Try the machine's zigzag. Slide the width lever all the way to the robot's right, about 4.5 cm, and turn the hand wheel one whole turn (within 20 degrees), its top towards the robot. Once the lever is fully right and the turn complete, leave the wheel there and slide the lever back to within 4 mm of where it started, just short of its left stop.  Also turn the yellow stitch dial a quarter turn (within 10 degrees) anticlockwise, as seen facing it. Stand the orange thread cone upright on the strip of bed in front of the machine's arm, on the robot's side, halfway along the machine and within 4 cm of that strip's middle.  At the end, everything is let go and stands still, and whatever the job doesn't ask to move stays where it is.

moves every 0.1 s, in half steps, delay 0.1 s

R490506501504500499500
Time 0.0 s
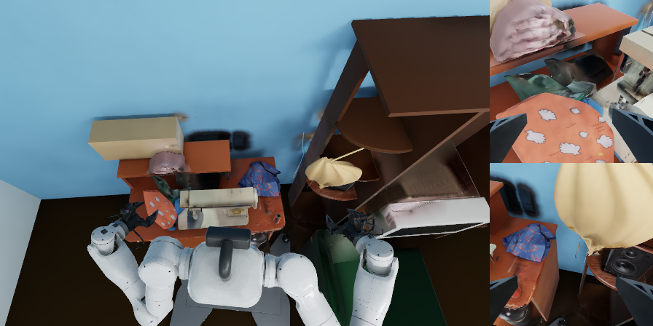C563 R601767328479560577596498528089e580734208 L395800347538558572589498454090e421781243

R480512503508498497500
R472516502510498499500
R472516502510498499500
R474516502510498499500
R474514502510498499500
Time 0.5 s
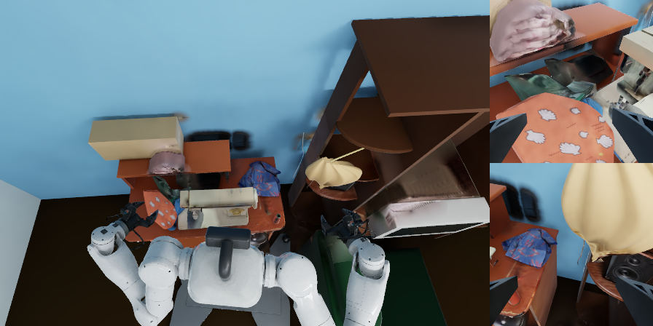C563 R596770329479555581596494529089e576736206 L395800347538558572589498454090e421781243

R472514502508498499500
R474514502508498499500
R476514501508498497500
R476514501508498497500
R472514502510496499500
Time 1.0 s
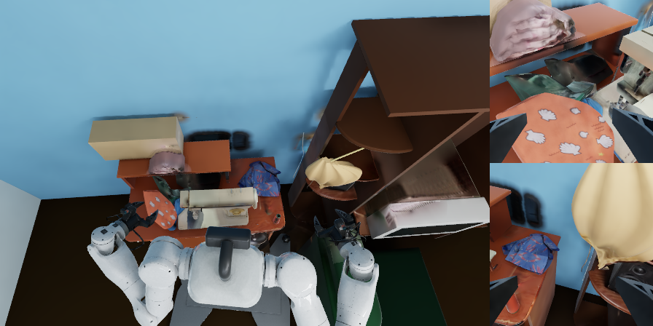C563 R590774330479549585595489530089e570739204 L395800347538558572589498454090e421781243

R472514504510498499500
R474516504510498499500
R472514502510498499500
R474516502510498499500
R474512502508498499500
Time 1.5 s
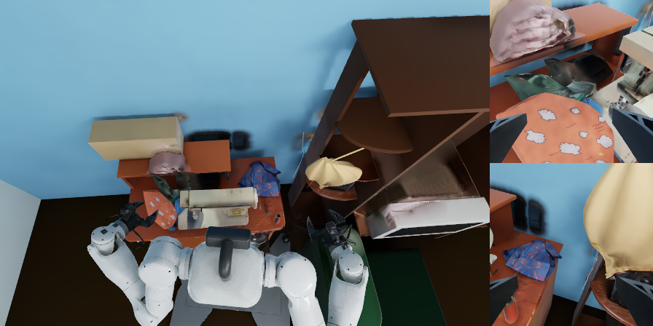C563 R583778330478542588594484531089e565741202 L395800347538558572589498454090e421781243

R476512501508498499500
R474512504510498499500
R474516504510498499500
R472516502510498499500
R472514502508498499500
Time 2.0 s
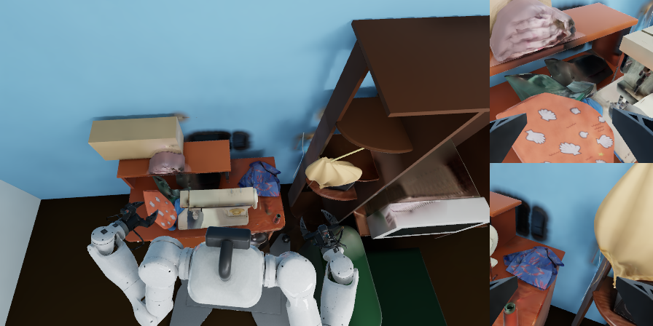C563 R577781331477535591592479532089e560743202 L395800347538558572589498454090e421781243

R474514504508498499500
R472514504510498499500
R476514501508498501500
R478514501508498501500
R478514503510498499500
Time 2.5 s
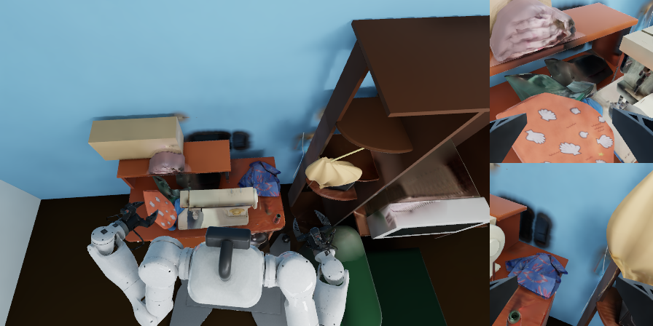C563 R571785332475528593591475532089e556745201 L395800347538558572589498454090e421781243

R474514504510500499500
R474516504510500499500
R474516502510498499500
R476516501508498499500
R476514503508498499500
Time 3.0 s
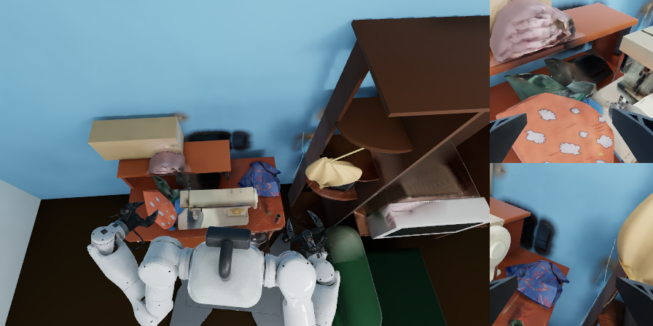C563 R564789332474520595590469531089e552749202 L395800347538558572589498454090e421781243

R478512503508498499500
R478514501508498499495
R476514501510498499495
R474516504510500499500
R474516504510500499500
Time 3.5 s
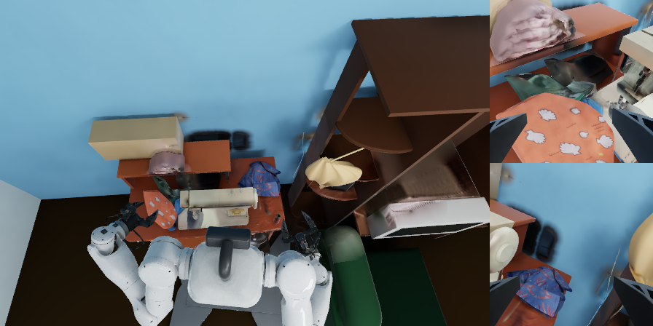C563 R559792333473514595589465530085e549752203 L395800347538558572589498454090e421781243

R474514504510498499500
R476516503508498499500
R476516503508498499500
R478514503508498499500
R478514503510498499500
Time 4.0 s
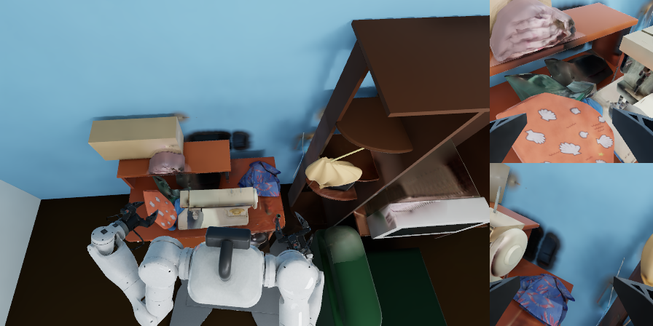C563 R552795334471507595587461529085e544756205 L395800347538558572589498454090e421781243

R476514501510498499500
R474516502508500499500
R474514504510500499500
R474514504510498499500
R476516503508498499500
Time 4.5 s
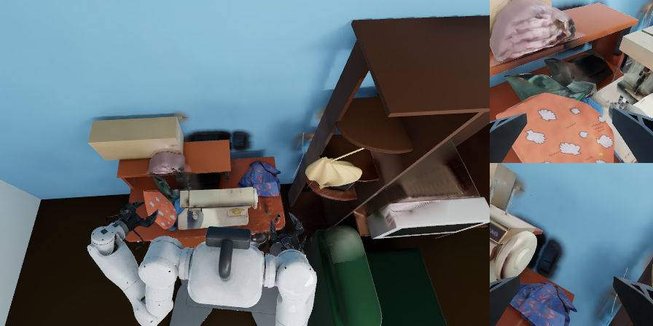C563 R545799334469498595586456527085e539761208 L395800347538558572589498454090e421781243

R476516503510498499500
R478514503508498499500
R478514503508498499500
R476512503510498499500
R474516504510500499500
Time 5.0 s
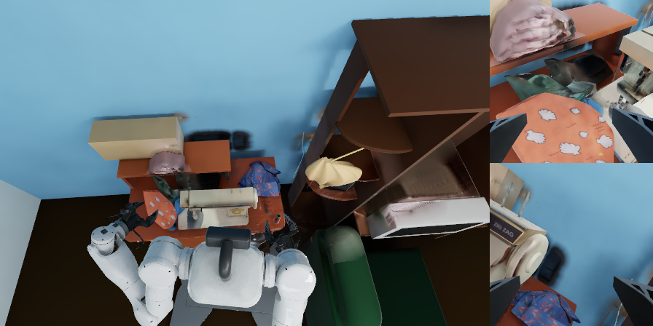C563 R540802335467492594584452525085e536765211 L395800347538558572589498454090e421781243

R474516504508500499500e499514510
R474516504508498499500e507512509
R470516502510496497500
R474516504510498497500
R478512503508498499500e504514512
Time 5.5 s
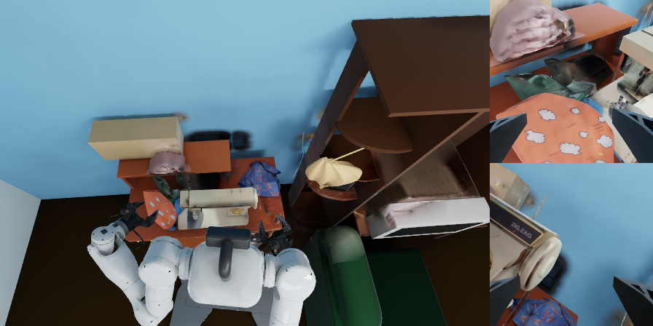C563 R533806335465485592582448523085e533769214 L395800347538558572589498454090e421781243

R478512503508498499500e514512510
R472514502508496499500
R472516504510496499500
R474516504510498499500e542516510
R470518500508496497500
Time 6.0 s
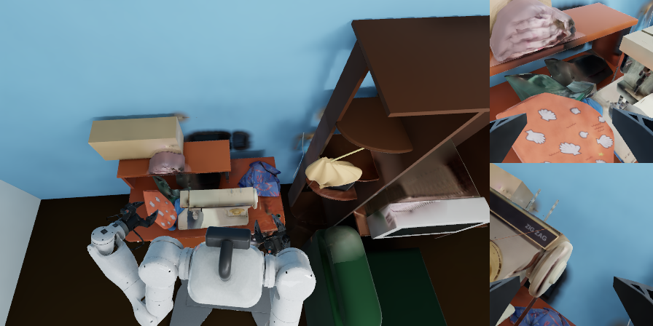C563 R528809336464477591581445519085e535773217 L395800347538558572589498454090e421781243

R470518502508496497500
R472514504510496499500e531518518
R474514502508496499500e531516516
R474516502508496497494
R474516502508496497494
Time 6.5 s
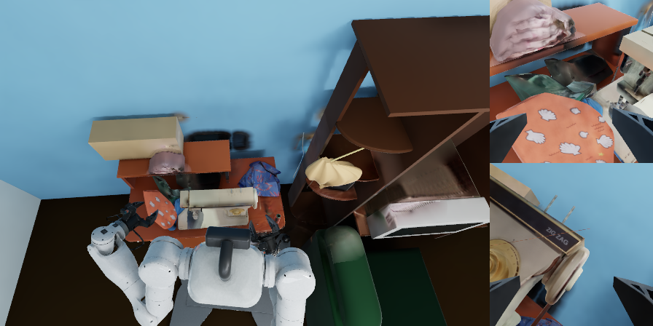C563 R521813337461471588580442516084e542777221 L395800347538558572589498454090e421781243

R474516504508498499500e515518522
R472516502510498499500e522518525
R470518502510496497500
R472518502508496497500
R476516503508498497500e526518529
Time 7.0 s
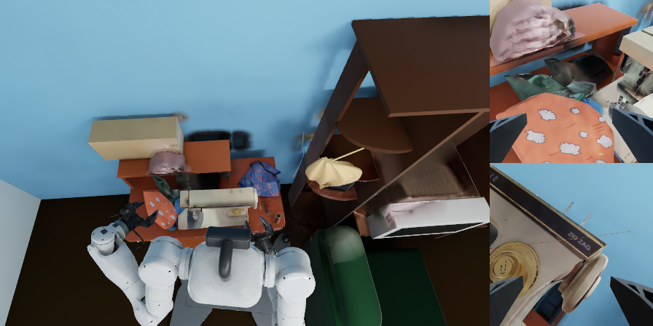C563 R515817337458465584578438513079e545781227 L395800347538558572589498454090e421781243

R476514503508498499500e537516529
R474514500508494497500
R476512501506496497500
R482512503506498497500e526512529
R484510502506498499500e535512529
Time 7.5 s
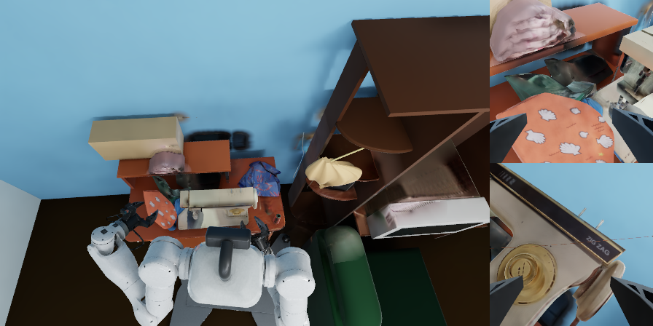C563 R510820338457460581577436509079e549785234 L395800347538558572589498454090e421781243

R482510499504496497500
R484510500504498497500
R488508500504498499500e516508524
R488506502504498499500e520508525
R488506500
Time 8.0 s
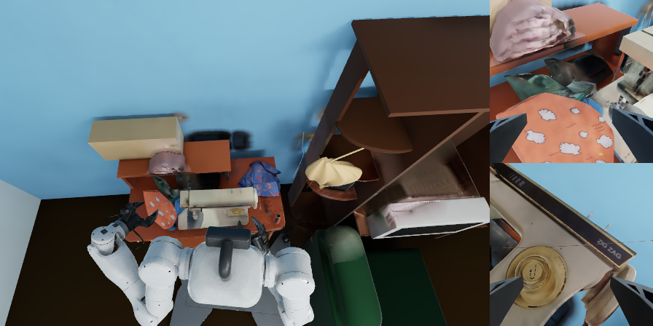C563 R507821338456457579576435508079e553787239 L395800347538558572589498454090e421781243

R490506501504498497500
R492506501
R492504501
R490502499502500500500e510504517
R492502501e513506520
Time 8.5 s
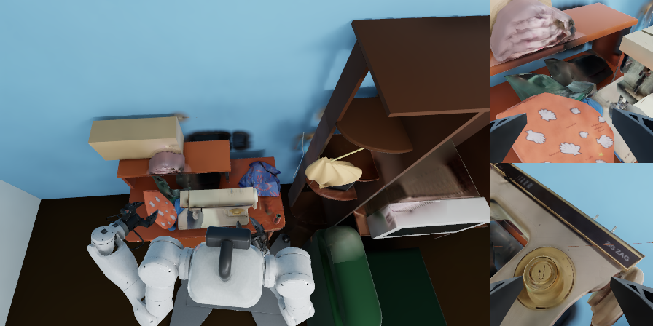C563 R505823338454456577575434507079e554788243 L395800347538558572589498454090e421781243

R492504501504498499500
R494506501
R492506501
R492504499502498498500
R492502501
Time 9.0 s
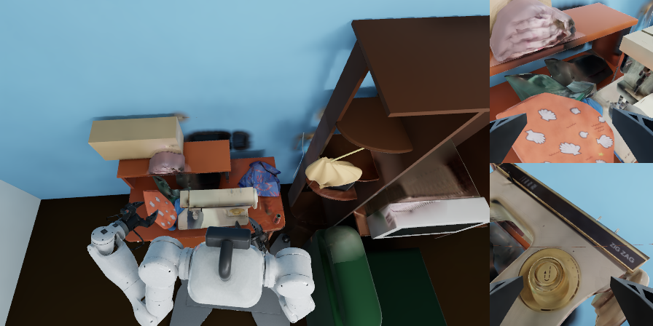C563 R503824338454455576575434506079e555789246 L395800347538558572589498454090e421781243

R492502501502500500500
R492502501504500499500
R492502501
R496502503
hold
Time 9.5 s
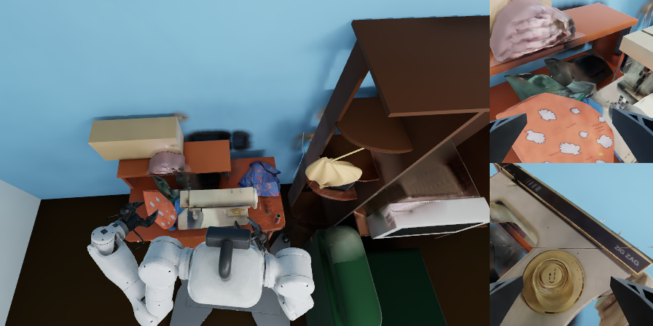C563 R502824339453453575574433505079e554790248 L395800347538558572589498454090e421781243

hold
hold
R491498505
R485498508
R483500510
R485500510
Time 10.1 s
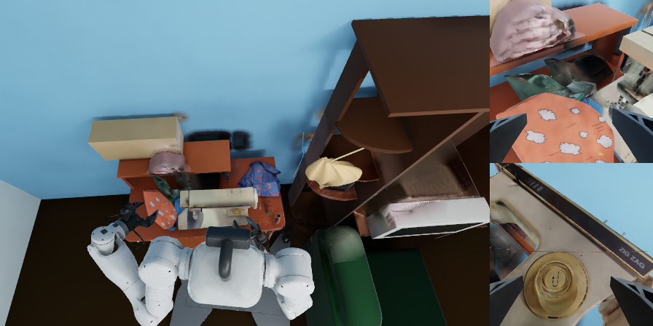C563 R500824340453453575574433505079e553790249 L395800347538558572589498454090e421781243

R485500510
R487500508
R489500508
R495500505
R495500505
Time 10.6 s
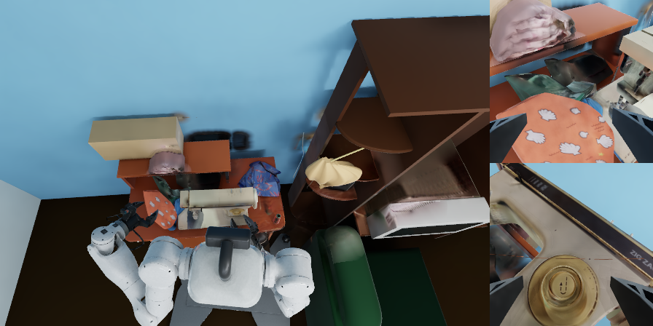C563 R497824342453453575574433505079e551791250 L395800347538558572589498454090e421781243

R495500507
R493500507
R495500507
R495500507e506502511
R495500507e506502511
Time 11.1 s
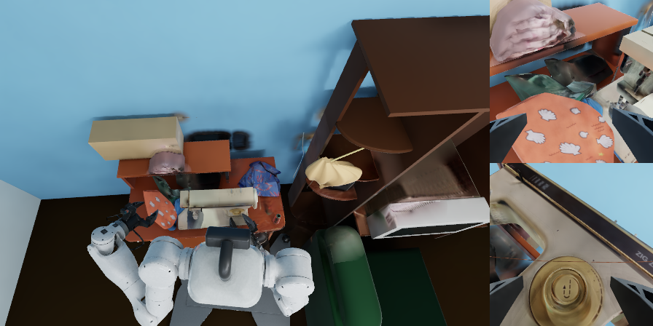C563 R496824343453453575574433505079e550791251 L395800347538558572589498454090e421781243

R495502505
R497502505
R499500504
R499500506500500500495
R499500508500500500495
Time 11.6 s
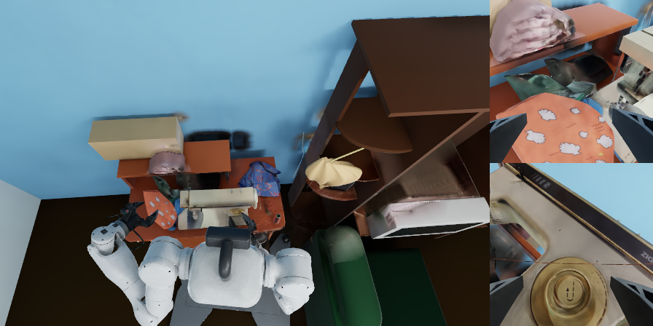C563 R495824344453453575574433505078e551792253 L395800347538558572589498454090e421781243

R499500508
R501500506
R501500508
R501502508
R501500506500500500495
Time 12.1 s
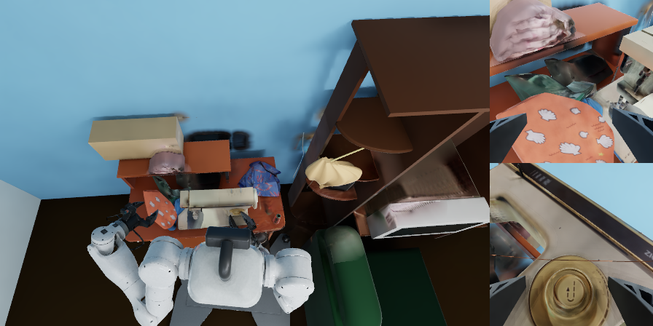C563 R495824346452453575574433505075e551792254 L395800347538558572589498454090e421781243

R502500502500500502495
R502500502498500502491
R500500500498500500491
R500498500500500500491
R502502500500500500491
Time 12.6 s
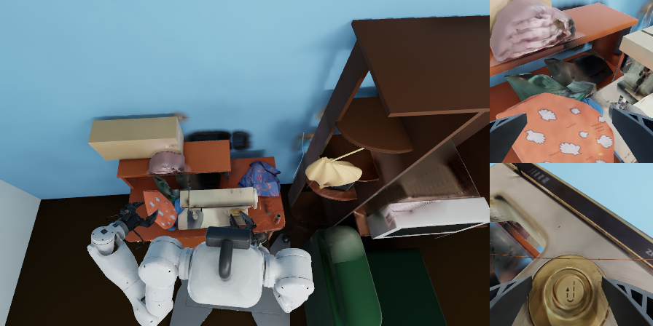C563 R495824346453453575574433505062e550792254 L395800347538558572589498454090e421781243

R500502500500500500491
R498502500500500500491
R498500500500500500495
R498500502500500498491
R498500502500500498495
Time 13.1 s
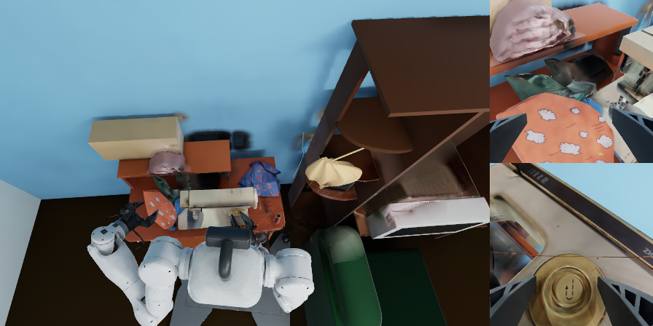C563 R495824346453453575575433505056e550792254 L395800347538558572589498454090e421781243

R498500502500498500495
R498500502500498500495
R498500502500500500506
hold
hold
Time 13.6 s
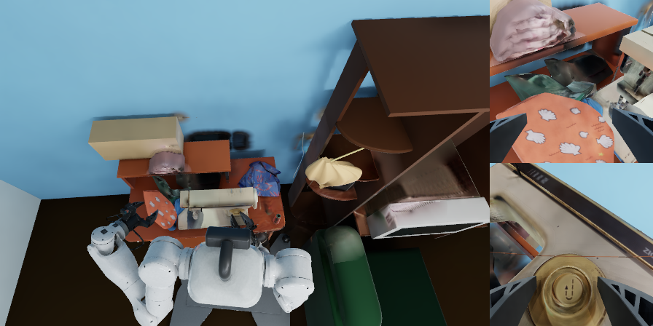C563 R495824346453453575575434505056e551792254 L395800347538558572589498454090e421781243

R498500502501500482500
R498500502501500467500
R498500502503498461500
R498500502503500461500
R498500502503500461500
R498500502503500461500
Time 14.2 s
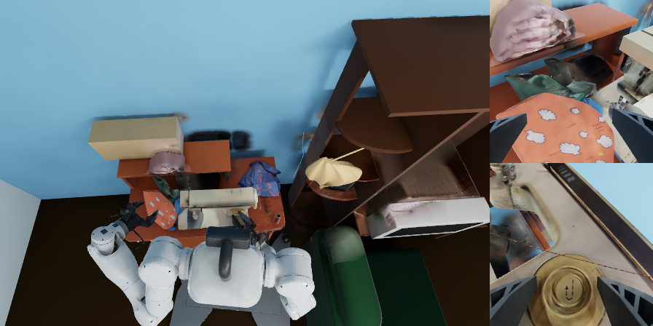C563 R495824346442466574553415503055e557789247 L395800347538558572589498454090e421781243

R498500502503500461500
R498500502502500459500
R498500502502500459500
R498500502503500461500
R498500500503500461500
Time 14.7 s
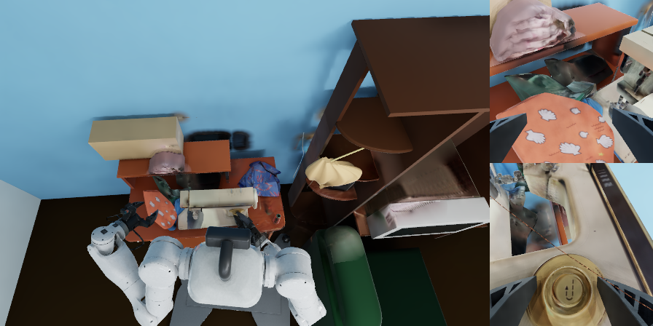C563 R495824346434487574521402501055e565785241 L395800347538558572589498454090e421781243

R500500500503500461500
R500498500503500461500
R500498500503500461500
R500498500503500463500
R500498500501500464500
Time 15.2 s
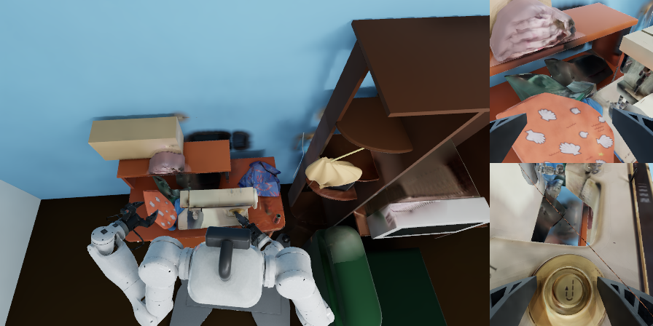C563 R495824346433508574486401498055e570780236 L395800347538558572589498454090e421781243

R500498500501500462500
R500498500503500461500
R502498500503500463500
R502498500503500463500
R502498500503500463500
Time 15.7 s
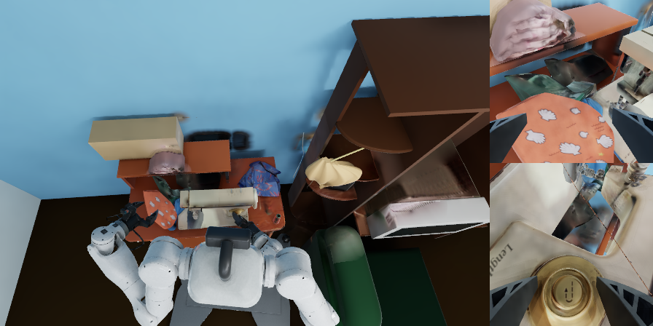C563 R495825346439530574453412497054e573778235 L395800347538558572589498454090e421781243

R500496500503500463500
R500496500501500480500
hold
hold
hold
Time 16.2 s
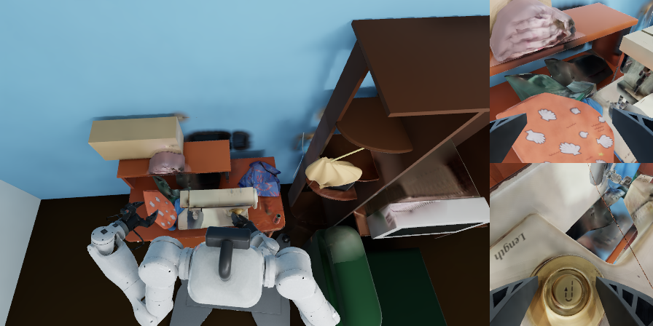C563 R495824346446540574437423496053e573777235 L395800347538558572589498454090e421781243

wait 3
R500498500502500500514
R500498498502500500509
R510500488
R517500479
R523502477
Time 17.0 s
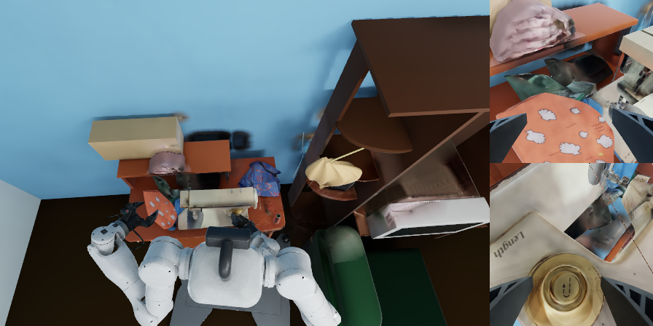C563 R496824345446539575437423495062e575776234 L395800347538558572589498454090e421781243

R520500481
R522500487499496494500
R527498492500492488500
R532498495502490486500
R532498495502490486500
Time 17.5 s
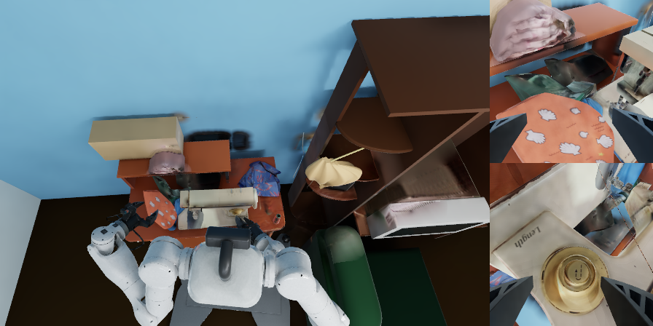C563 R502823341445542572432427492062e581771233 L395800347538558572589498454090e421781243

R526500496501492490500
R526500496501492490500
R528498496500490488500
R532498497500490488500
R532498497500490488500
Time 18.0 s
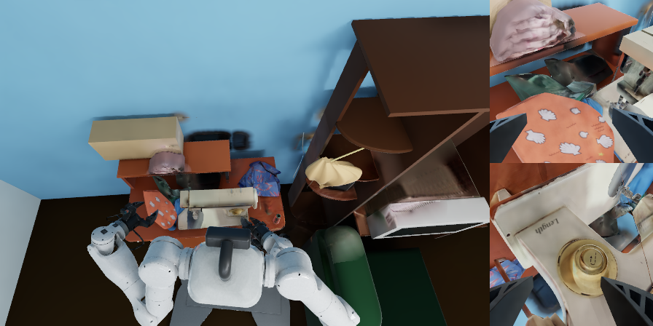C563 R508822341444547568427433486062e588766235 L395800347538558572589498454090e421781243

R528500496500492488500
R528498498502492488500
R530498496502490488500
R532498497500490488500
R532498497500490488500
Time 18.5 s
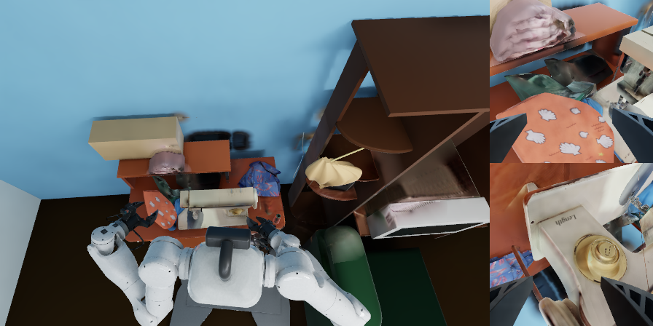C563 R516821341444552564422441479062e595760238 L395800347538558572589498454090e421781243

R528498498502490488500
R528500496500490488500
R530500496500490488500
R532500497502490486500e529462522
R532500497502490486500e530460524
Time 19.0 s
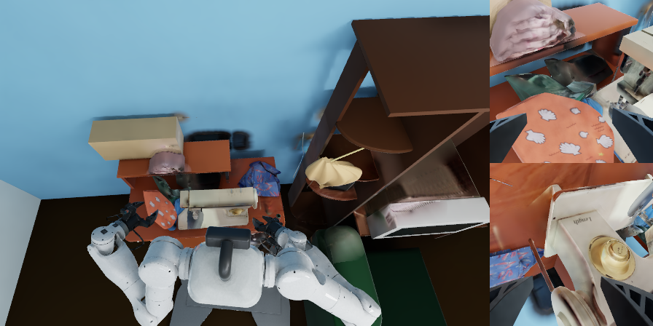C563 R523820340444557560418450471062e601753241 L395800347538558572589498454090e421781243

R526500498501492490500
R524502499501490490500
R528506498500488486500
R534510497502488484500
R534508497502488484500
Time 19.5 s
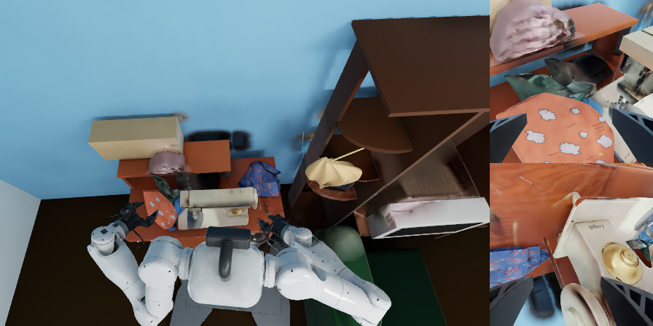C563 R529820340445562555416460463062e607745246 L395800347538558572589498454090e421781243

R532510497502488484500
R532510499502488484500
R532512497502488484500
R530510498502488486500
R530510498500488486500
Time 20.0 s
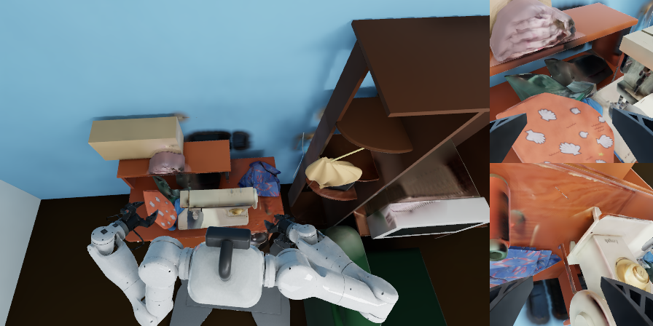C563 R537822340448569551416472453062e610738250 L395800347538558572589498454090e421781243

R532512497500488484500
R532510499502488484500
R530510498502490486500
R518508499501494492500
R516508498501494492500
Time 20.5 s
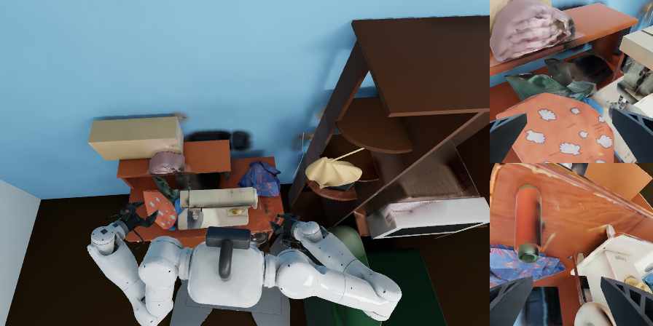C563 R543824340452574547419482445062e611734252 L395800347538558572589498454090e421781243

R520508499501492490500
R524508499501492490500
R522506499501492490500
R520506497501494490500
R518506499501496492500
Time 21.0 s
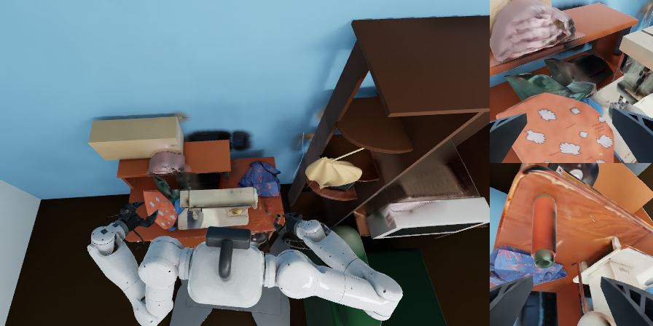C563 R547825339455578544421489439062e611733252 L395800347538558572589498454090e421781243

R514506498499496494500
R514506498499496494500
R512506498501496494500
R512506498501496494500
R512506498499496496500
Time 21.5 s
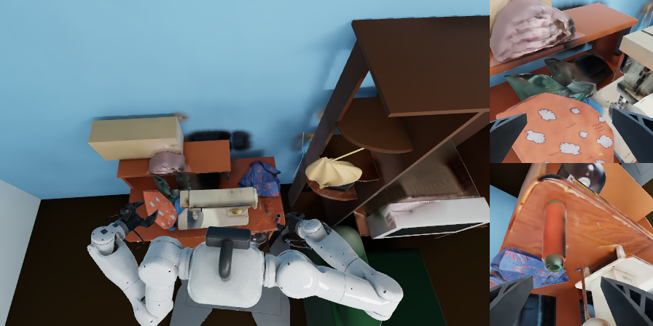C563 R550826339458580543423494436062e611733252 L395800347538558572589498454090e421781243

R512506498499496496500
R512506498501496494500
R510504499
R508504499499498496500
R510504499
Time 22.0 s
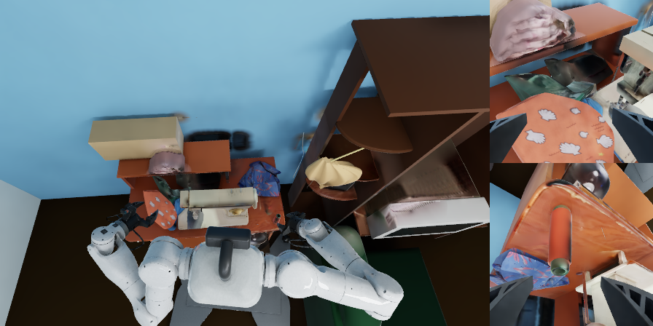C563 R552826339459581542425497434062e611733252 L395800347538558572589498454090e421781243

R510504499499496496500
R512506498
R510506499499498496500
R510504497501498494500
R510504497501496494500
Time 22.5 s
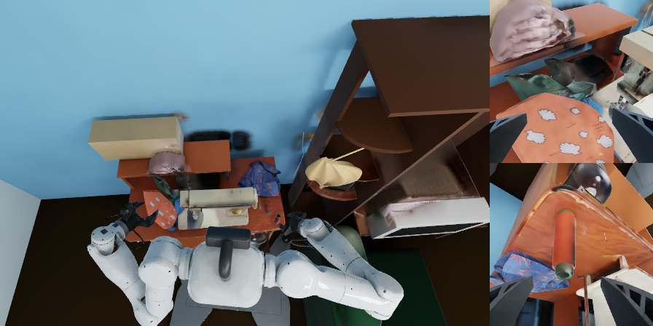C563 R554827339460582541427499432062e611732252 L395800347538558572589498454090e421781243

R508504499e503494504
R506504499
R504502499
hold
hold
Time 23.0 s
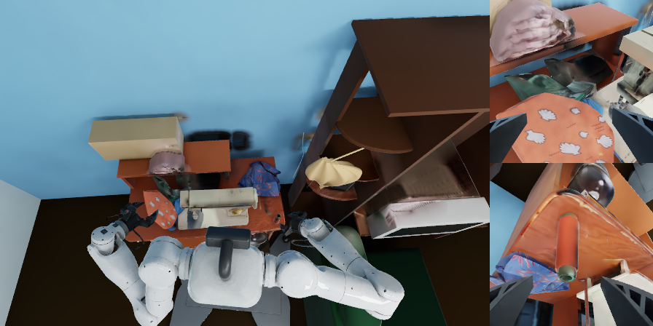C563 R555827339461583541428501431062e612732253 L395800347538558572589498454090e421781243

R502504498
hold
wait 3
R497510505
R492520511
R490522514
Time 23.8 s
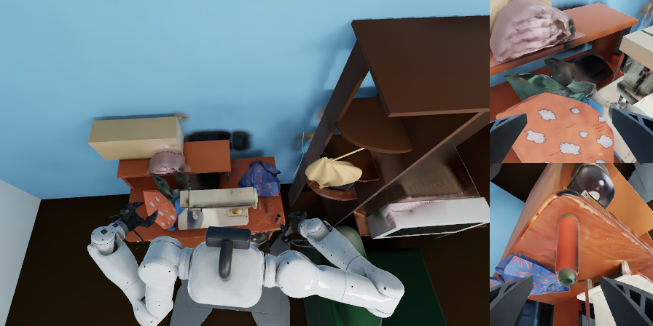C563 R554829340461582542427500432062e612730256 L395800347538558572589498454090e421781243

R492522511
R491520509
R493520507
R493520505
R495518505
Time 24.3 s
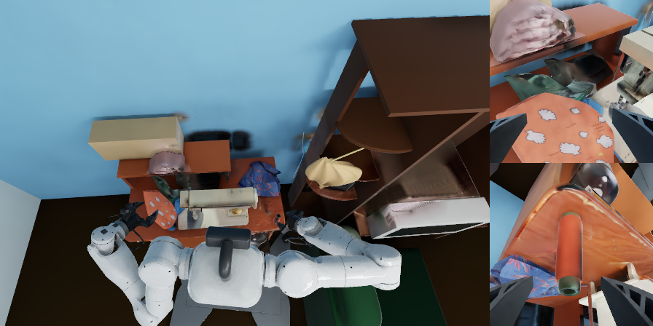C563 R552834343461582542427501432062e614723274 L395800347538558572589498454090e421781243

R495510505
R497510505
R495510507
R495510507
R495508507
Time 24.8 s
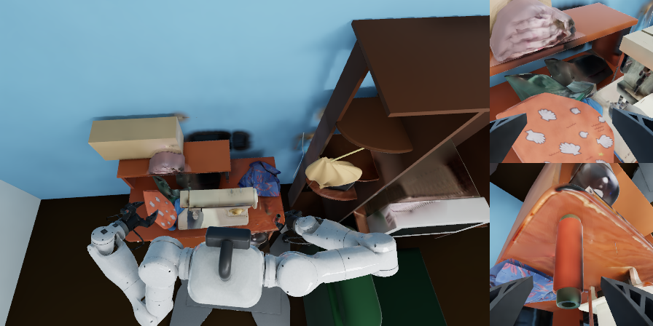C563 R551837344462583541427501431062e612722282 L395800347538558572589498454090e421781243

R497508507
R497506505
R497506505
R497506505
R497504505
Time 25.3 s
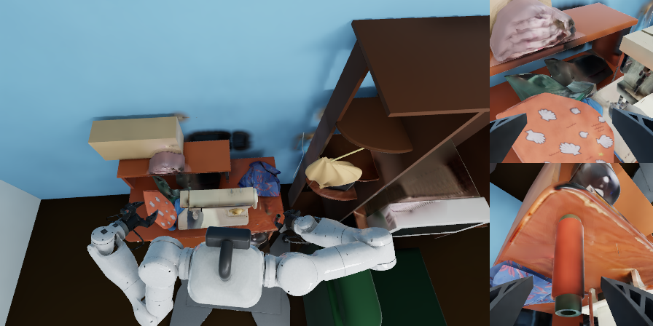C563 R550839345461583541428501431062e611722287 L395800347538558572589498454090e421781243

R497504505
R497504505
R499504504
R499504504
R497504505
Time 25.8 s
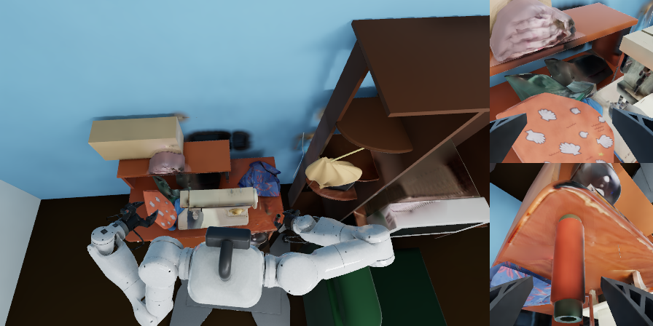C563 R549840346461583541428501431062e611723289 L395800347538558572589498454090e421781243

R497504505
R497506505
R497506505
R496504503
R498502502500500500493
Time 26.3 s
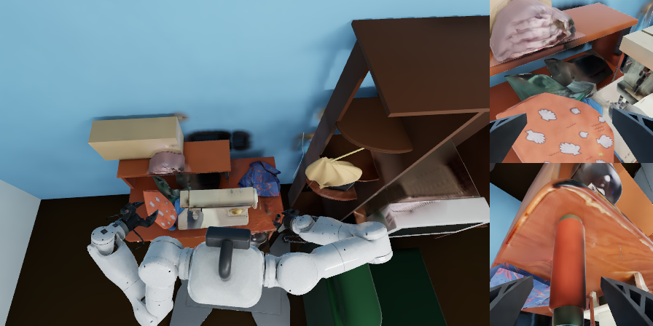C563 R549841346462583541428501431062e610723292 L395800347538558572589498454090e421781243

R500500502500500500493
R500498502500500500486
R500498502500500500486
R500498502500500500486
R500498502500500500486
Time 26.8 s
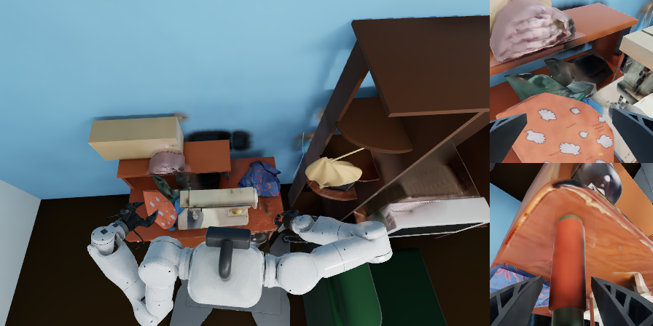C563 R549842347462583541428501431043e610723292 L395800347538558572589498454090e421781243

R500500502500500500486
R500500502500500500486
R500500500500500500486
R500500500500500500486
R500500500500500500493
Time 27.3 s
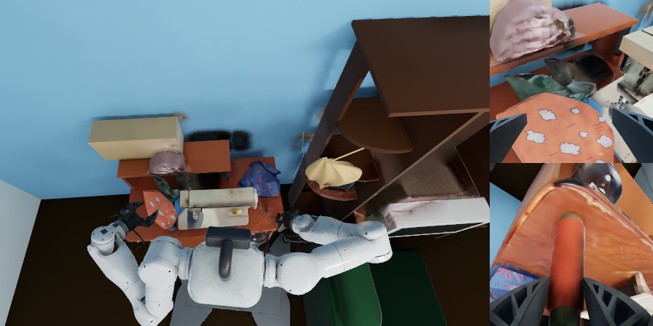C563 R549841347462583541428501431028e610723292 L395800347538558572589498454090e421781243

R500500500500500500493
R500500500500500500493
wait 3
R491464495
R483426492
R473436496
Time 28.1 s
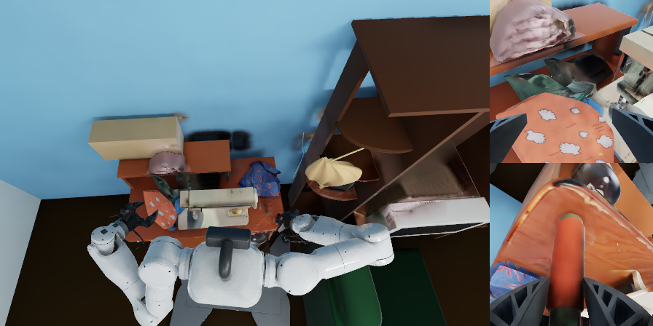C563 R548837346462584540428501431028e611722289 L395800347538558572589498454090e421781243

R473468496
R474486490
R474488490
R473486492
R472488490500502500490
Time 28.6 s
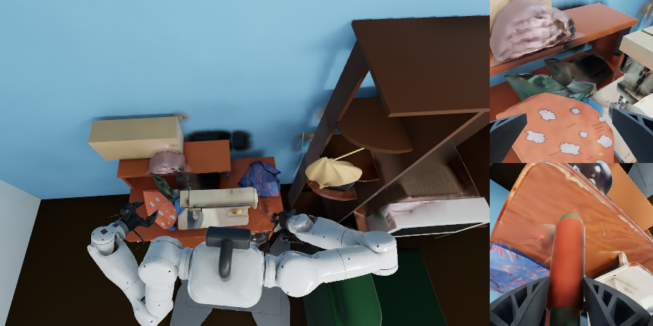C563 R542830344462583541427501431028e612721283 L395800347538558572589498454090e421781243

R472488488
R470488486
R470488490
R472488488
R472488488
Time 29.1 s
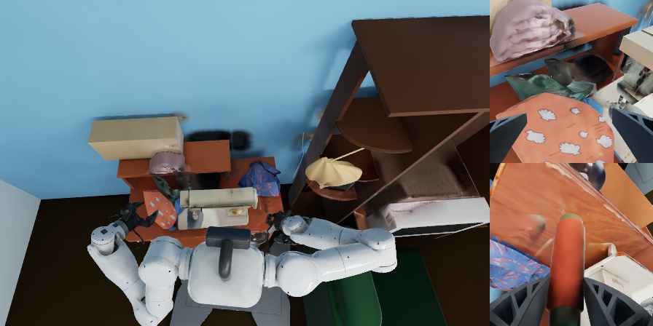C563 R535826342463583542427501432028e612721286 L395800347538558572589498454090e421781243

R472490488
R470490488
R472490488500502500490
R480492491
R479494493
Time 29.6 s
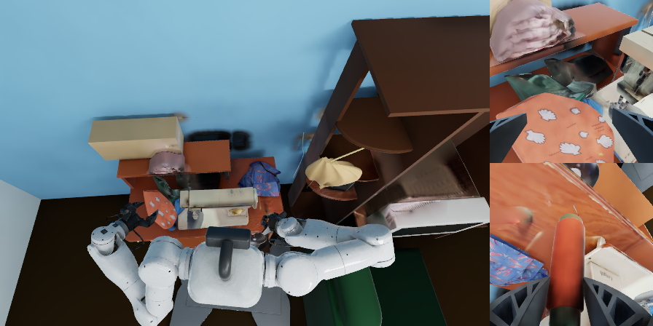C563 R529824339463583542426501433028e611721289 L395800347538558572589498454090e421781243

R475494494
R468492490
R468492490
R469492492
R467490493
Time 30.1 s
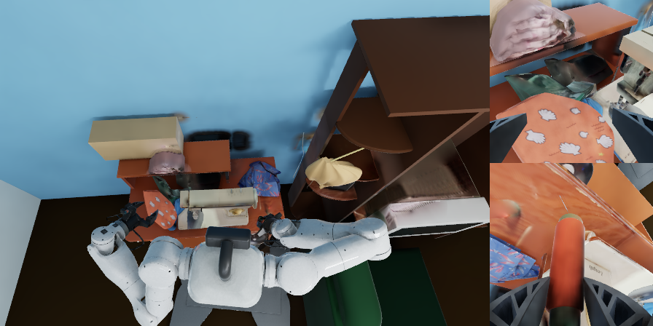C563 R523823338463583542426501433028e609721295 L395800347538558572589498454090e421781243

R468492490
R467494493
R467496495500502502490
R467496497
R467498493
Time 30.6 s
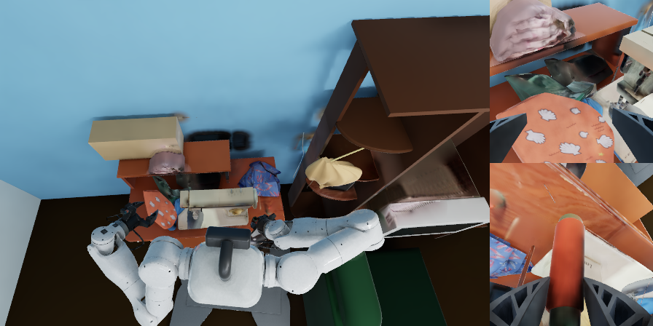C563 R516821337464583543425501434028e605723303 L395800347538558572589498454090e421781243

R467498495
R465498495
R467498497
R477498497
R479500497
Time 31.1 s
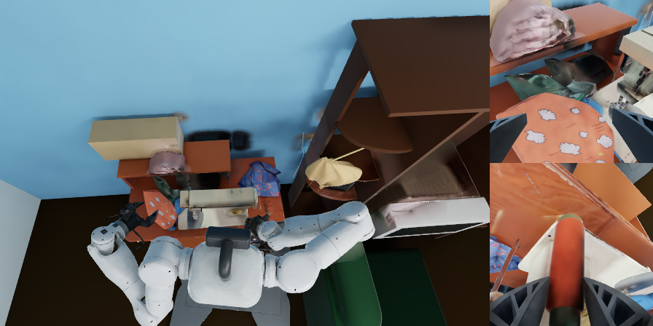C563 R508821335463583543425501434028e599727311 L395800347538558572589498454090e421781243

R475500497500502500490
R467500499
R465500499
R467500499
R469500496
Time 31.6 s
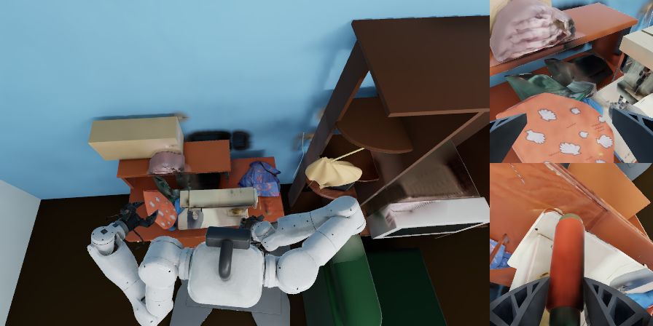C563 R502821335464583543425501434028e595729316 L395800347538558572589498454090e421781243

R467500497500502500490
R478500499
R476498499
R476500501
R467500499
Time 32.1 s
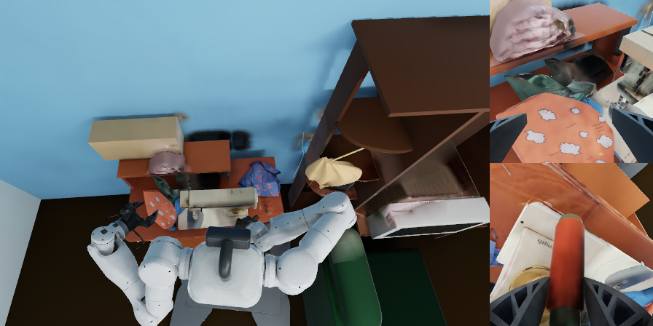C563 R496821335465583543424501435028e589733321 L395800347538558572589498454090e421781243

R467500499
R467500499
R468500501500502502490
R468500501
R480500499
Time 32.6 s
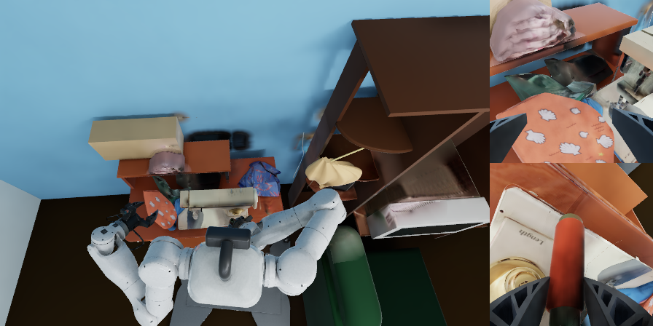C563 R489821335465583543423501436028e582737326 L395800347538558572589498454090e421781243

R480500503
R477502505
R469502507
R469502507
R469502507
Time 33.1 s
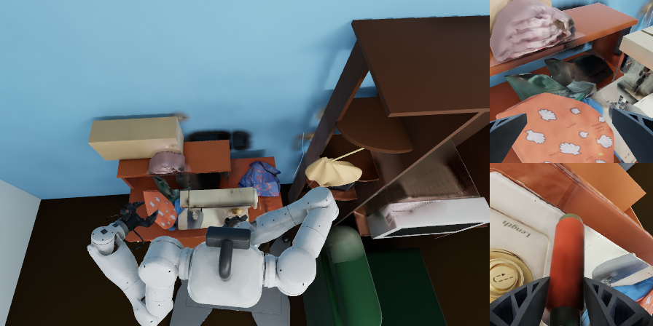C563 R483822336464583543423501436028e576739329 L395800347538558572589498454090e421781243

R471502506
R473502506
R480500505
R482500505
R483502507
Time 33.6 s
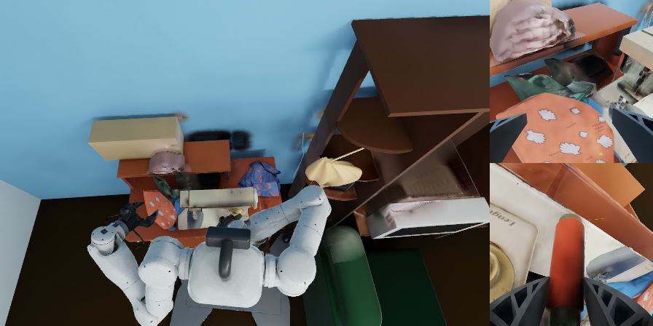C563 R477822337464583543423501436028e571741331 L395800347538558572589498454090e421781243

R483502507
R485502506
R485502506
R486502504
R486502504
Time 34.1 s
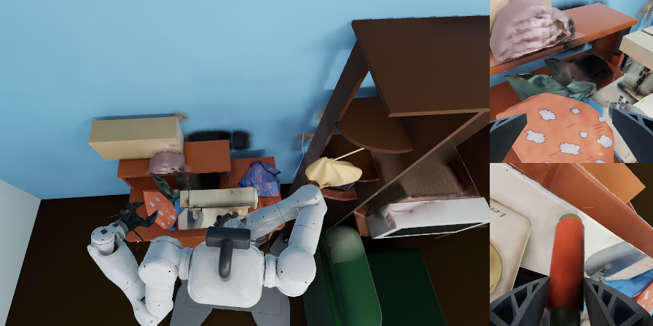C563 R473822339464583544423501436028e567742332 L395800347538558572589498454090e421781243

R488502504
R488502504
R490502501
R492500501
R492500501
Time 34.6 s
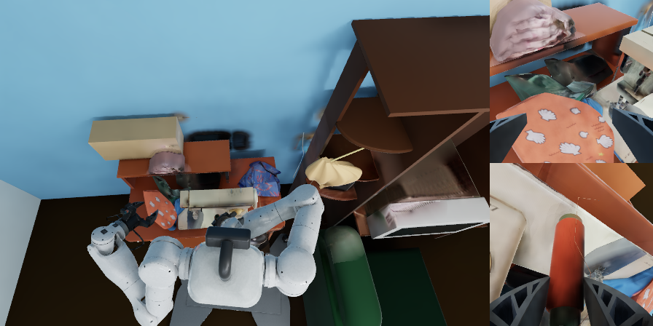C563 R471823340464583544423501436028e565743333 L395800347538558572589498454090e421781243

R492500501
R492502501
R492502501
R492502501
R492500501
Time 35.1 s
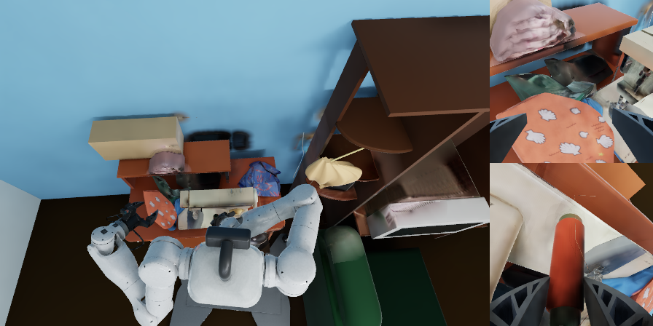C563 R469823341464583544423501436028e564743333 L395800347538558572589498454090e421781243

R492500503
R492500503
R492502501
R492502501
R494500501
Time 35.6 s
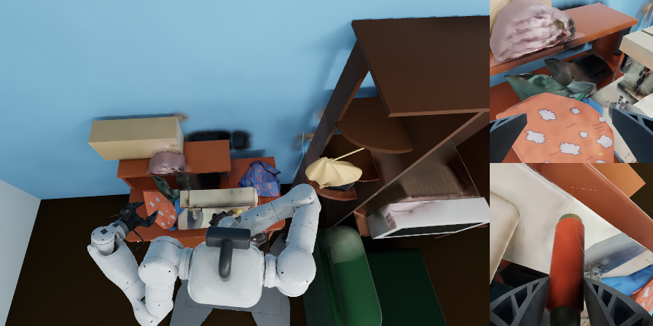C563 R467823341464583544423501436028e563744334 L395800347538558572589498454090e421781243

R498500498
hold
hold
hold
hold
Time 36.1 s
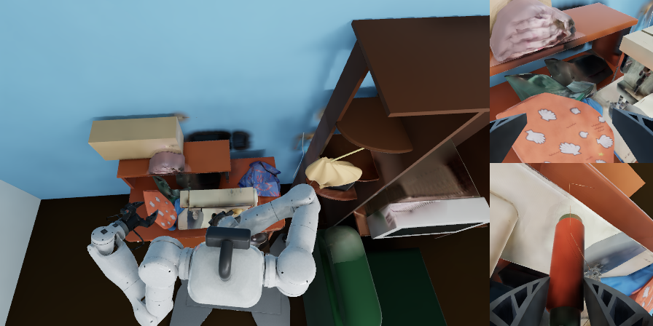C563 R467823341464583544423501436028e562744334 L395800347538558572589498454090e421781243

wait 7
R500502500
R500506500
R500508502
R500508502
R500506502
R500506500
R500508502
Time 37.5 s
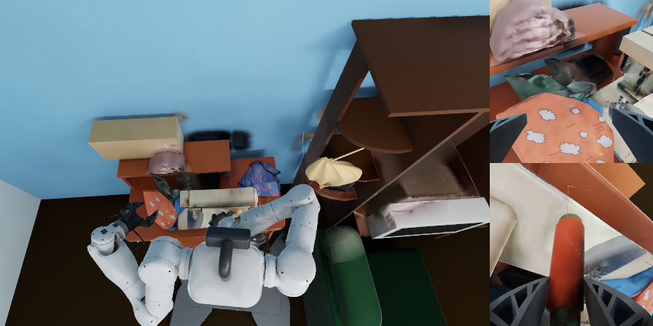C563 R467825341464583543423501436028e562744333 L395800347538558572589498454090e421781243

R500508500
R500508502
R498508500
R500504502500502500519
R500502500500502500519
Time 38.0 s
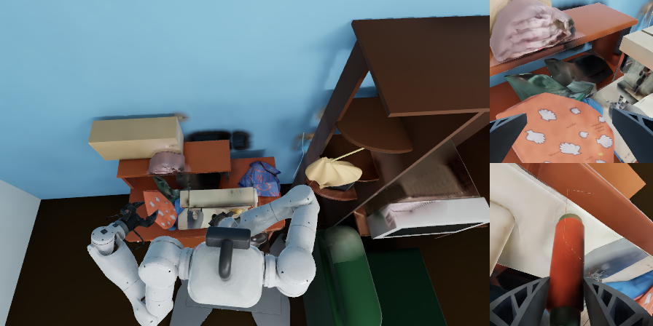C563 R467826341464583544423501436030e562745333 L395800347538558572589498454090e421781243

R500500502500500500513
hold
hold
hold
hold
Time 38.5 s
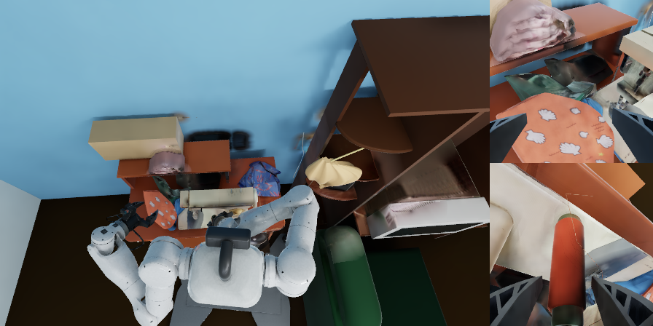C563 R467826341464583543423500436045e561745333 L395800347538558572589498454090e421781243

hold
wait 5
R502490498
R505478495
R505470493 Le480480477
R505470493 Le475472469
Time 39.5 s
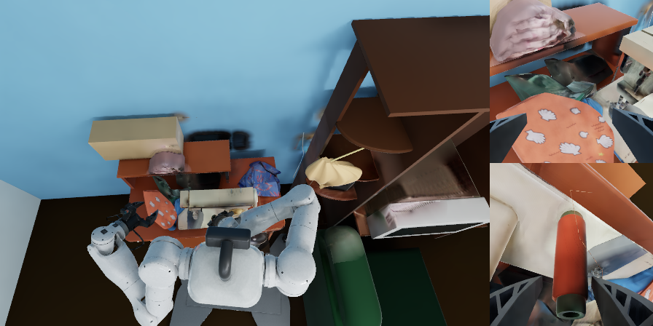C563 R468824341464583544423501436045e562744333 L395800347538557572589498454090e420781242

R505470493 L501506494
R505472493
R505470493 Le476474475
R503480495 Le471466470
R511488494499502504518 L501506496
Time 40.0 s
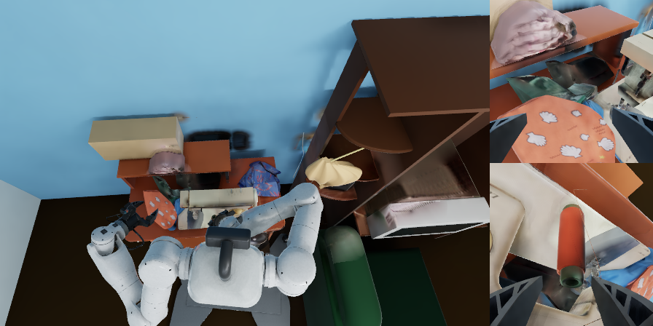C563 R469817340464583544423501436045e565741333 L395800347538557572589498454090e417777238

R523492493499504508518 L500500500
R529492494499504510510
R531494491497504508500 Le479474481
R529492494497506508500 Le479474479
R527492492497506510500 L501506496
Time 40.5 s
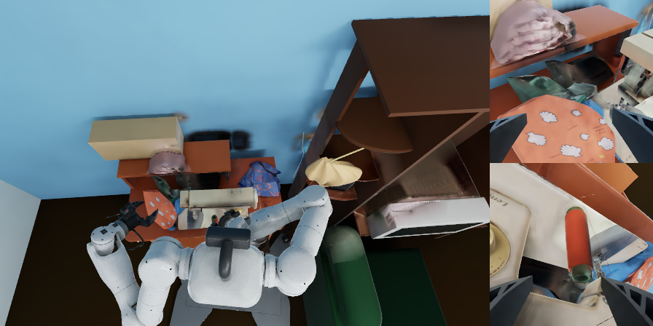C563 R475814339460580544421494439062e573740330 L395800347538558572589498454090e414774235

R529492492497504510500
R521496495499504506500
R522496497499504506513
R523496495497504508513 Le486484490
R532496495497504510508 Le486484490
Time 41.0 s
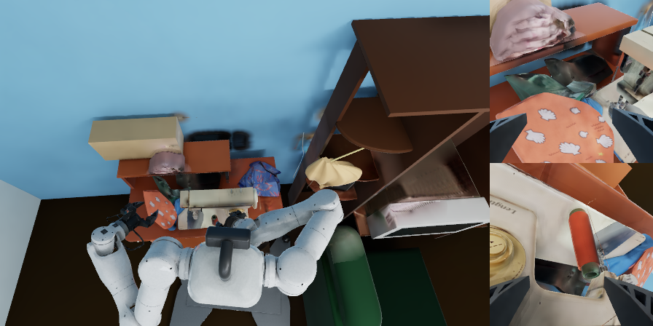C563 R480812337455578544420487441071e583738325 L395800347538558572589498454090e413772234

R532494495497504510500
R534496495497506508500
R530494496497506510500
R530494496497506510500
R522498497497504507500
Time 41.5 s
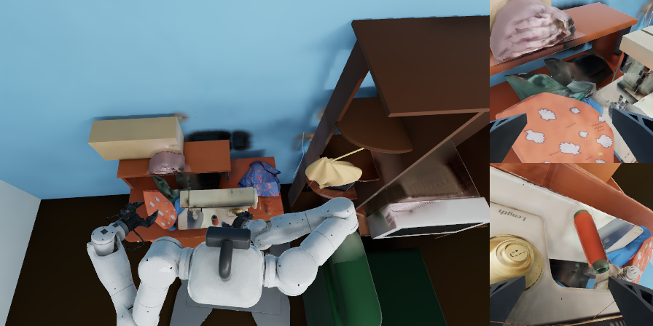C563 R488811337450574545420478445075e593736316 L395800347538558572589498454090e412770233

R520500499497502507500
R524498501497502508500
R533500501497506508500
R532500499497506508500
R532500499497504510500
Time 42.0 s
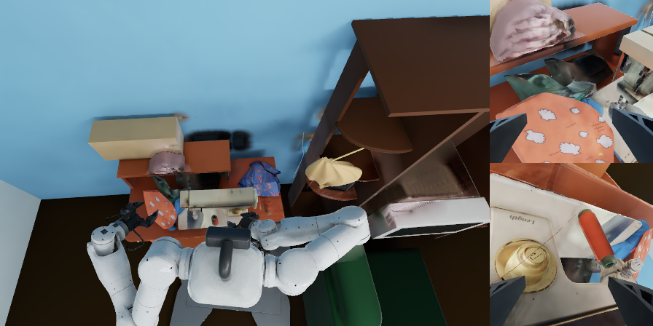C563 R494810337445571544420471447076e601733307 L395800347538558572589498454090e411770233

R533500501497504510500 Le493492495
R533502503495506509500 Le493492495
R523502503497506507500
R522502501499504506500
R526500500497502508500
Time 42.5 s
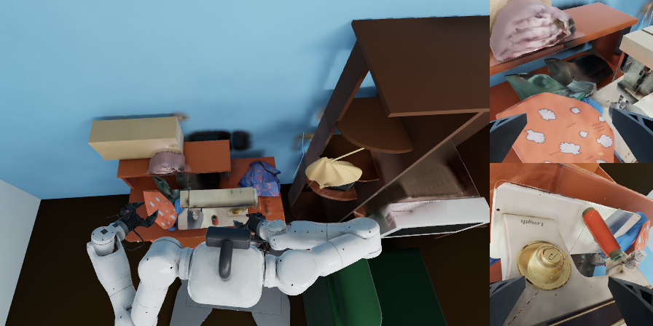C563 R500810337441567544421463451076e608731296 L395800347538558572589498454090e411769232

R533502503495504509500
R535502505497506508500
R533502503497506508500
R533502501495504509500
R533502501495504509500
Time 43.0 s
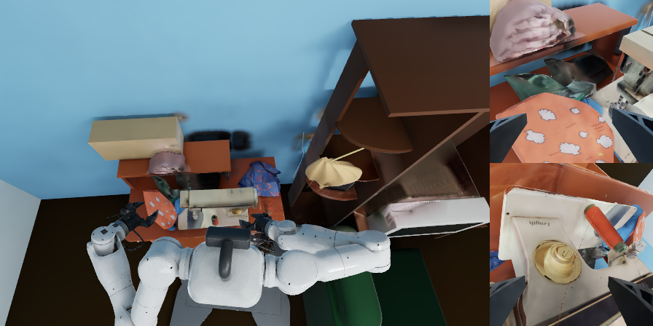C563 R507810337436563544424455454076e612729285 L395800347538558572589498454090e411769232

R525502503497504507500
R523502503497504507500
R527502502497502508500
R533504501495504509500
R535504501495504507500
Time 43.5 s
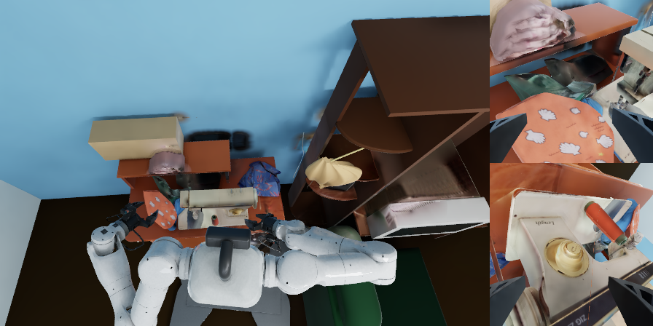C563 R513810338432559543427448457076e613727275 L395800347538558572589498454090e411769232

R533502501495504509500
R533502503495504509500
R533502503495504509500
R523502503497504507500
R521502507497504507500 L506500499505502503495
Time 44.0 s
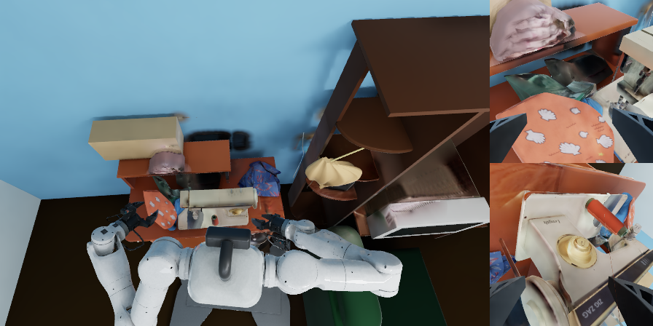C563 R521810338429556543430440461076e614727268 L395800347538558572589498454090e411769232

R522502509495502511500 L512500496507506507495
R528504514494504513500 L515502494507506509500
R530504514494504511500 L515502494509506509500
R530502514494504511500 L515502494509504507500
R524502513495504511500 L511504494507502505500
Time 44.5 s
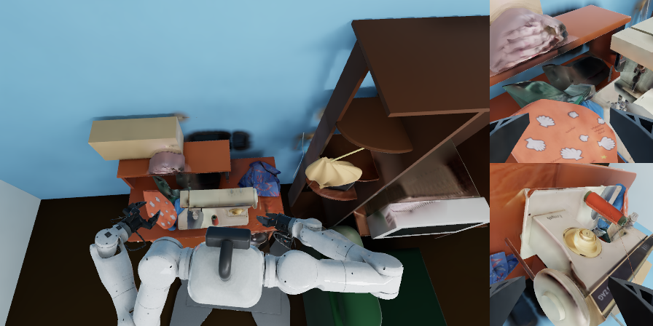C563 R527810341424549542437430466076e614726267 L399800346538555574586508450085e414769230

R515504518495502509500 L512502496507504507495
R506504525493500509500 L514502496507506507495
R504504528494500511500 L515502494507506507500
R504504530495502511500 L513504494507504507500
R504506528495502511500 L513502494507504507500
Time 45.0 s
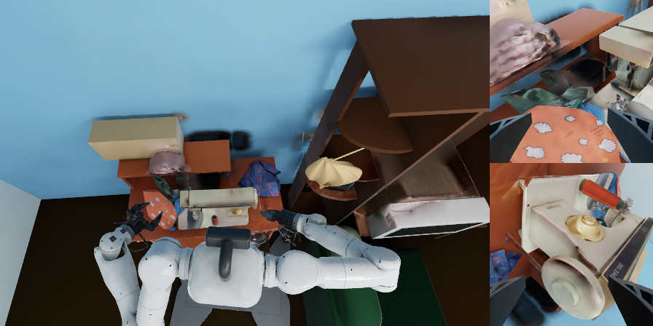C563 R530810346420544541443424470076e614727272 L402800345538552576583517447081e418769228

R502506526494500511500 L514502496509504507500
R500506516495500507500 L508502497505502505500
R498506516497500505500 L508502497505502503494
R497506521495500507500 L510500497507504505494
R496506529493500509500 L511504494507504505500
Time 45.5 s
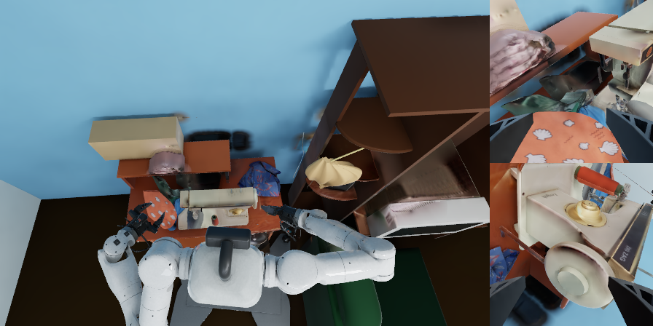C563 R530811352417539540449418474076e613728280 L404800345538549578580525445077e422769226

R496506527493500509500 L511504494505504505500
R496506527495500509500 L512502496505504507500
R498506527495500509500 L512500496507504507500
R496508527493500509500 L514502496507504505500
R496506517495500507500 L508502497
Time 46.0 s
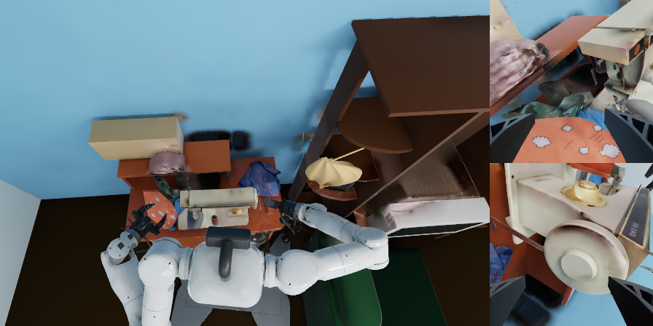C563 R530811361414533539457412479076e611729288 L408801344539547580575534444075e425768225

R497506505470510514500 L515502494509506509495
R498504498443520524500 L523502493516510516495
R498502498439522527500 L527504490516510514500
R498500498441522527500 L527504492516510514494
R498500498437524527500 L527504492516510514494
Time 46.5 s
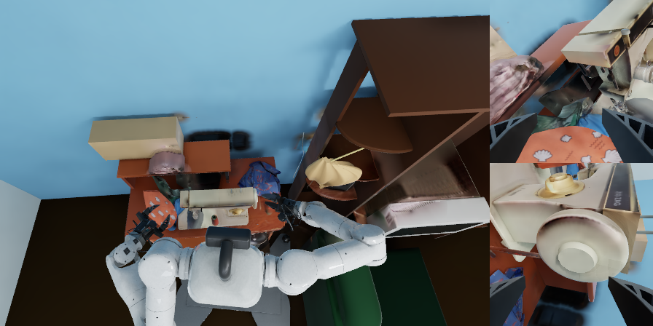C563 R530812362414533538473406519076e610730291 L412801343540541582567548443070e430768223

R498500498439522527500 L527504490516508514500
R499500496439522527500 L527504490516508516494
R500502498437522527500 L529504492516510516495
R497500496439522527500 L527502492514510514500
R497502496439522527500 L525502492516510514494
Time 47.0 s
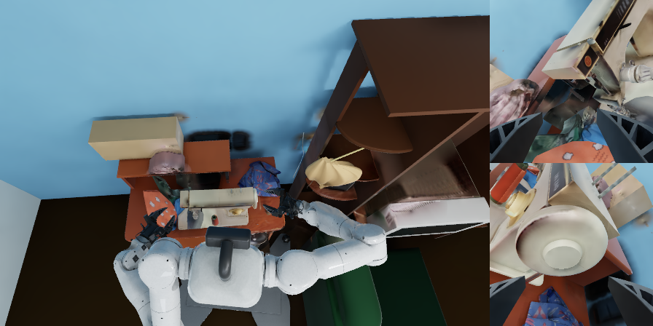C563 R530812362414533539506430571076e610729291 L419802340543535583553566446061e438767222

R495502497437522527500 L527502492516510514494
R495502497439520527500 L525506492516508514500
R497502496439522527500 L525504494516508514495
R499506496435522527500e500504498 L525504494516510514495e518498499
R497504496437520527500e501508496 L525502494516510514500e512494496
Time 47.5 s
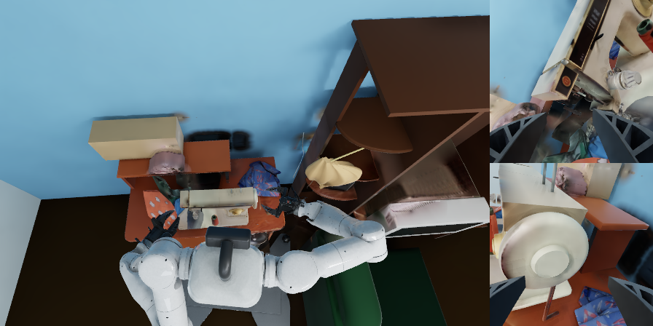C563 R530812361414532539536485592076e609727293 L426802339547528584537580453052e445768223

R500502498439524527500 L527506490516510514494
R500502498437524527500 L527506492516510516495
R497502494437522527500 L527506490514510514500
R497502496441520527500 L530510484512512514494e441458468
R497502496447518524500 L526510486512512514494e459470480
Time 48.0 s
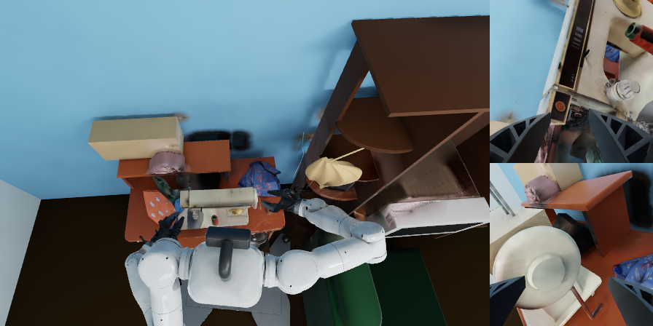C563 R530812362414532539550546573076e609728293 L433801337551521584521591465045e441763219

R497504496451518521500 L525510488510510513500
R497502496458514518500 L519506491510508511500
R497502494462512518500 L516504496509506509495e485490494
R498502498464512517500 L515504494507506509495e479488495
R495502497466512515500 L515504494507506509500
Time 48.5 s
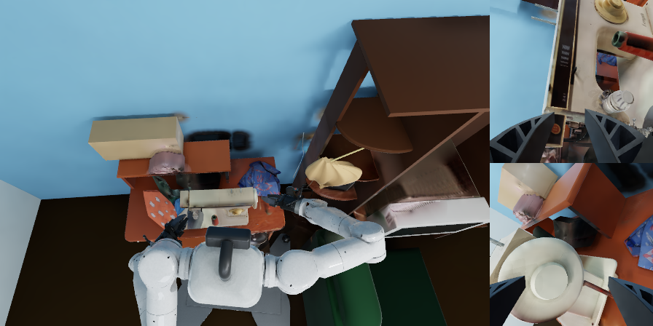C563 R530812361414532539547579540076e609729293 L438802335555518582509596473037e435759216

R495502497469510512500 L513504494507506507500
R495502495473508512500 L510504497507504505500e467484495
R497502496475508512500 L508502499507504505500e450476493
R497504496481506509500 L513506492503506506500
R497502496483506507500 L509506495503504506494
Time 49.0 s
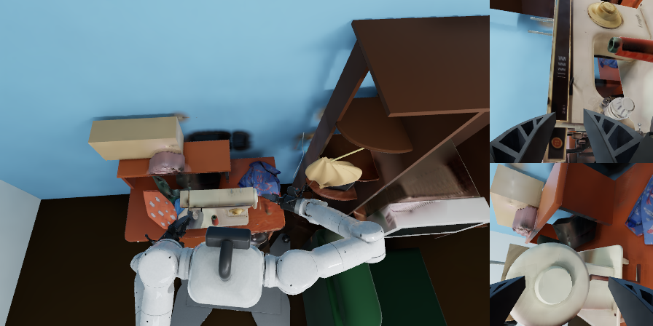C563 R529811361414532539540590515076e609729293 L441803334558516580502598479036e429756215

R497502496481506507500 L508504497503502506494e459478498
R497500496483506508500 L506502497505502503500e445474498
R498500498485504508500 L511504492503506504500
R499502496485504506500 L507506495503504506500
R497502496485506506500 L506502497503502506500e470486502
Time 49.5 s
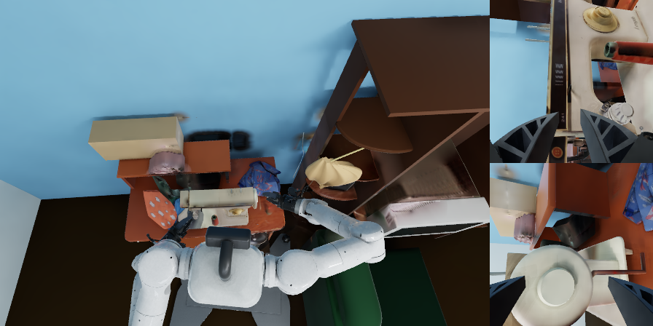C563 R530811361414532539535594499076e609730293 L443803334559515579498599483030e422753215

R497502496483506507500 L506502497503502504500e464484503
R497502496483504508500 L509502495503506504500
R497500496485504508500 L508502497505504503500
R497502496485504506500 L506504499505502503500
R497502496485504506500 L506504499503502504500
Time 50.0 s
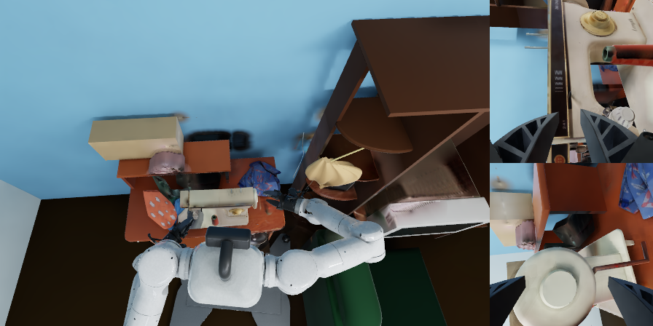C563 R530812361414533539528594483076e609730293 L445803333561514578494599487030e417751215

R495500497485506508500 L504502499503502506500e488496502
R497502496489504506500 L502500500e488496502
R497504494454516521500
R497502494416530536500
R495504493447518524500
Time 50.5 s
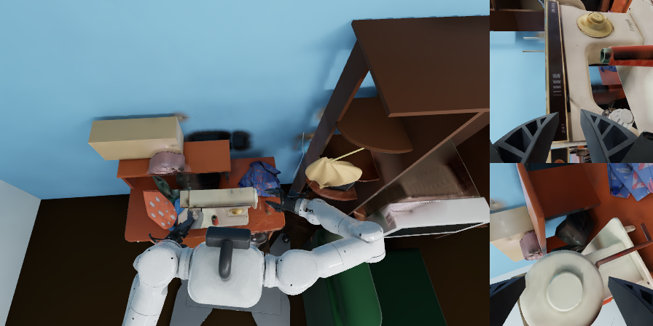C563 R530811362414532540512588454076e609730293 L446804333561514578492599488030e416750216

R495500495489502506500e501508496
R495500497
hold
R497502496
R497502494
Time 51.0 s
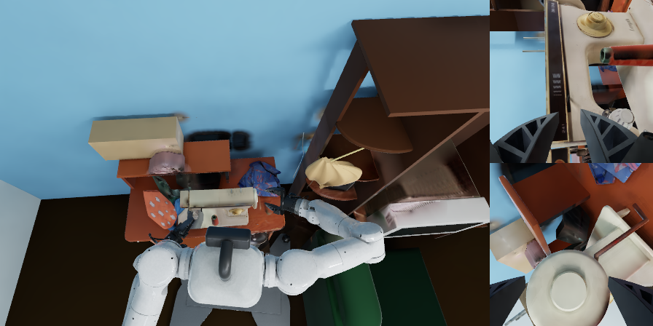C563 R530811362414533539505582442076e609730293 L446803333561515578491599488030e416750216

R497502496
hold
hold
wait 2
R492500499 L507502509
R484500500 L514502516
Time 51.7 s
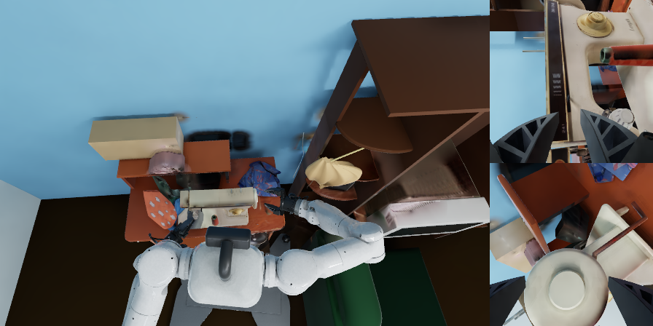C563 R529812361414533539505581442076e609730293 L446804333561515578491599488030e416750216

R480498501 L515500522
R482498501 L513500520
R484500500 L511500519
R484500500 L510500517
R486498500 L510500515
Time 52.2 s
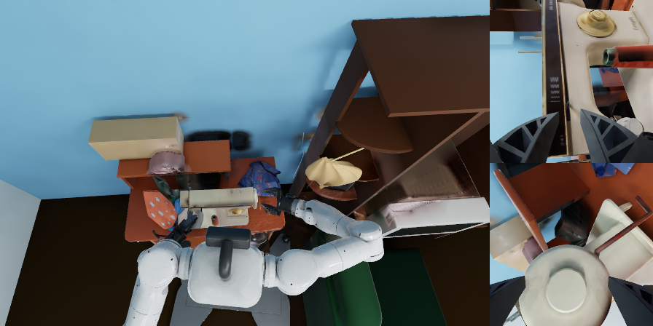C563 R525812361414533538505581442076e608731294 L449804337561515577491599488030e416754217

R488498500 L508500513
R490500501 L508500511
R490500501e501512494 L506502511
R490500501e501512492 L506502511
R494498503 L505502509
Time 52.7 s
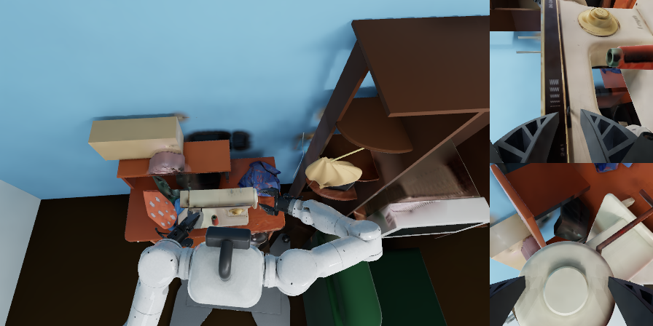C563 R522812361414533538505581442076e608732295 L452805340562515577491599488030e417756219

R496498501 L503502508
R496498501 L503502508
R494500501 L503502508
R494500501 L503502508
R494498501 L503502506
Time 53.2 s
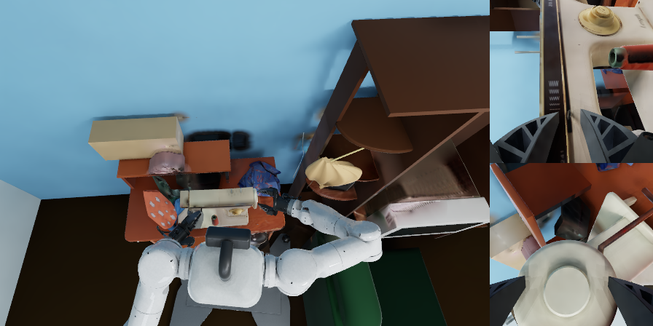C563 R521812361414533538505581442076e608733294 L453805341562515577491599489030e417758220

R496498501 L501502506
R494498499 L501502506
R492498499e501510494 L501502506
R490498497e501512492 L503502506
R487498496 L503502508
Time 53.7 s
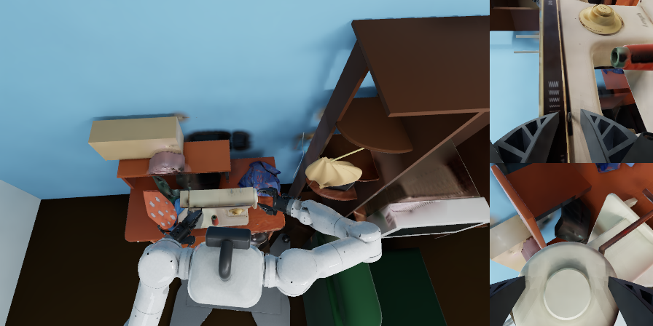C563 R521812361414533539505581442076e608733294 L454805342562514577491599489030e417759220

R485496496 L503502508
R483496494 L503502506
R485496492 L501502504502500500470
R485496492 L498502502500500500470
R485496492 L498502502500500500483
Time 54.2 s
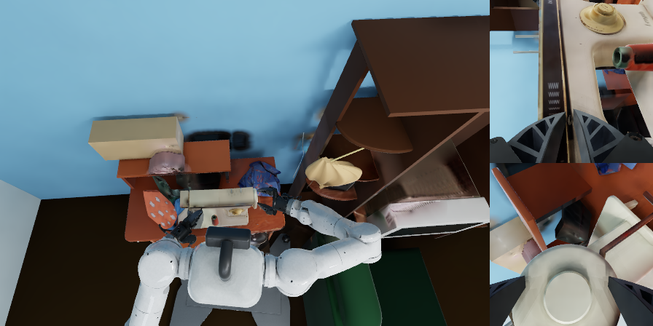C563 R520812362415534540505582442076e608734293 L455805343562514578491599489010e418760221

R485496492
R485496492
R485496492
R485496492
R485496492
R485496492
R485496492
R485496492
R485496492
R485496492
R485496492
R485496492 L502500502
R485496492 L506500501
R485496492 L506500501
R485496492 L508500503
R485496492 L506500501
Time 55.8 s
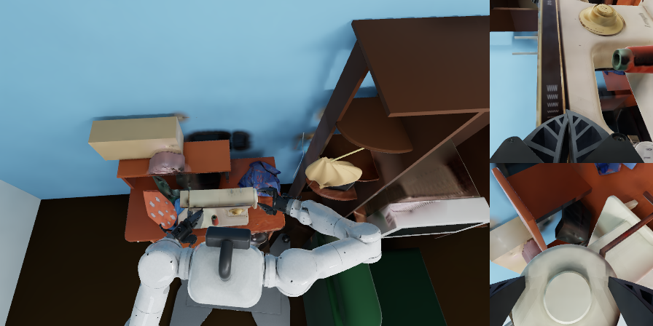C563 R520812362415533540505582442076e608734293 L456805344562514577491599489002e418760221

R485496492 L506500501
R485496492 L506500501
R485496492 L508500503
R485496492 L508500503
R485496492 L506500501
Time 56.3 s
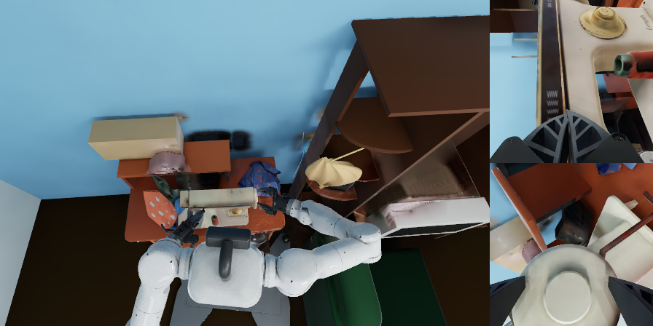C563 R520812362415533540505582442076e608734293 L457805344562514577491599489002e418761221

R485496492 L506500501
R485496492 L508500501
R485496492 L508500501
R485496492 L508500501
R485496492 L506500501
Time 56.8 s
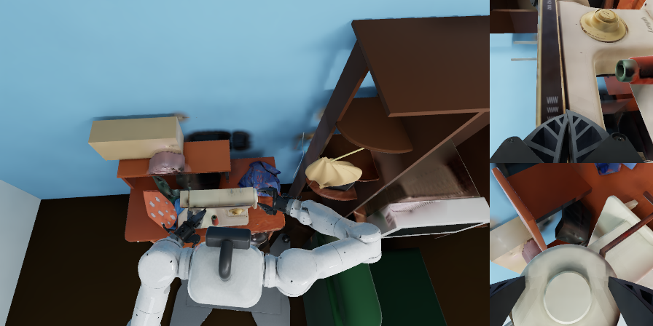C563 R520812362415533540505582442076e608734293 L459806344562514577491599489002e419761221

R485496492 L508500501
R485496492 L508500503
R485496492 L508500503
R485496492 L508500501
R485496492 L506500501
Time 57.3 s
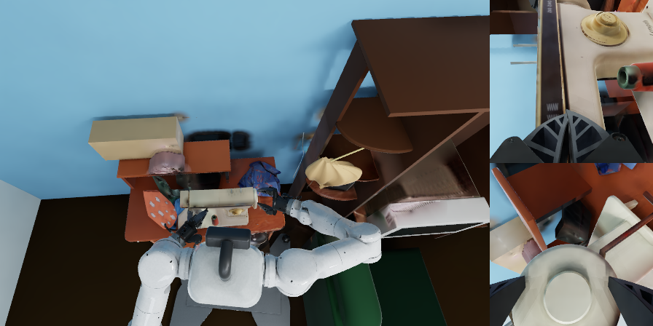C563 R520812362415533540505582442076e608734293 L461806344562514577491599489002e420761221

R485496492 L506500501
R485496492 L508500501
R485496492 L508500503
R485496492 L508500503
R485496492 L506500501
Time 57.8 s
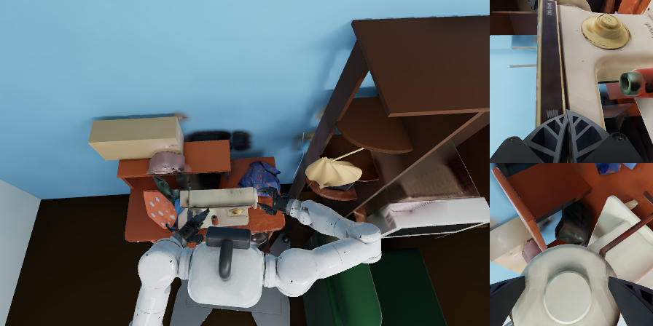C563 R520812362415533540505582442076e608734293 L463806344562514577491599489002e421762221

R485496492 L506500501
R485496492 L508500501
R485496492 L508500501
R485496492 L506500501
R485496492 L506500501
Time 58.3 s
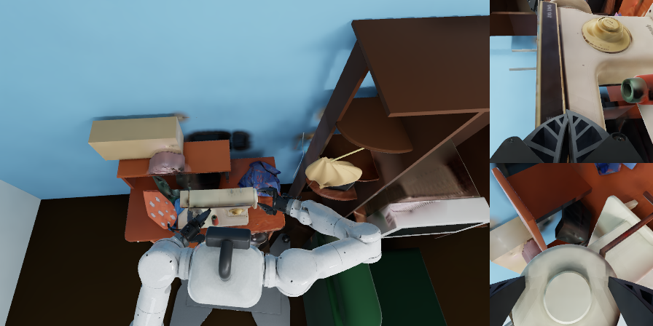C563 R520812362415533540505582442076e608734293 L464806344562514577491599489002e421762221

R485496492 L508500501
R485496492 L510500503
R485496492 L510500503
R485496492 L504500501
R485496492 L500500500
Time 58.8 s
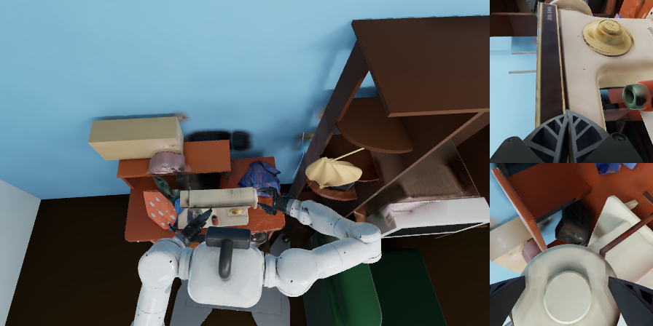C563 R520812362415533540505582442076e608734293 L466806344562514577491599489002e422762221

R485496492
R485496492
R485496492
R485496492515494504500 L502500500
R483496492531490506500 L504500499
R482498490537488505500 L504500501
R482498490537488505500 L504500499
R482498488535486505500
R482500488535484505500 L504500499
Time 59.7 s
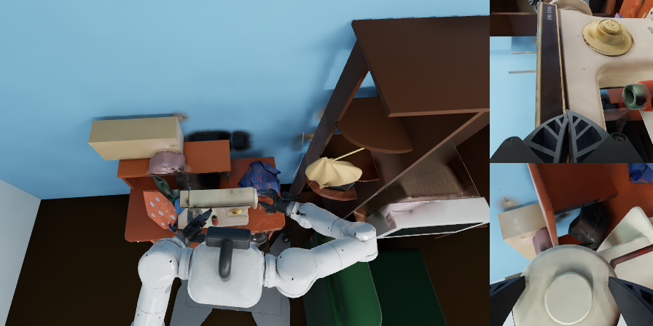C563 R521812362412519543505595469076e606738296 L466806344562514578491599489002e422762221

R480500489535484505500 L504500501
R480502489535482503500
R482502488535480503500
R482502488535480501500
R482504490534480499500
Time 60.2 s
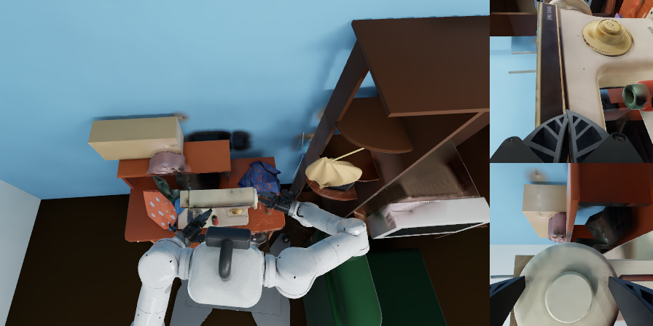C563 R521811362407503536505600503076e602744301 L466806344562514578491599489002e422762221

R484504490534478499500
R484506490534478497500
R484506490534480497500
R486506490532480495500
R487506492529480494500
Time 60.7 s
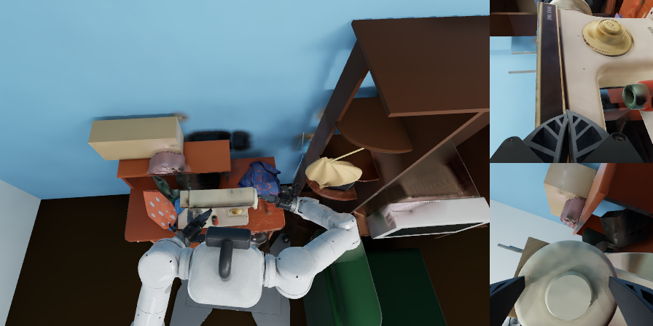C563 R521811362402496521504594535077e597748306 L466806344562514578491599489002e422762221

R487506492525482494500
R487506494525484492500e487514508
R487506496523486493500e491510505
R489506495521488495500
R489506495521488493500
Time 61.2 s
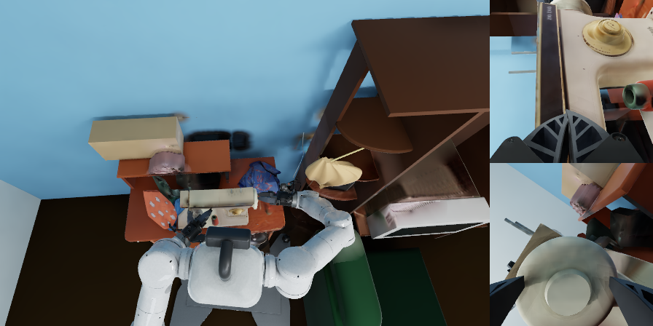C563 R521811361400498508502583556077e594750309 L466806344562514578491599489002e422762221

R490504497521488493500
R488504500521488493500
R490504499521490493500
R490502499521490491500
R490502499521490491500
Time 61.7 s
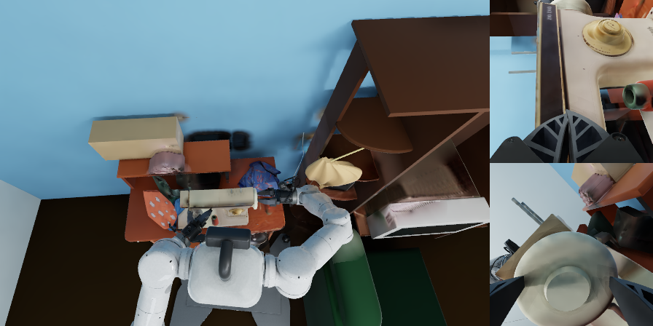C563 R521812361400503499501570571078e592749312 L466806344562514578491599489002e422762221

R490500501521492493500
R490500501519492493500
R490500501519492493500
R490500501521494493500e506494497
R490498501521494491500e509492495
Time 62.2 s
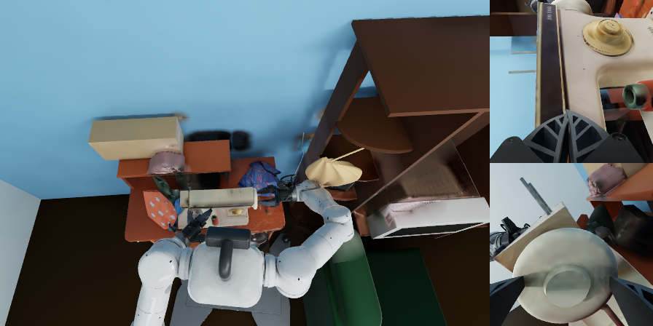C563 R521812360401512492500556583078e593746313 L466806344562514578491599489002e422762221

R488494504521494493500
R488492504521494495500
R486492504521496495500
R486492504523496493500
R486490504523496493500
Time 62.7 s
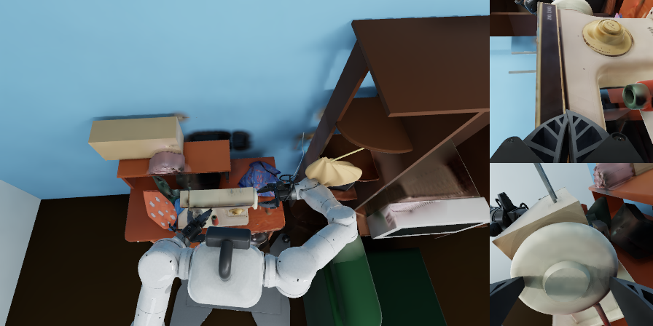C563 R521813360403523490500540592077e595743311 L466806344562514578491599489002e422762221

R484490504523496495500
R484490502523496495500
R484488502525496494500
R482486503527496494500
R482486501529496494500
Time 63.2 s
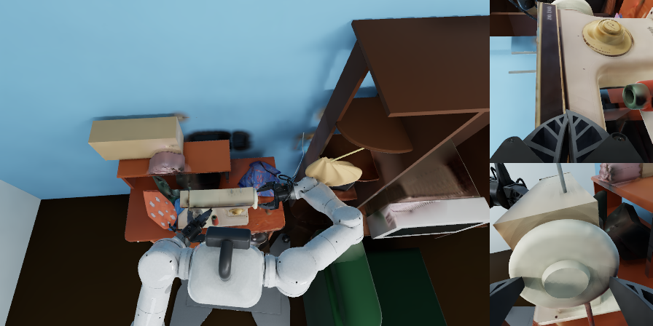C563 R521814361406534493499519598077e599738309 L466806344562514578491599489002e422762221

R480486501531496493500
R480484499535496493500
R478484499537498493500
R477482497538498495500
R477480495538498497500
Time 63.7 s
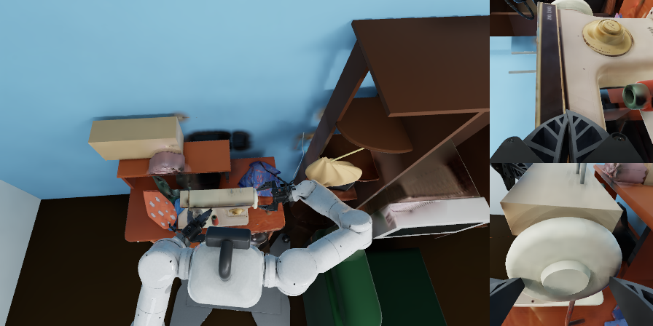C563 R521815361411546503498488599077e603733304 L466806344562514578491599489002e422762221

R475480494538498499500
R475480494538498499500
R475480492536498501500
R474480490536498501500
R474482490539498503500
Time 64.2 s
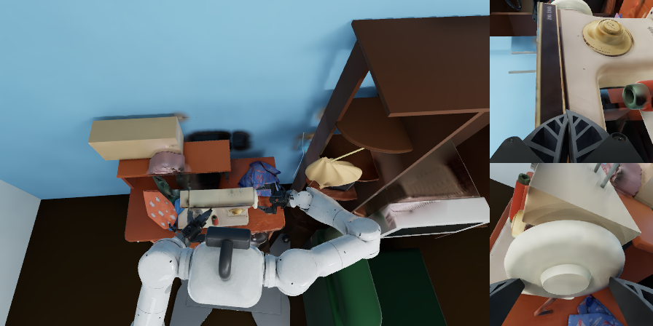C563 R521814362415549521496455589077e607732296 L466806344562514578491599489002e422762221

R474482488539496504500
R476484487537496507500
R476484487537494507500
R476486485537494507500
R478488485535492507500
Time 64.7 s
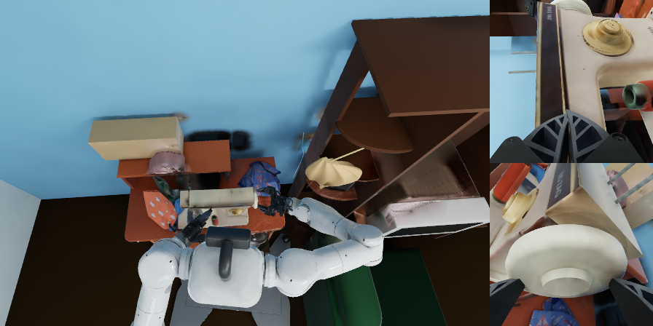C563 R521814363416540537494426567077e609734291 L466806344562514578491599489002e422762221

R478488485519494507500
R478490487503496506500
R478490489499494504500
R478490489499494506500
R478490489499494506500
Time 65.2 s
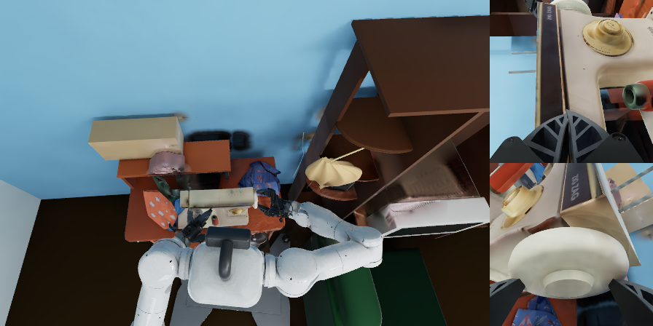C563 R520814363415534541494418557076e609735290 L466806344562514578491599489002e422762221

R478488489499496506500
R478488489501496504500
R478490489501496504500
R478488487499494506500
R478488487515492508500
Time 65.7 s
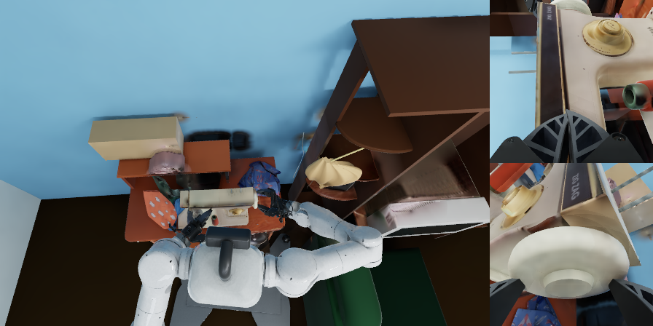C563 R520814363415534541494418557076e609736290 L466806344562514578491599489002e422762221

R478488489531490508500
R480492489535488507500
R480492489537486507500
R480496489537484507500
R482498488535484505500
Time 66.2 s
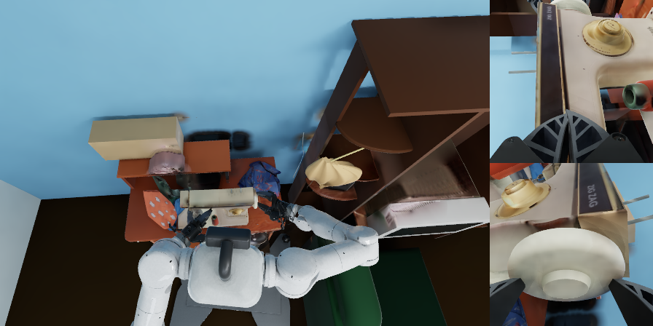C563 R520812363412519544495405530076e608739292 L466806344562514578491599489002e422762221

R482500488535482505500
R482500488535482505500
R484502490533480503500
R484502490533480501500
R485504492534480499500
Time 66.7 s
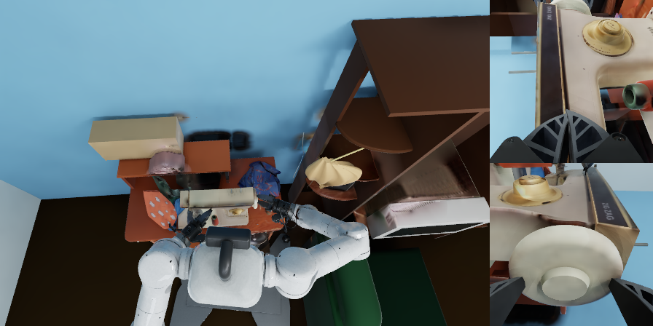C563 R520811362407503536496400496076e603745298 L466806344562514578491599489002e422762221

R487504492534480499500
R487504492534480497500
R487506492532480495500
R487506492529480494500
R489506494527482494500
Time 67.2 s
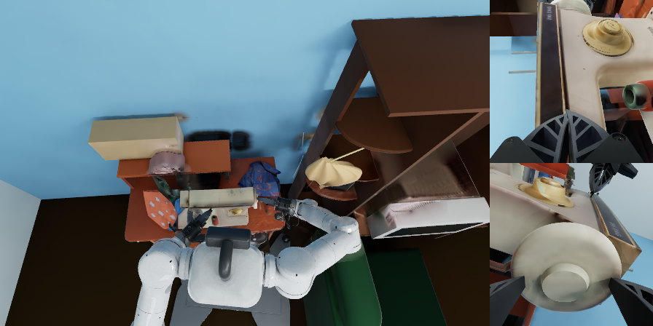C563 R521811362402496521496407465076e598750304 L466806344562514578491599489002e422762221

R489506494525482494500
R489506495525484492500
R489506495523486493500
R490506497521488493500
R490506497521488493500
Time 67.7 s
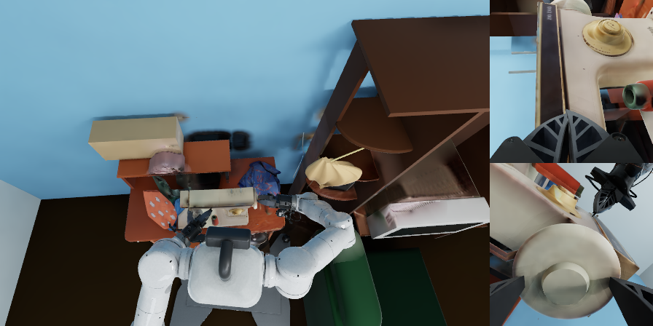C563 R521811362400498508498418443077e594751308 L466806344562514578491599489002e422762221

R490506497521488491500
R490506497519488491500
R490506497519490491500
R490504499519490491500e496502503
R490504499519490491500e498502502
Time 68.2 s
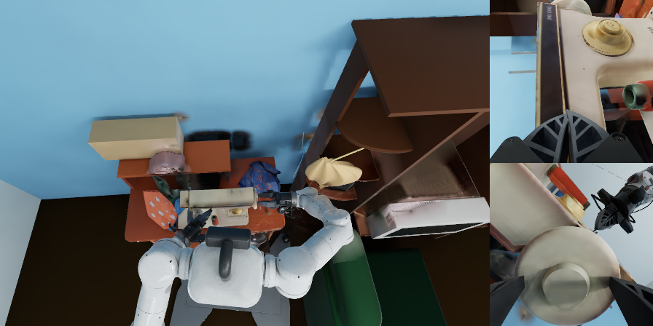C563 R521811361400504498498430428077e593750311 L466806344562514578491599489002e422762221

R490500503519492493500
R490500503521494493500
R490500503521494493500
R490500503519494493500
R490498503519494491500
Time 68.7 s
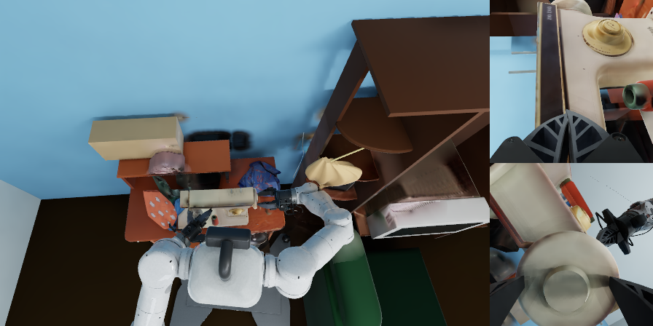C563 R521812361401512492500445417077e593748311 L466806344562514578491599489002e422762221

R490498503521494491500
R490496503521494493500
R488496504521496493500
R488496504521496493500
R488494504521496493500
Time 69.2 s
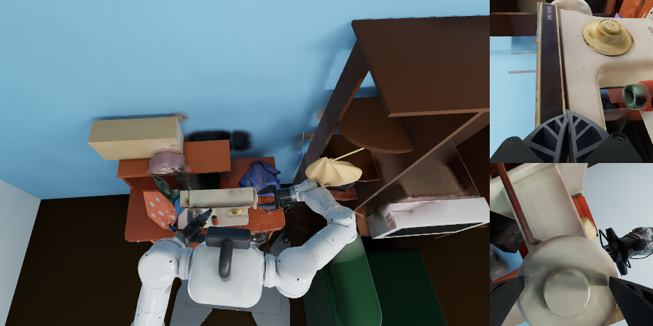C563 R521813361403522490501461408077e595745311 L466806344562514578491599489002e422762221

R486492504523496493500
R486492504523498493500
R486490504525498492500
R484490504527498492500
R484488502529496492500
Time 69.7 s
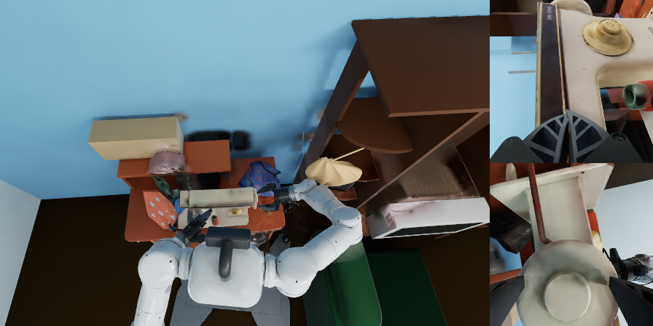C563 R521813361406534493501482402077e598740309 L466806344562514578491599489002e422762221

R482486503531498491500
R482486503535498493500
R480484501538498495500
R480484499538498495500
R480482499538500495500
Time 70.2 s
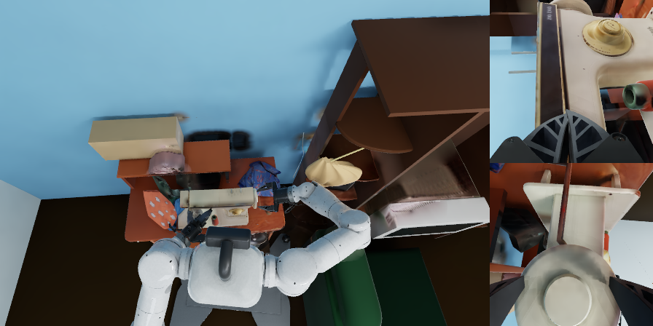C563 R520814361411546503503513401077e603735304 L466806344562514578491599489002e422762221

R479482497538500497500e515482480
R479482495536500499500e513486480
R479482495536498501500
R477482493538498501500
R489484494523498503500
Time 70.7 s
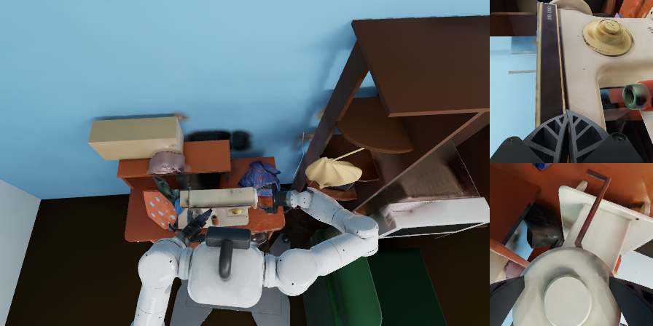C563 R520814362415548523504549413077e607732298 L466806344562514578491599489002e422762221

R497484492505498505500
R503486495
R510490499
R514494502
R513498504
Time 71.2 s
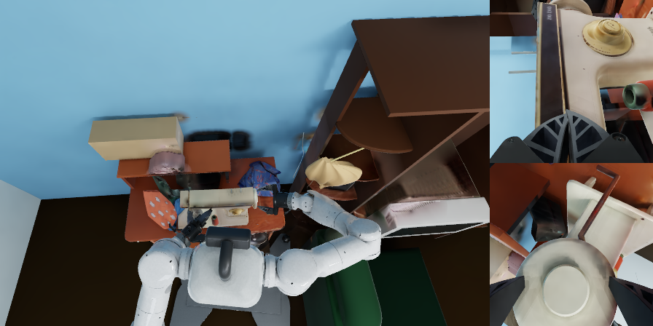C563 R521812361414545522505551414077e608732296 L466806344562514578491599489002e422762221

R513498504
R515498504
R517498506
R515498504
R513498504
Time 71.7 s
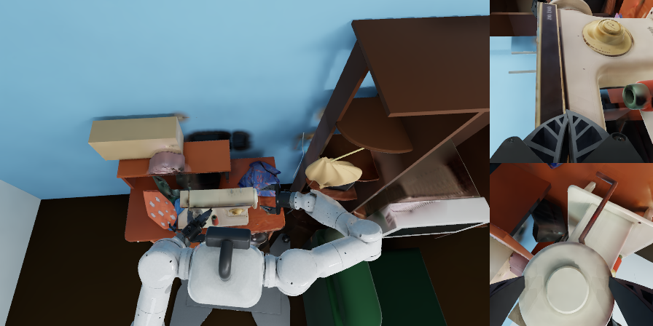C563 R524812361414545522505551414077e608732295 L466806344562514578491599489002e422762221

R510500503
R510500503
R510500503
R510500503
R510498503
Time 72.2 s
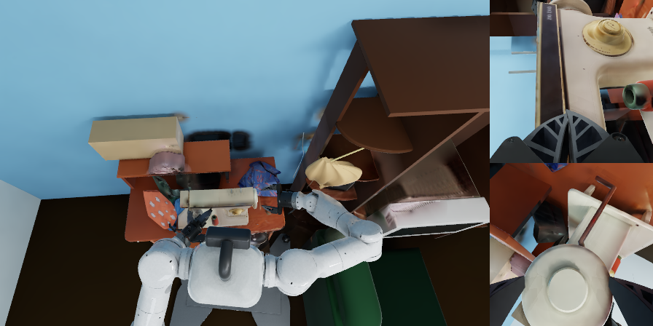C563 R526812361414545522505551414077e608731294 L466806344562514578491599489002e422762221

R510498503
R510498503
R510498503
R511498505
R511498505
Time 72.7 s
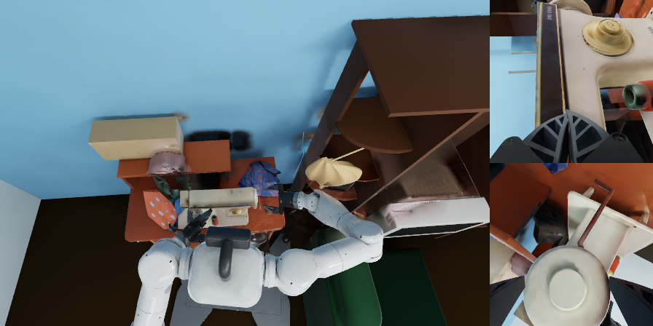C563 R527812361414545522505551414077e609731294 L466806344562514578491599489002e422762221

R508500503
R508500503
R506498501
R504498501
hold
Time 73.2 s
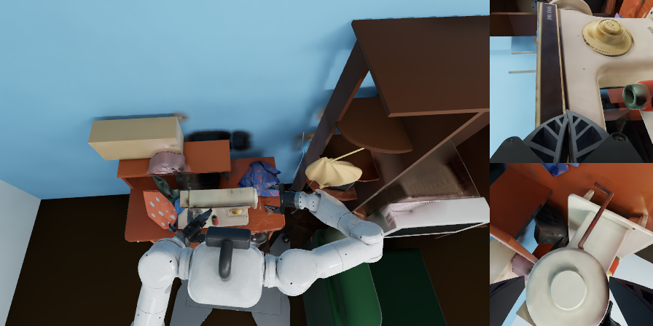C563 R529812361414545522505551414077e609731293 L466806344562514578491599489002e422762221

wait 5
R505496495 L492500499
R510494488 L484500498
R510492486 L476500499
R508492487 L476500499
R505494491 L482500499
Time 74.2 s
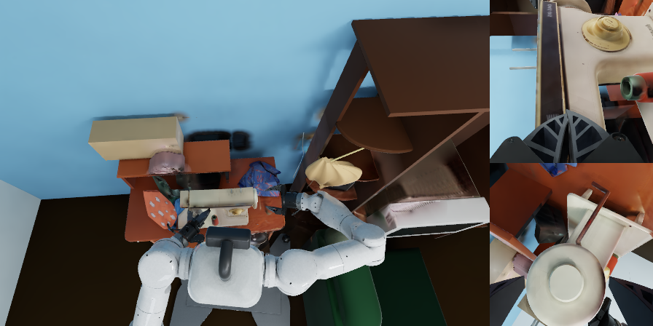C563 R531810360414545523504551414077e610730291 L463806344562514577491599489002e421762221

R507496493502500500509 L484500498
R507496491502498500509 L482500499
R507494491500500500505 L482500499
R505494491 L484500500
R505496493 L484500500
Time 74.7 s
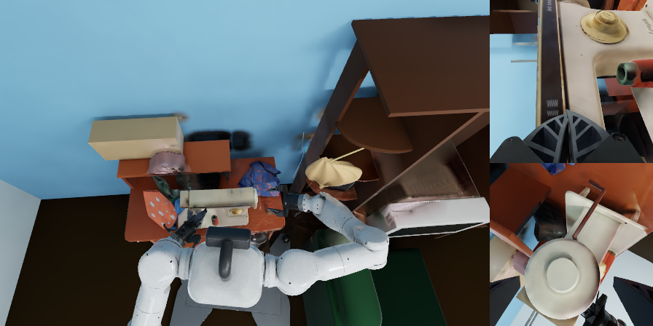C563 R532809357414545523504551414085e611729288 L460806344562514577491599489002e419761221

R505496495 L484500500
R505496493 L486500500
R503496495 L488500500
R503498495500500500505 L490500499
R503498495500498500505 L490500499
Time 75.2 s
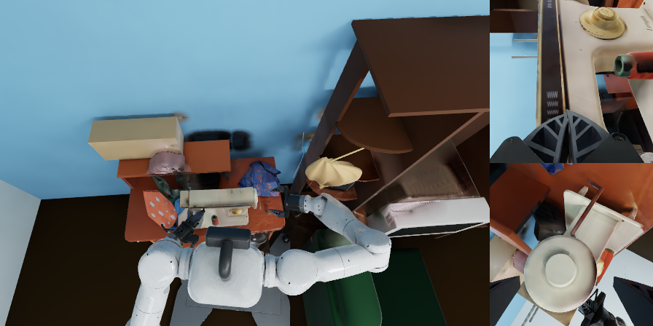C563 R533808356414545523504551414086e611729286 L457805344562514577491599489002e418761221

R503498493 L492500501
R503496495 L492500501
R505496495 L492500501
R503496495 L492500501
R503496493 L492500501
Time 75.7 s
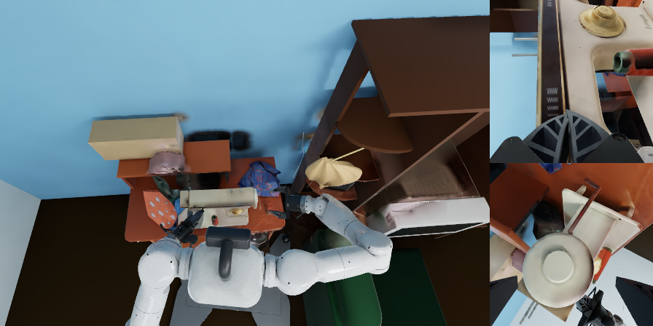C563 R534807355414545522504551414089e612728284 L456805344562514577491599489002e418761221

R503496493 L492500501
R503498495 L492500501
R503498495 L492500501
R503498493 L490500499
R503498493 L492500501
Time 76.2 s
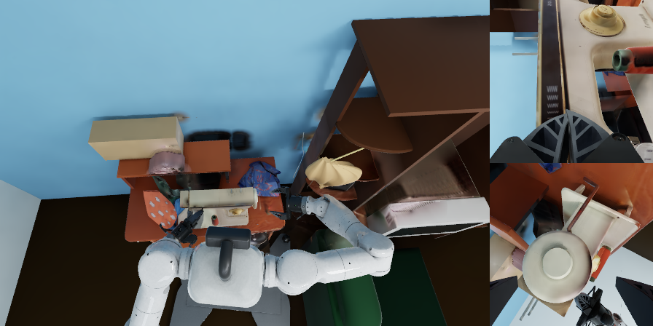C563 R535806354414545523504551414089e612728283 L455805344562514577491599489002e418761221

L494500501
L496500501
L496500501
L496500501
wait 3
L498500500500498500529
L498500500500498500529
L502500498500500500520
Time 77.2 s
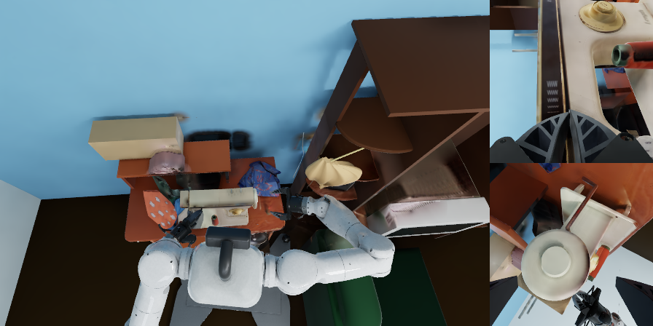C563 R535806353414545522504551414089e612728282 L454805344561514578491599489018e418760221

hold
hold
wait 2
L495500491500500500506
L487498482500500500506
L480498477
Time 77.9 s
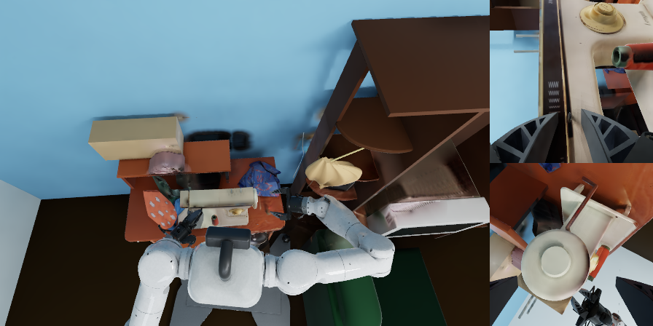C563 R535806353414545522504551414089e612728282 L454805342561513578492599490033e418759220

L480498477
L483498480
L485500482
L488500484
L488500486498500500525
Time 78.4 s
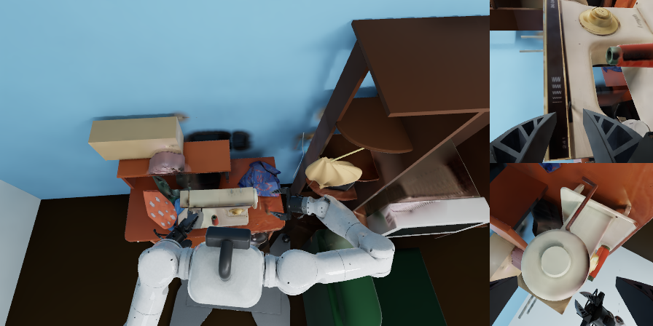C563 R535806353414545522504551414089e612728282 L450804338561513578492599490035e417755218

L488500488498500500525
L490498487500500500515
L490498489
L490502489
L491502491
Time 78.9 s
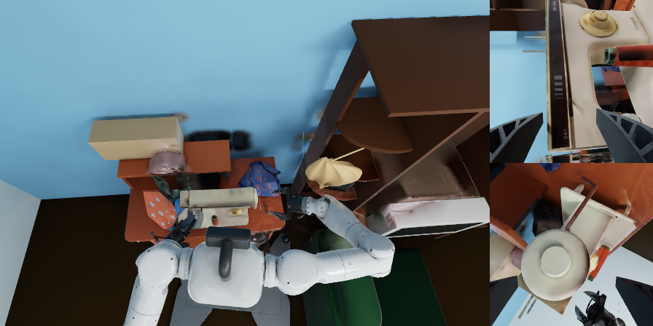C563 R535806353414545522504551414089e612728282 L448803335561513578492599489060e416752216

L493502491
L493502491
L493502493
L493502493
L493502493
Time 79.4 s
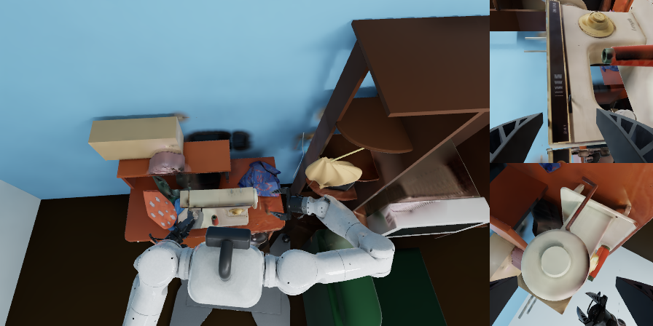C563 R535806353414545522504551414089e612728282 L446803333561513578492599489060e416750216

L493502493
L493502493
L493502493
L493502493
L493502493
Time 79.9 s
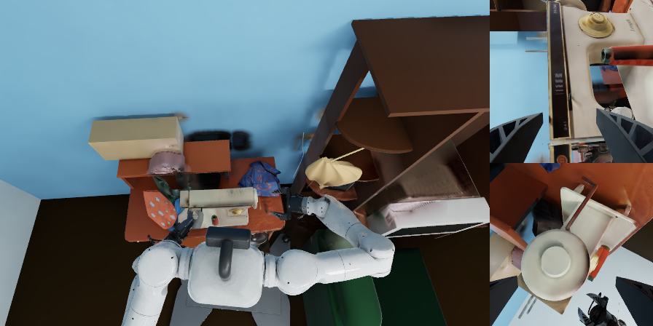C563 R535806353414545522504551414089e612728282 L445803331561513578492599489060e416749215

L493502493
L495502495
L497502496
hold
hold
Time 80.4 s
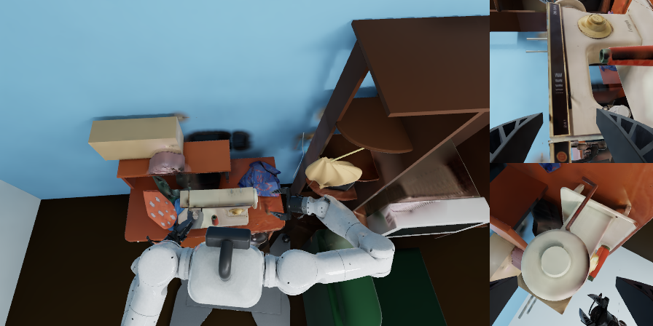C563 R535806353414545522504551414089e612728282 L444803330561514578492599489060e416748215

hold
hold
hold
hold
hold
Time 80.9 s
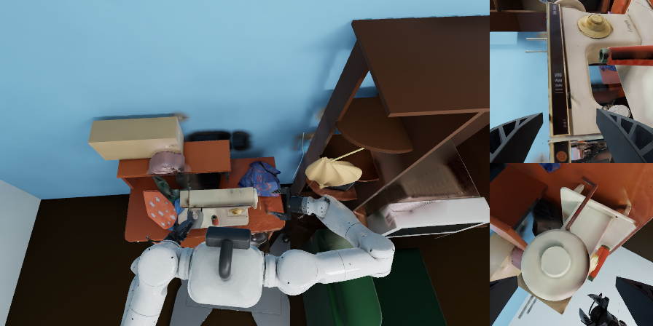C563 R535806353414545522504551414089e612728282 L444803330561514578492599489060e416748215

hold
hold
hold
hold
hold
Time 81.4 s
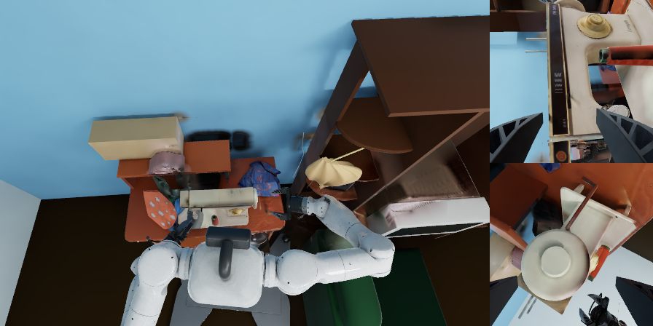C563 R535806353414545522504551414089e612728282 L444803330561514578492599489060e416748215

done
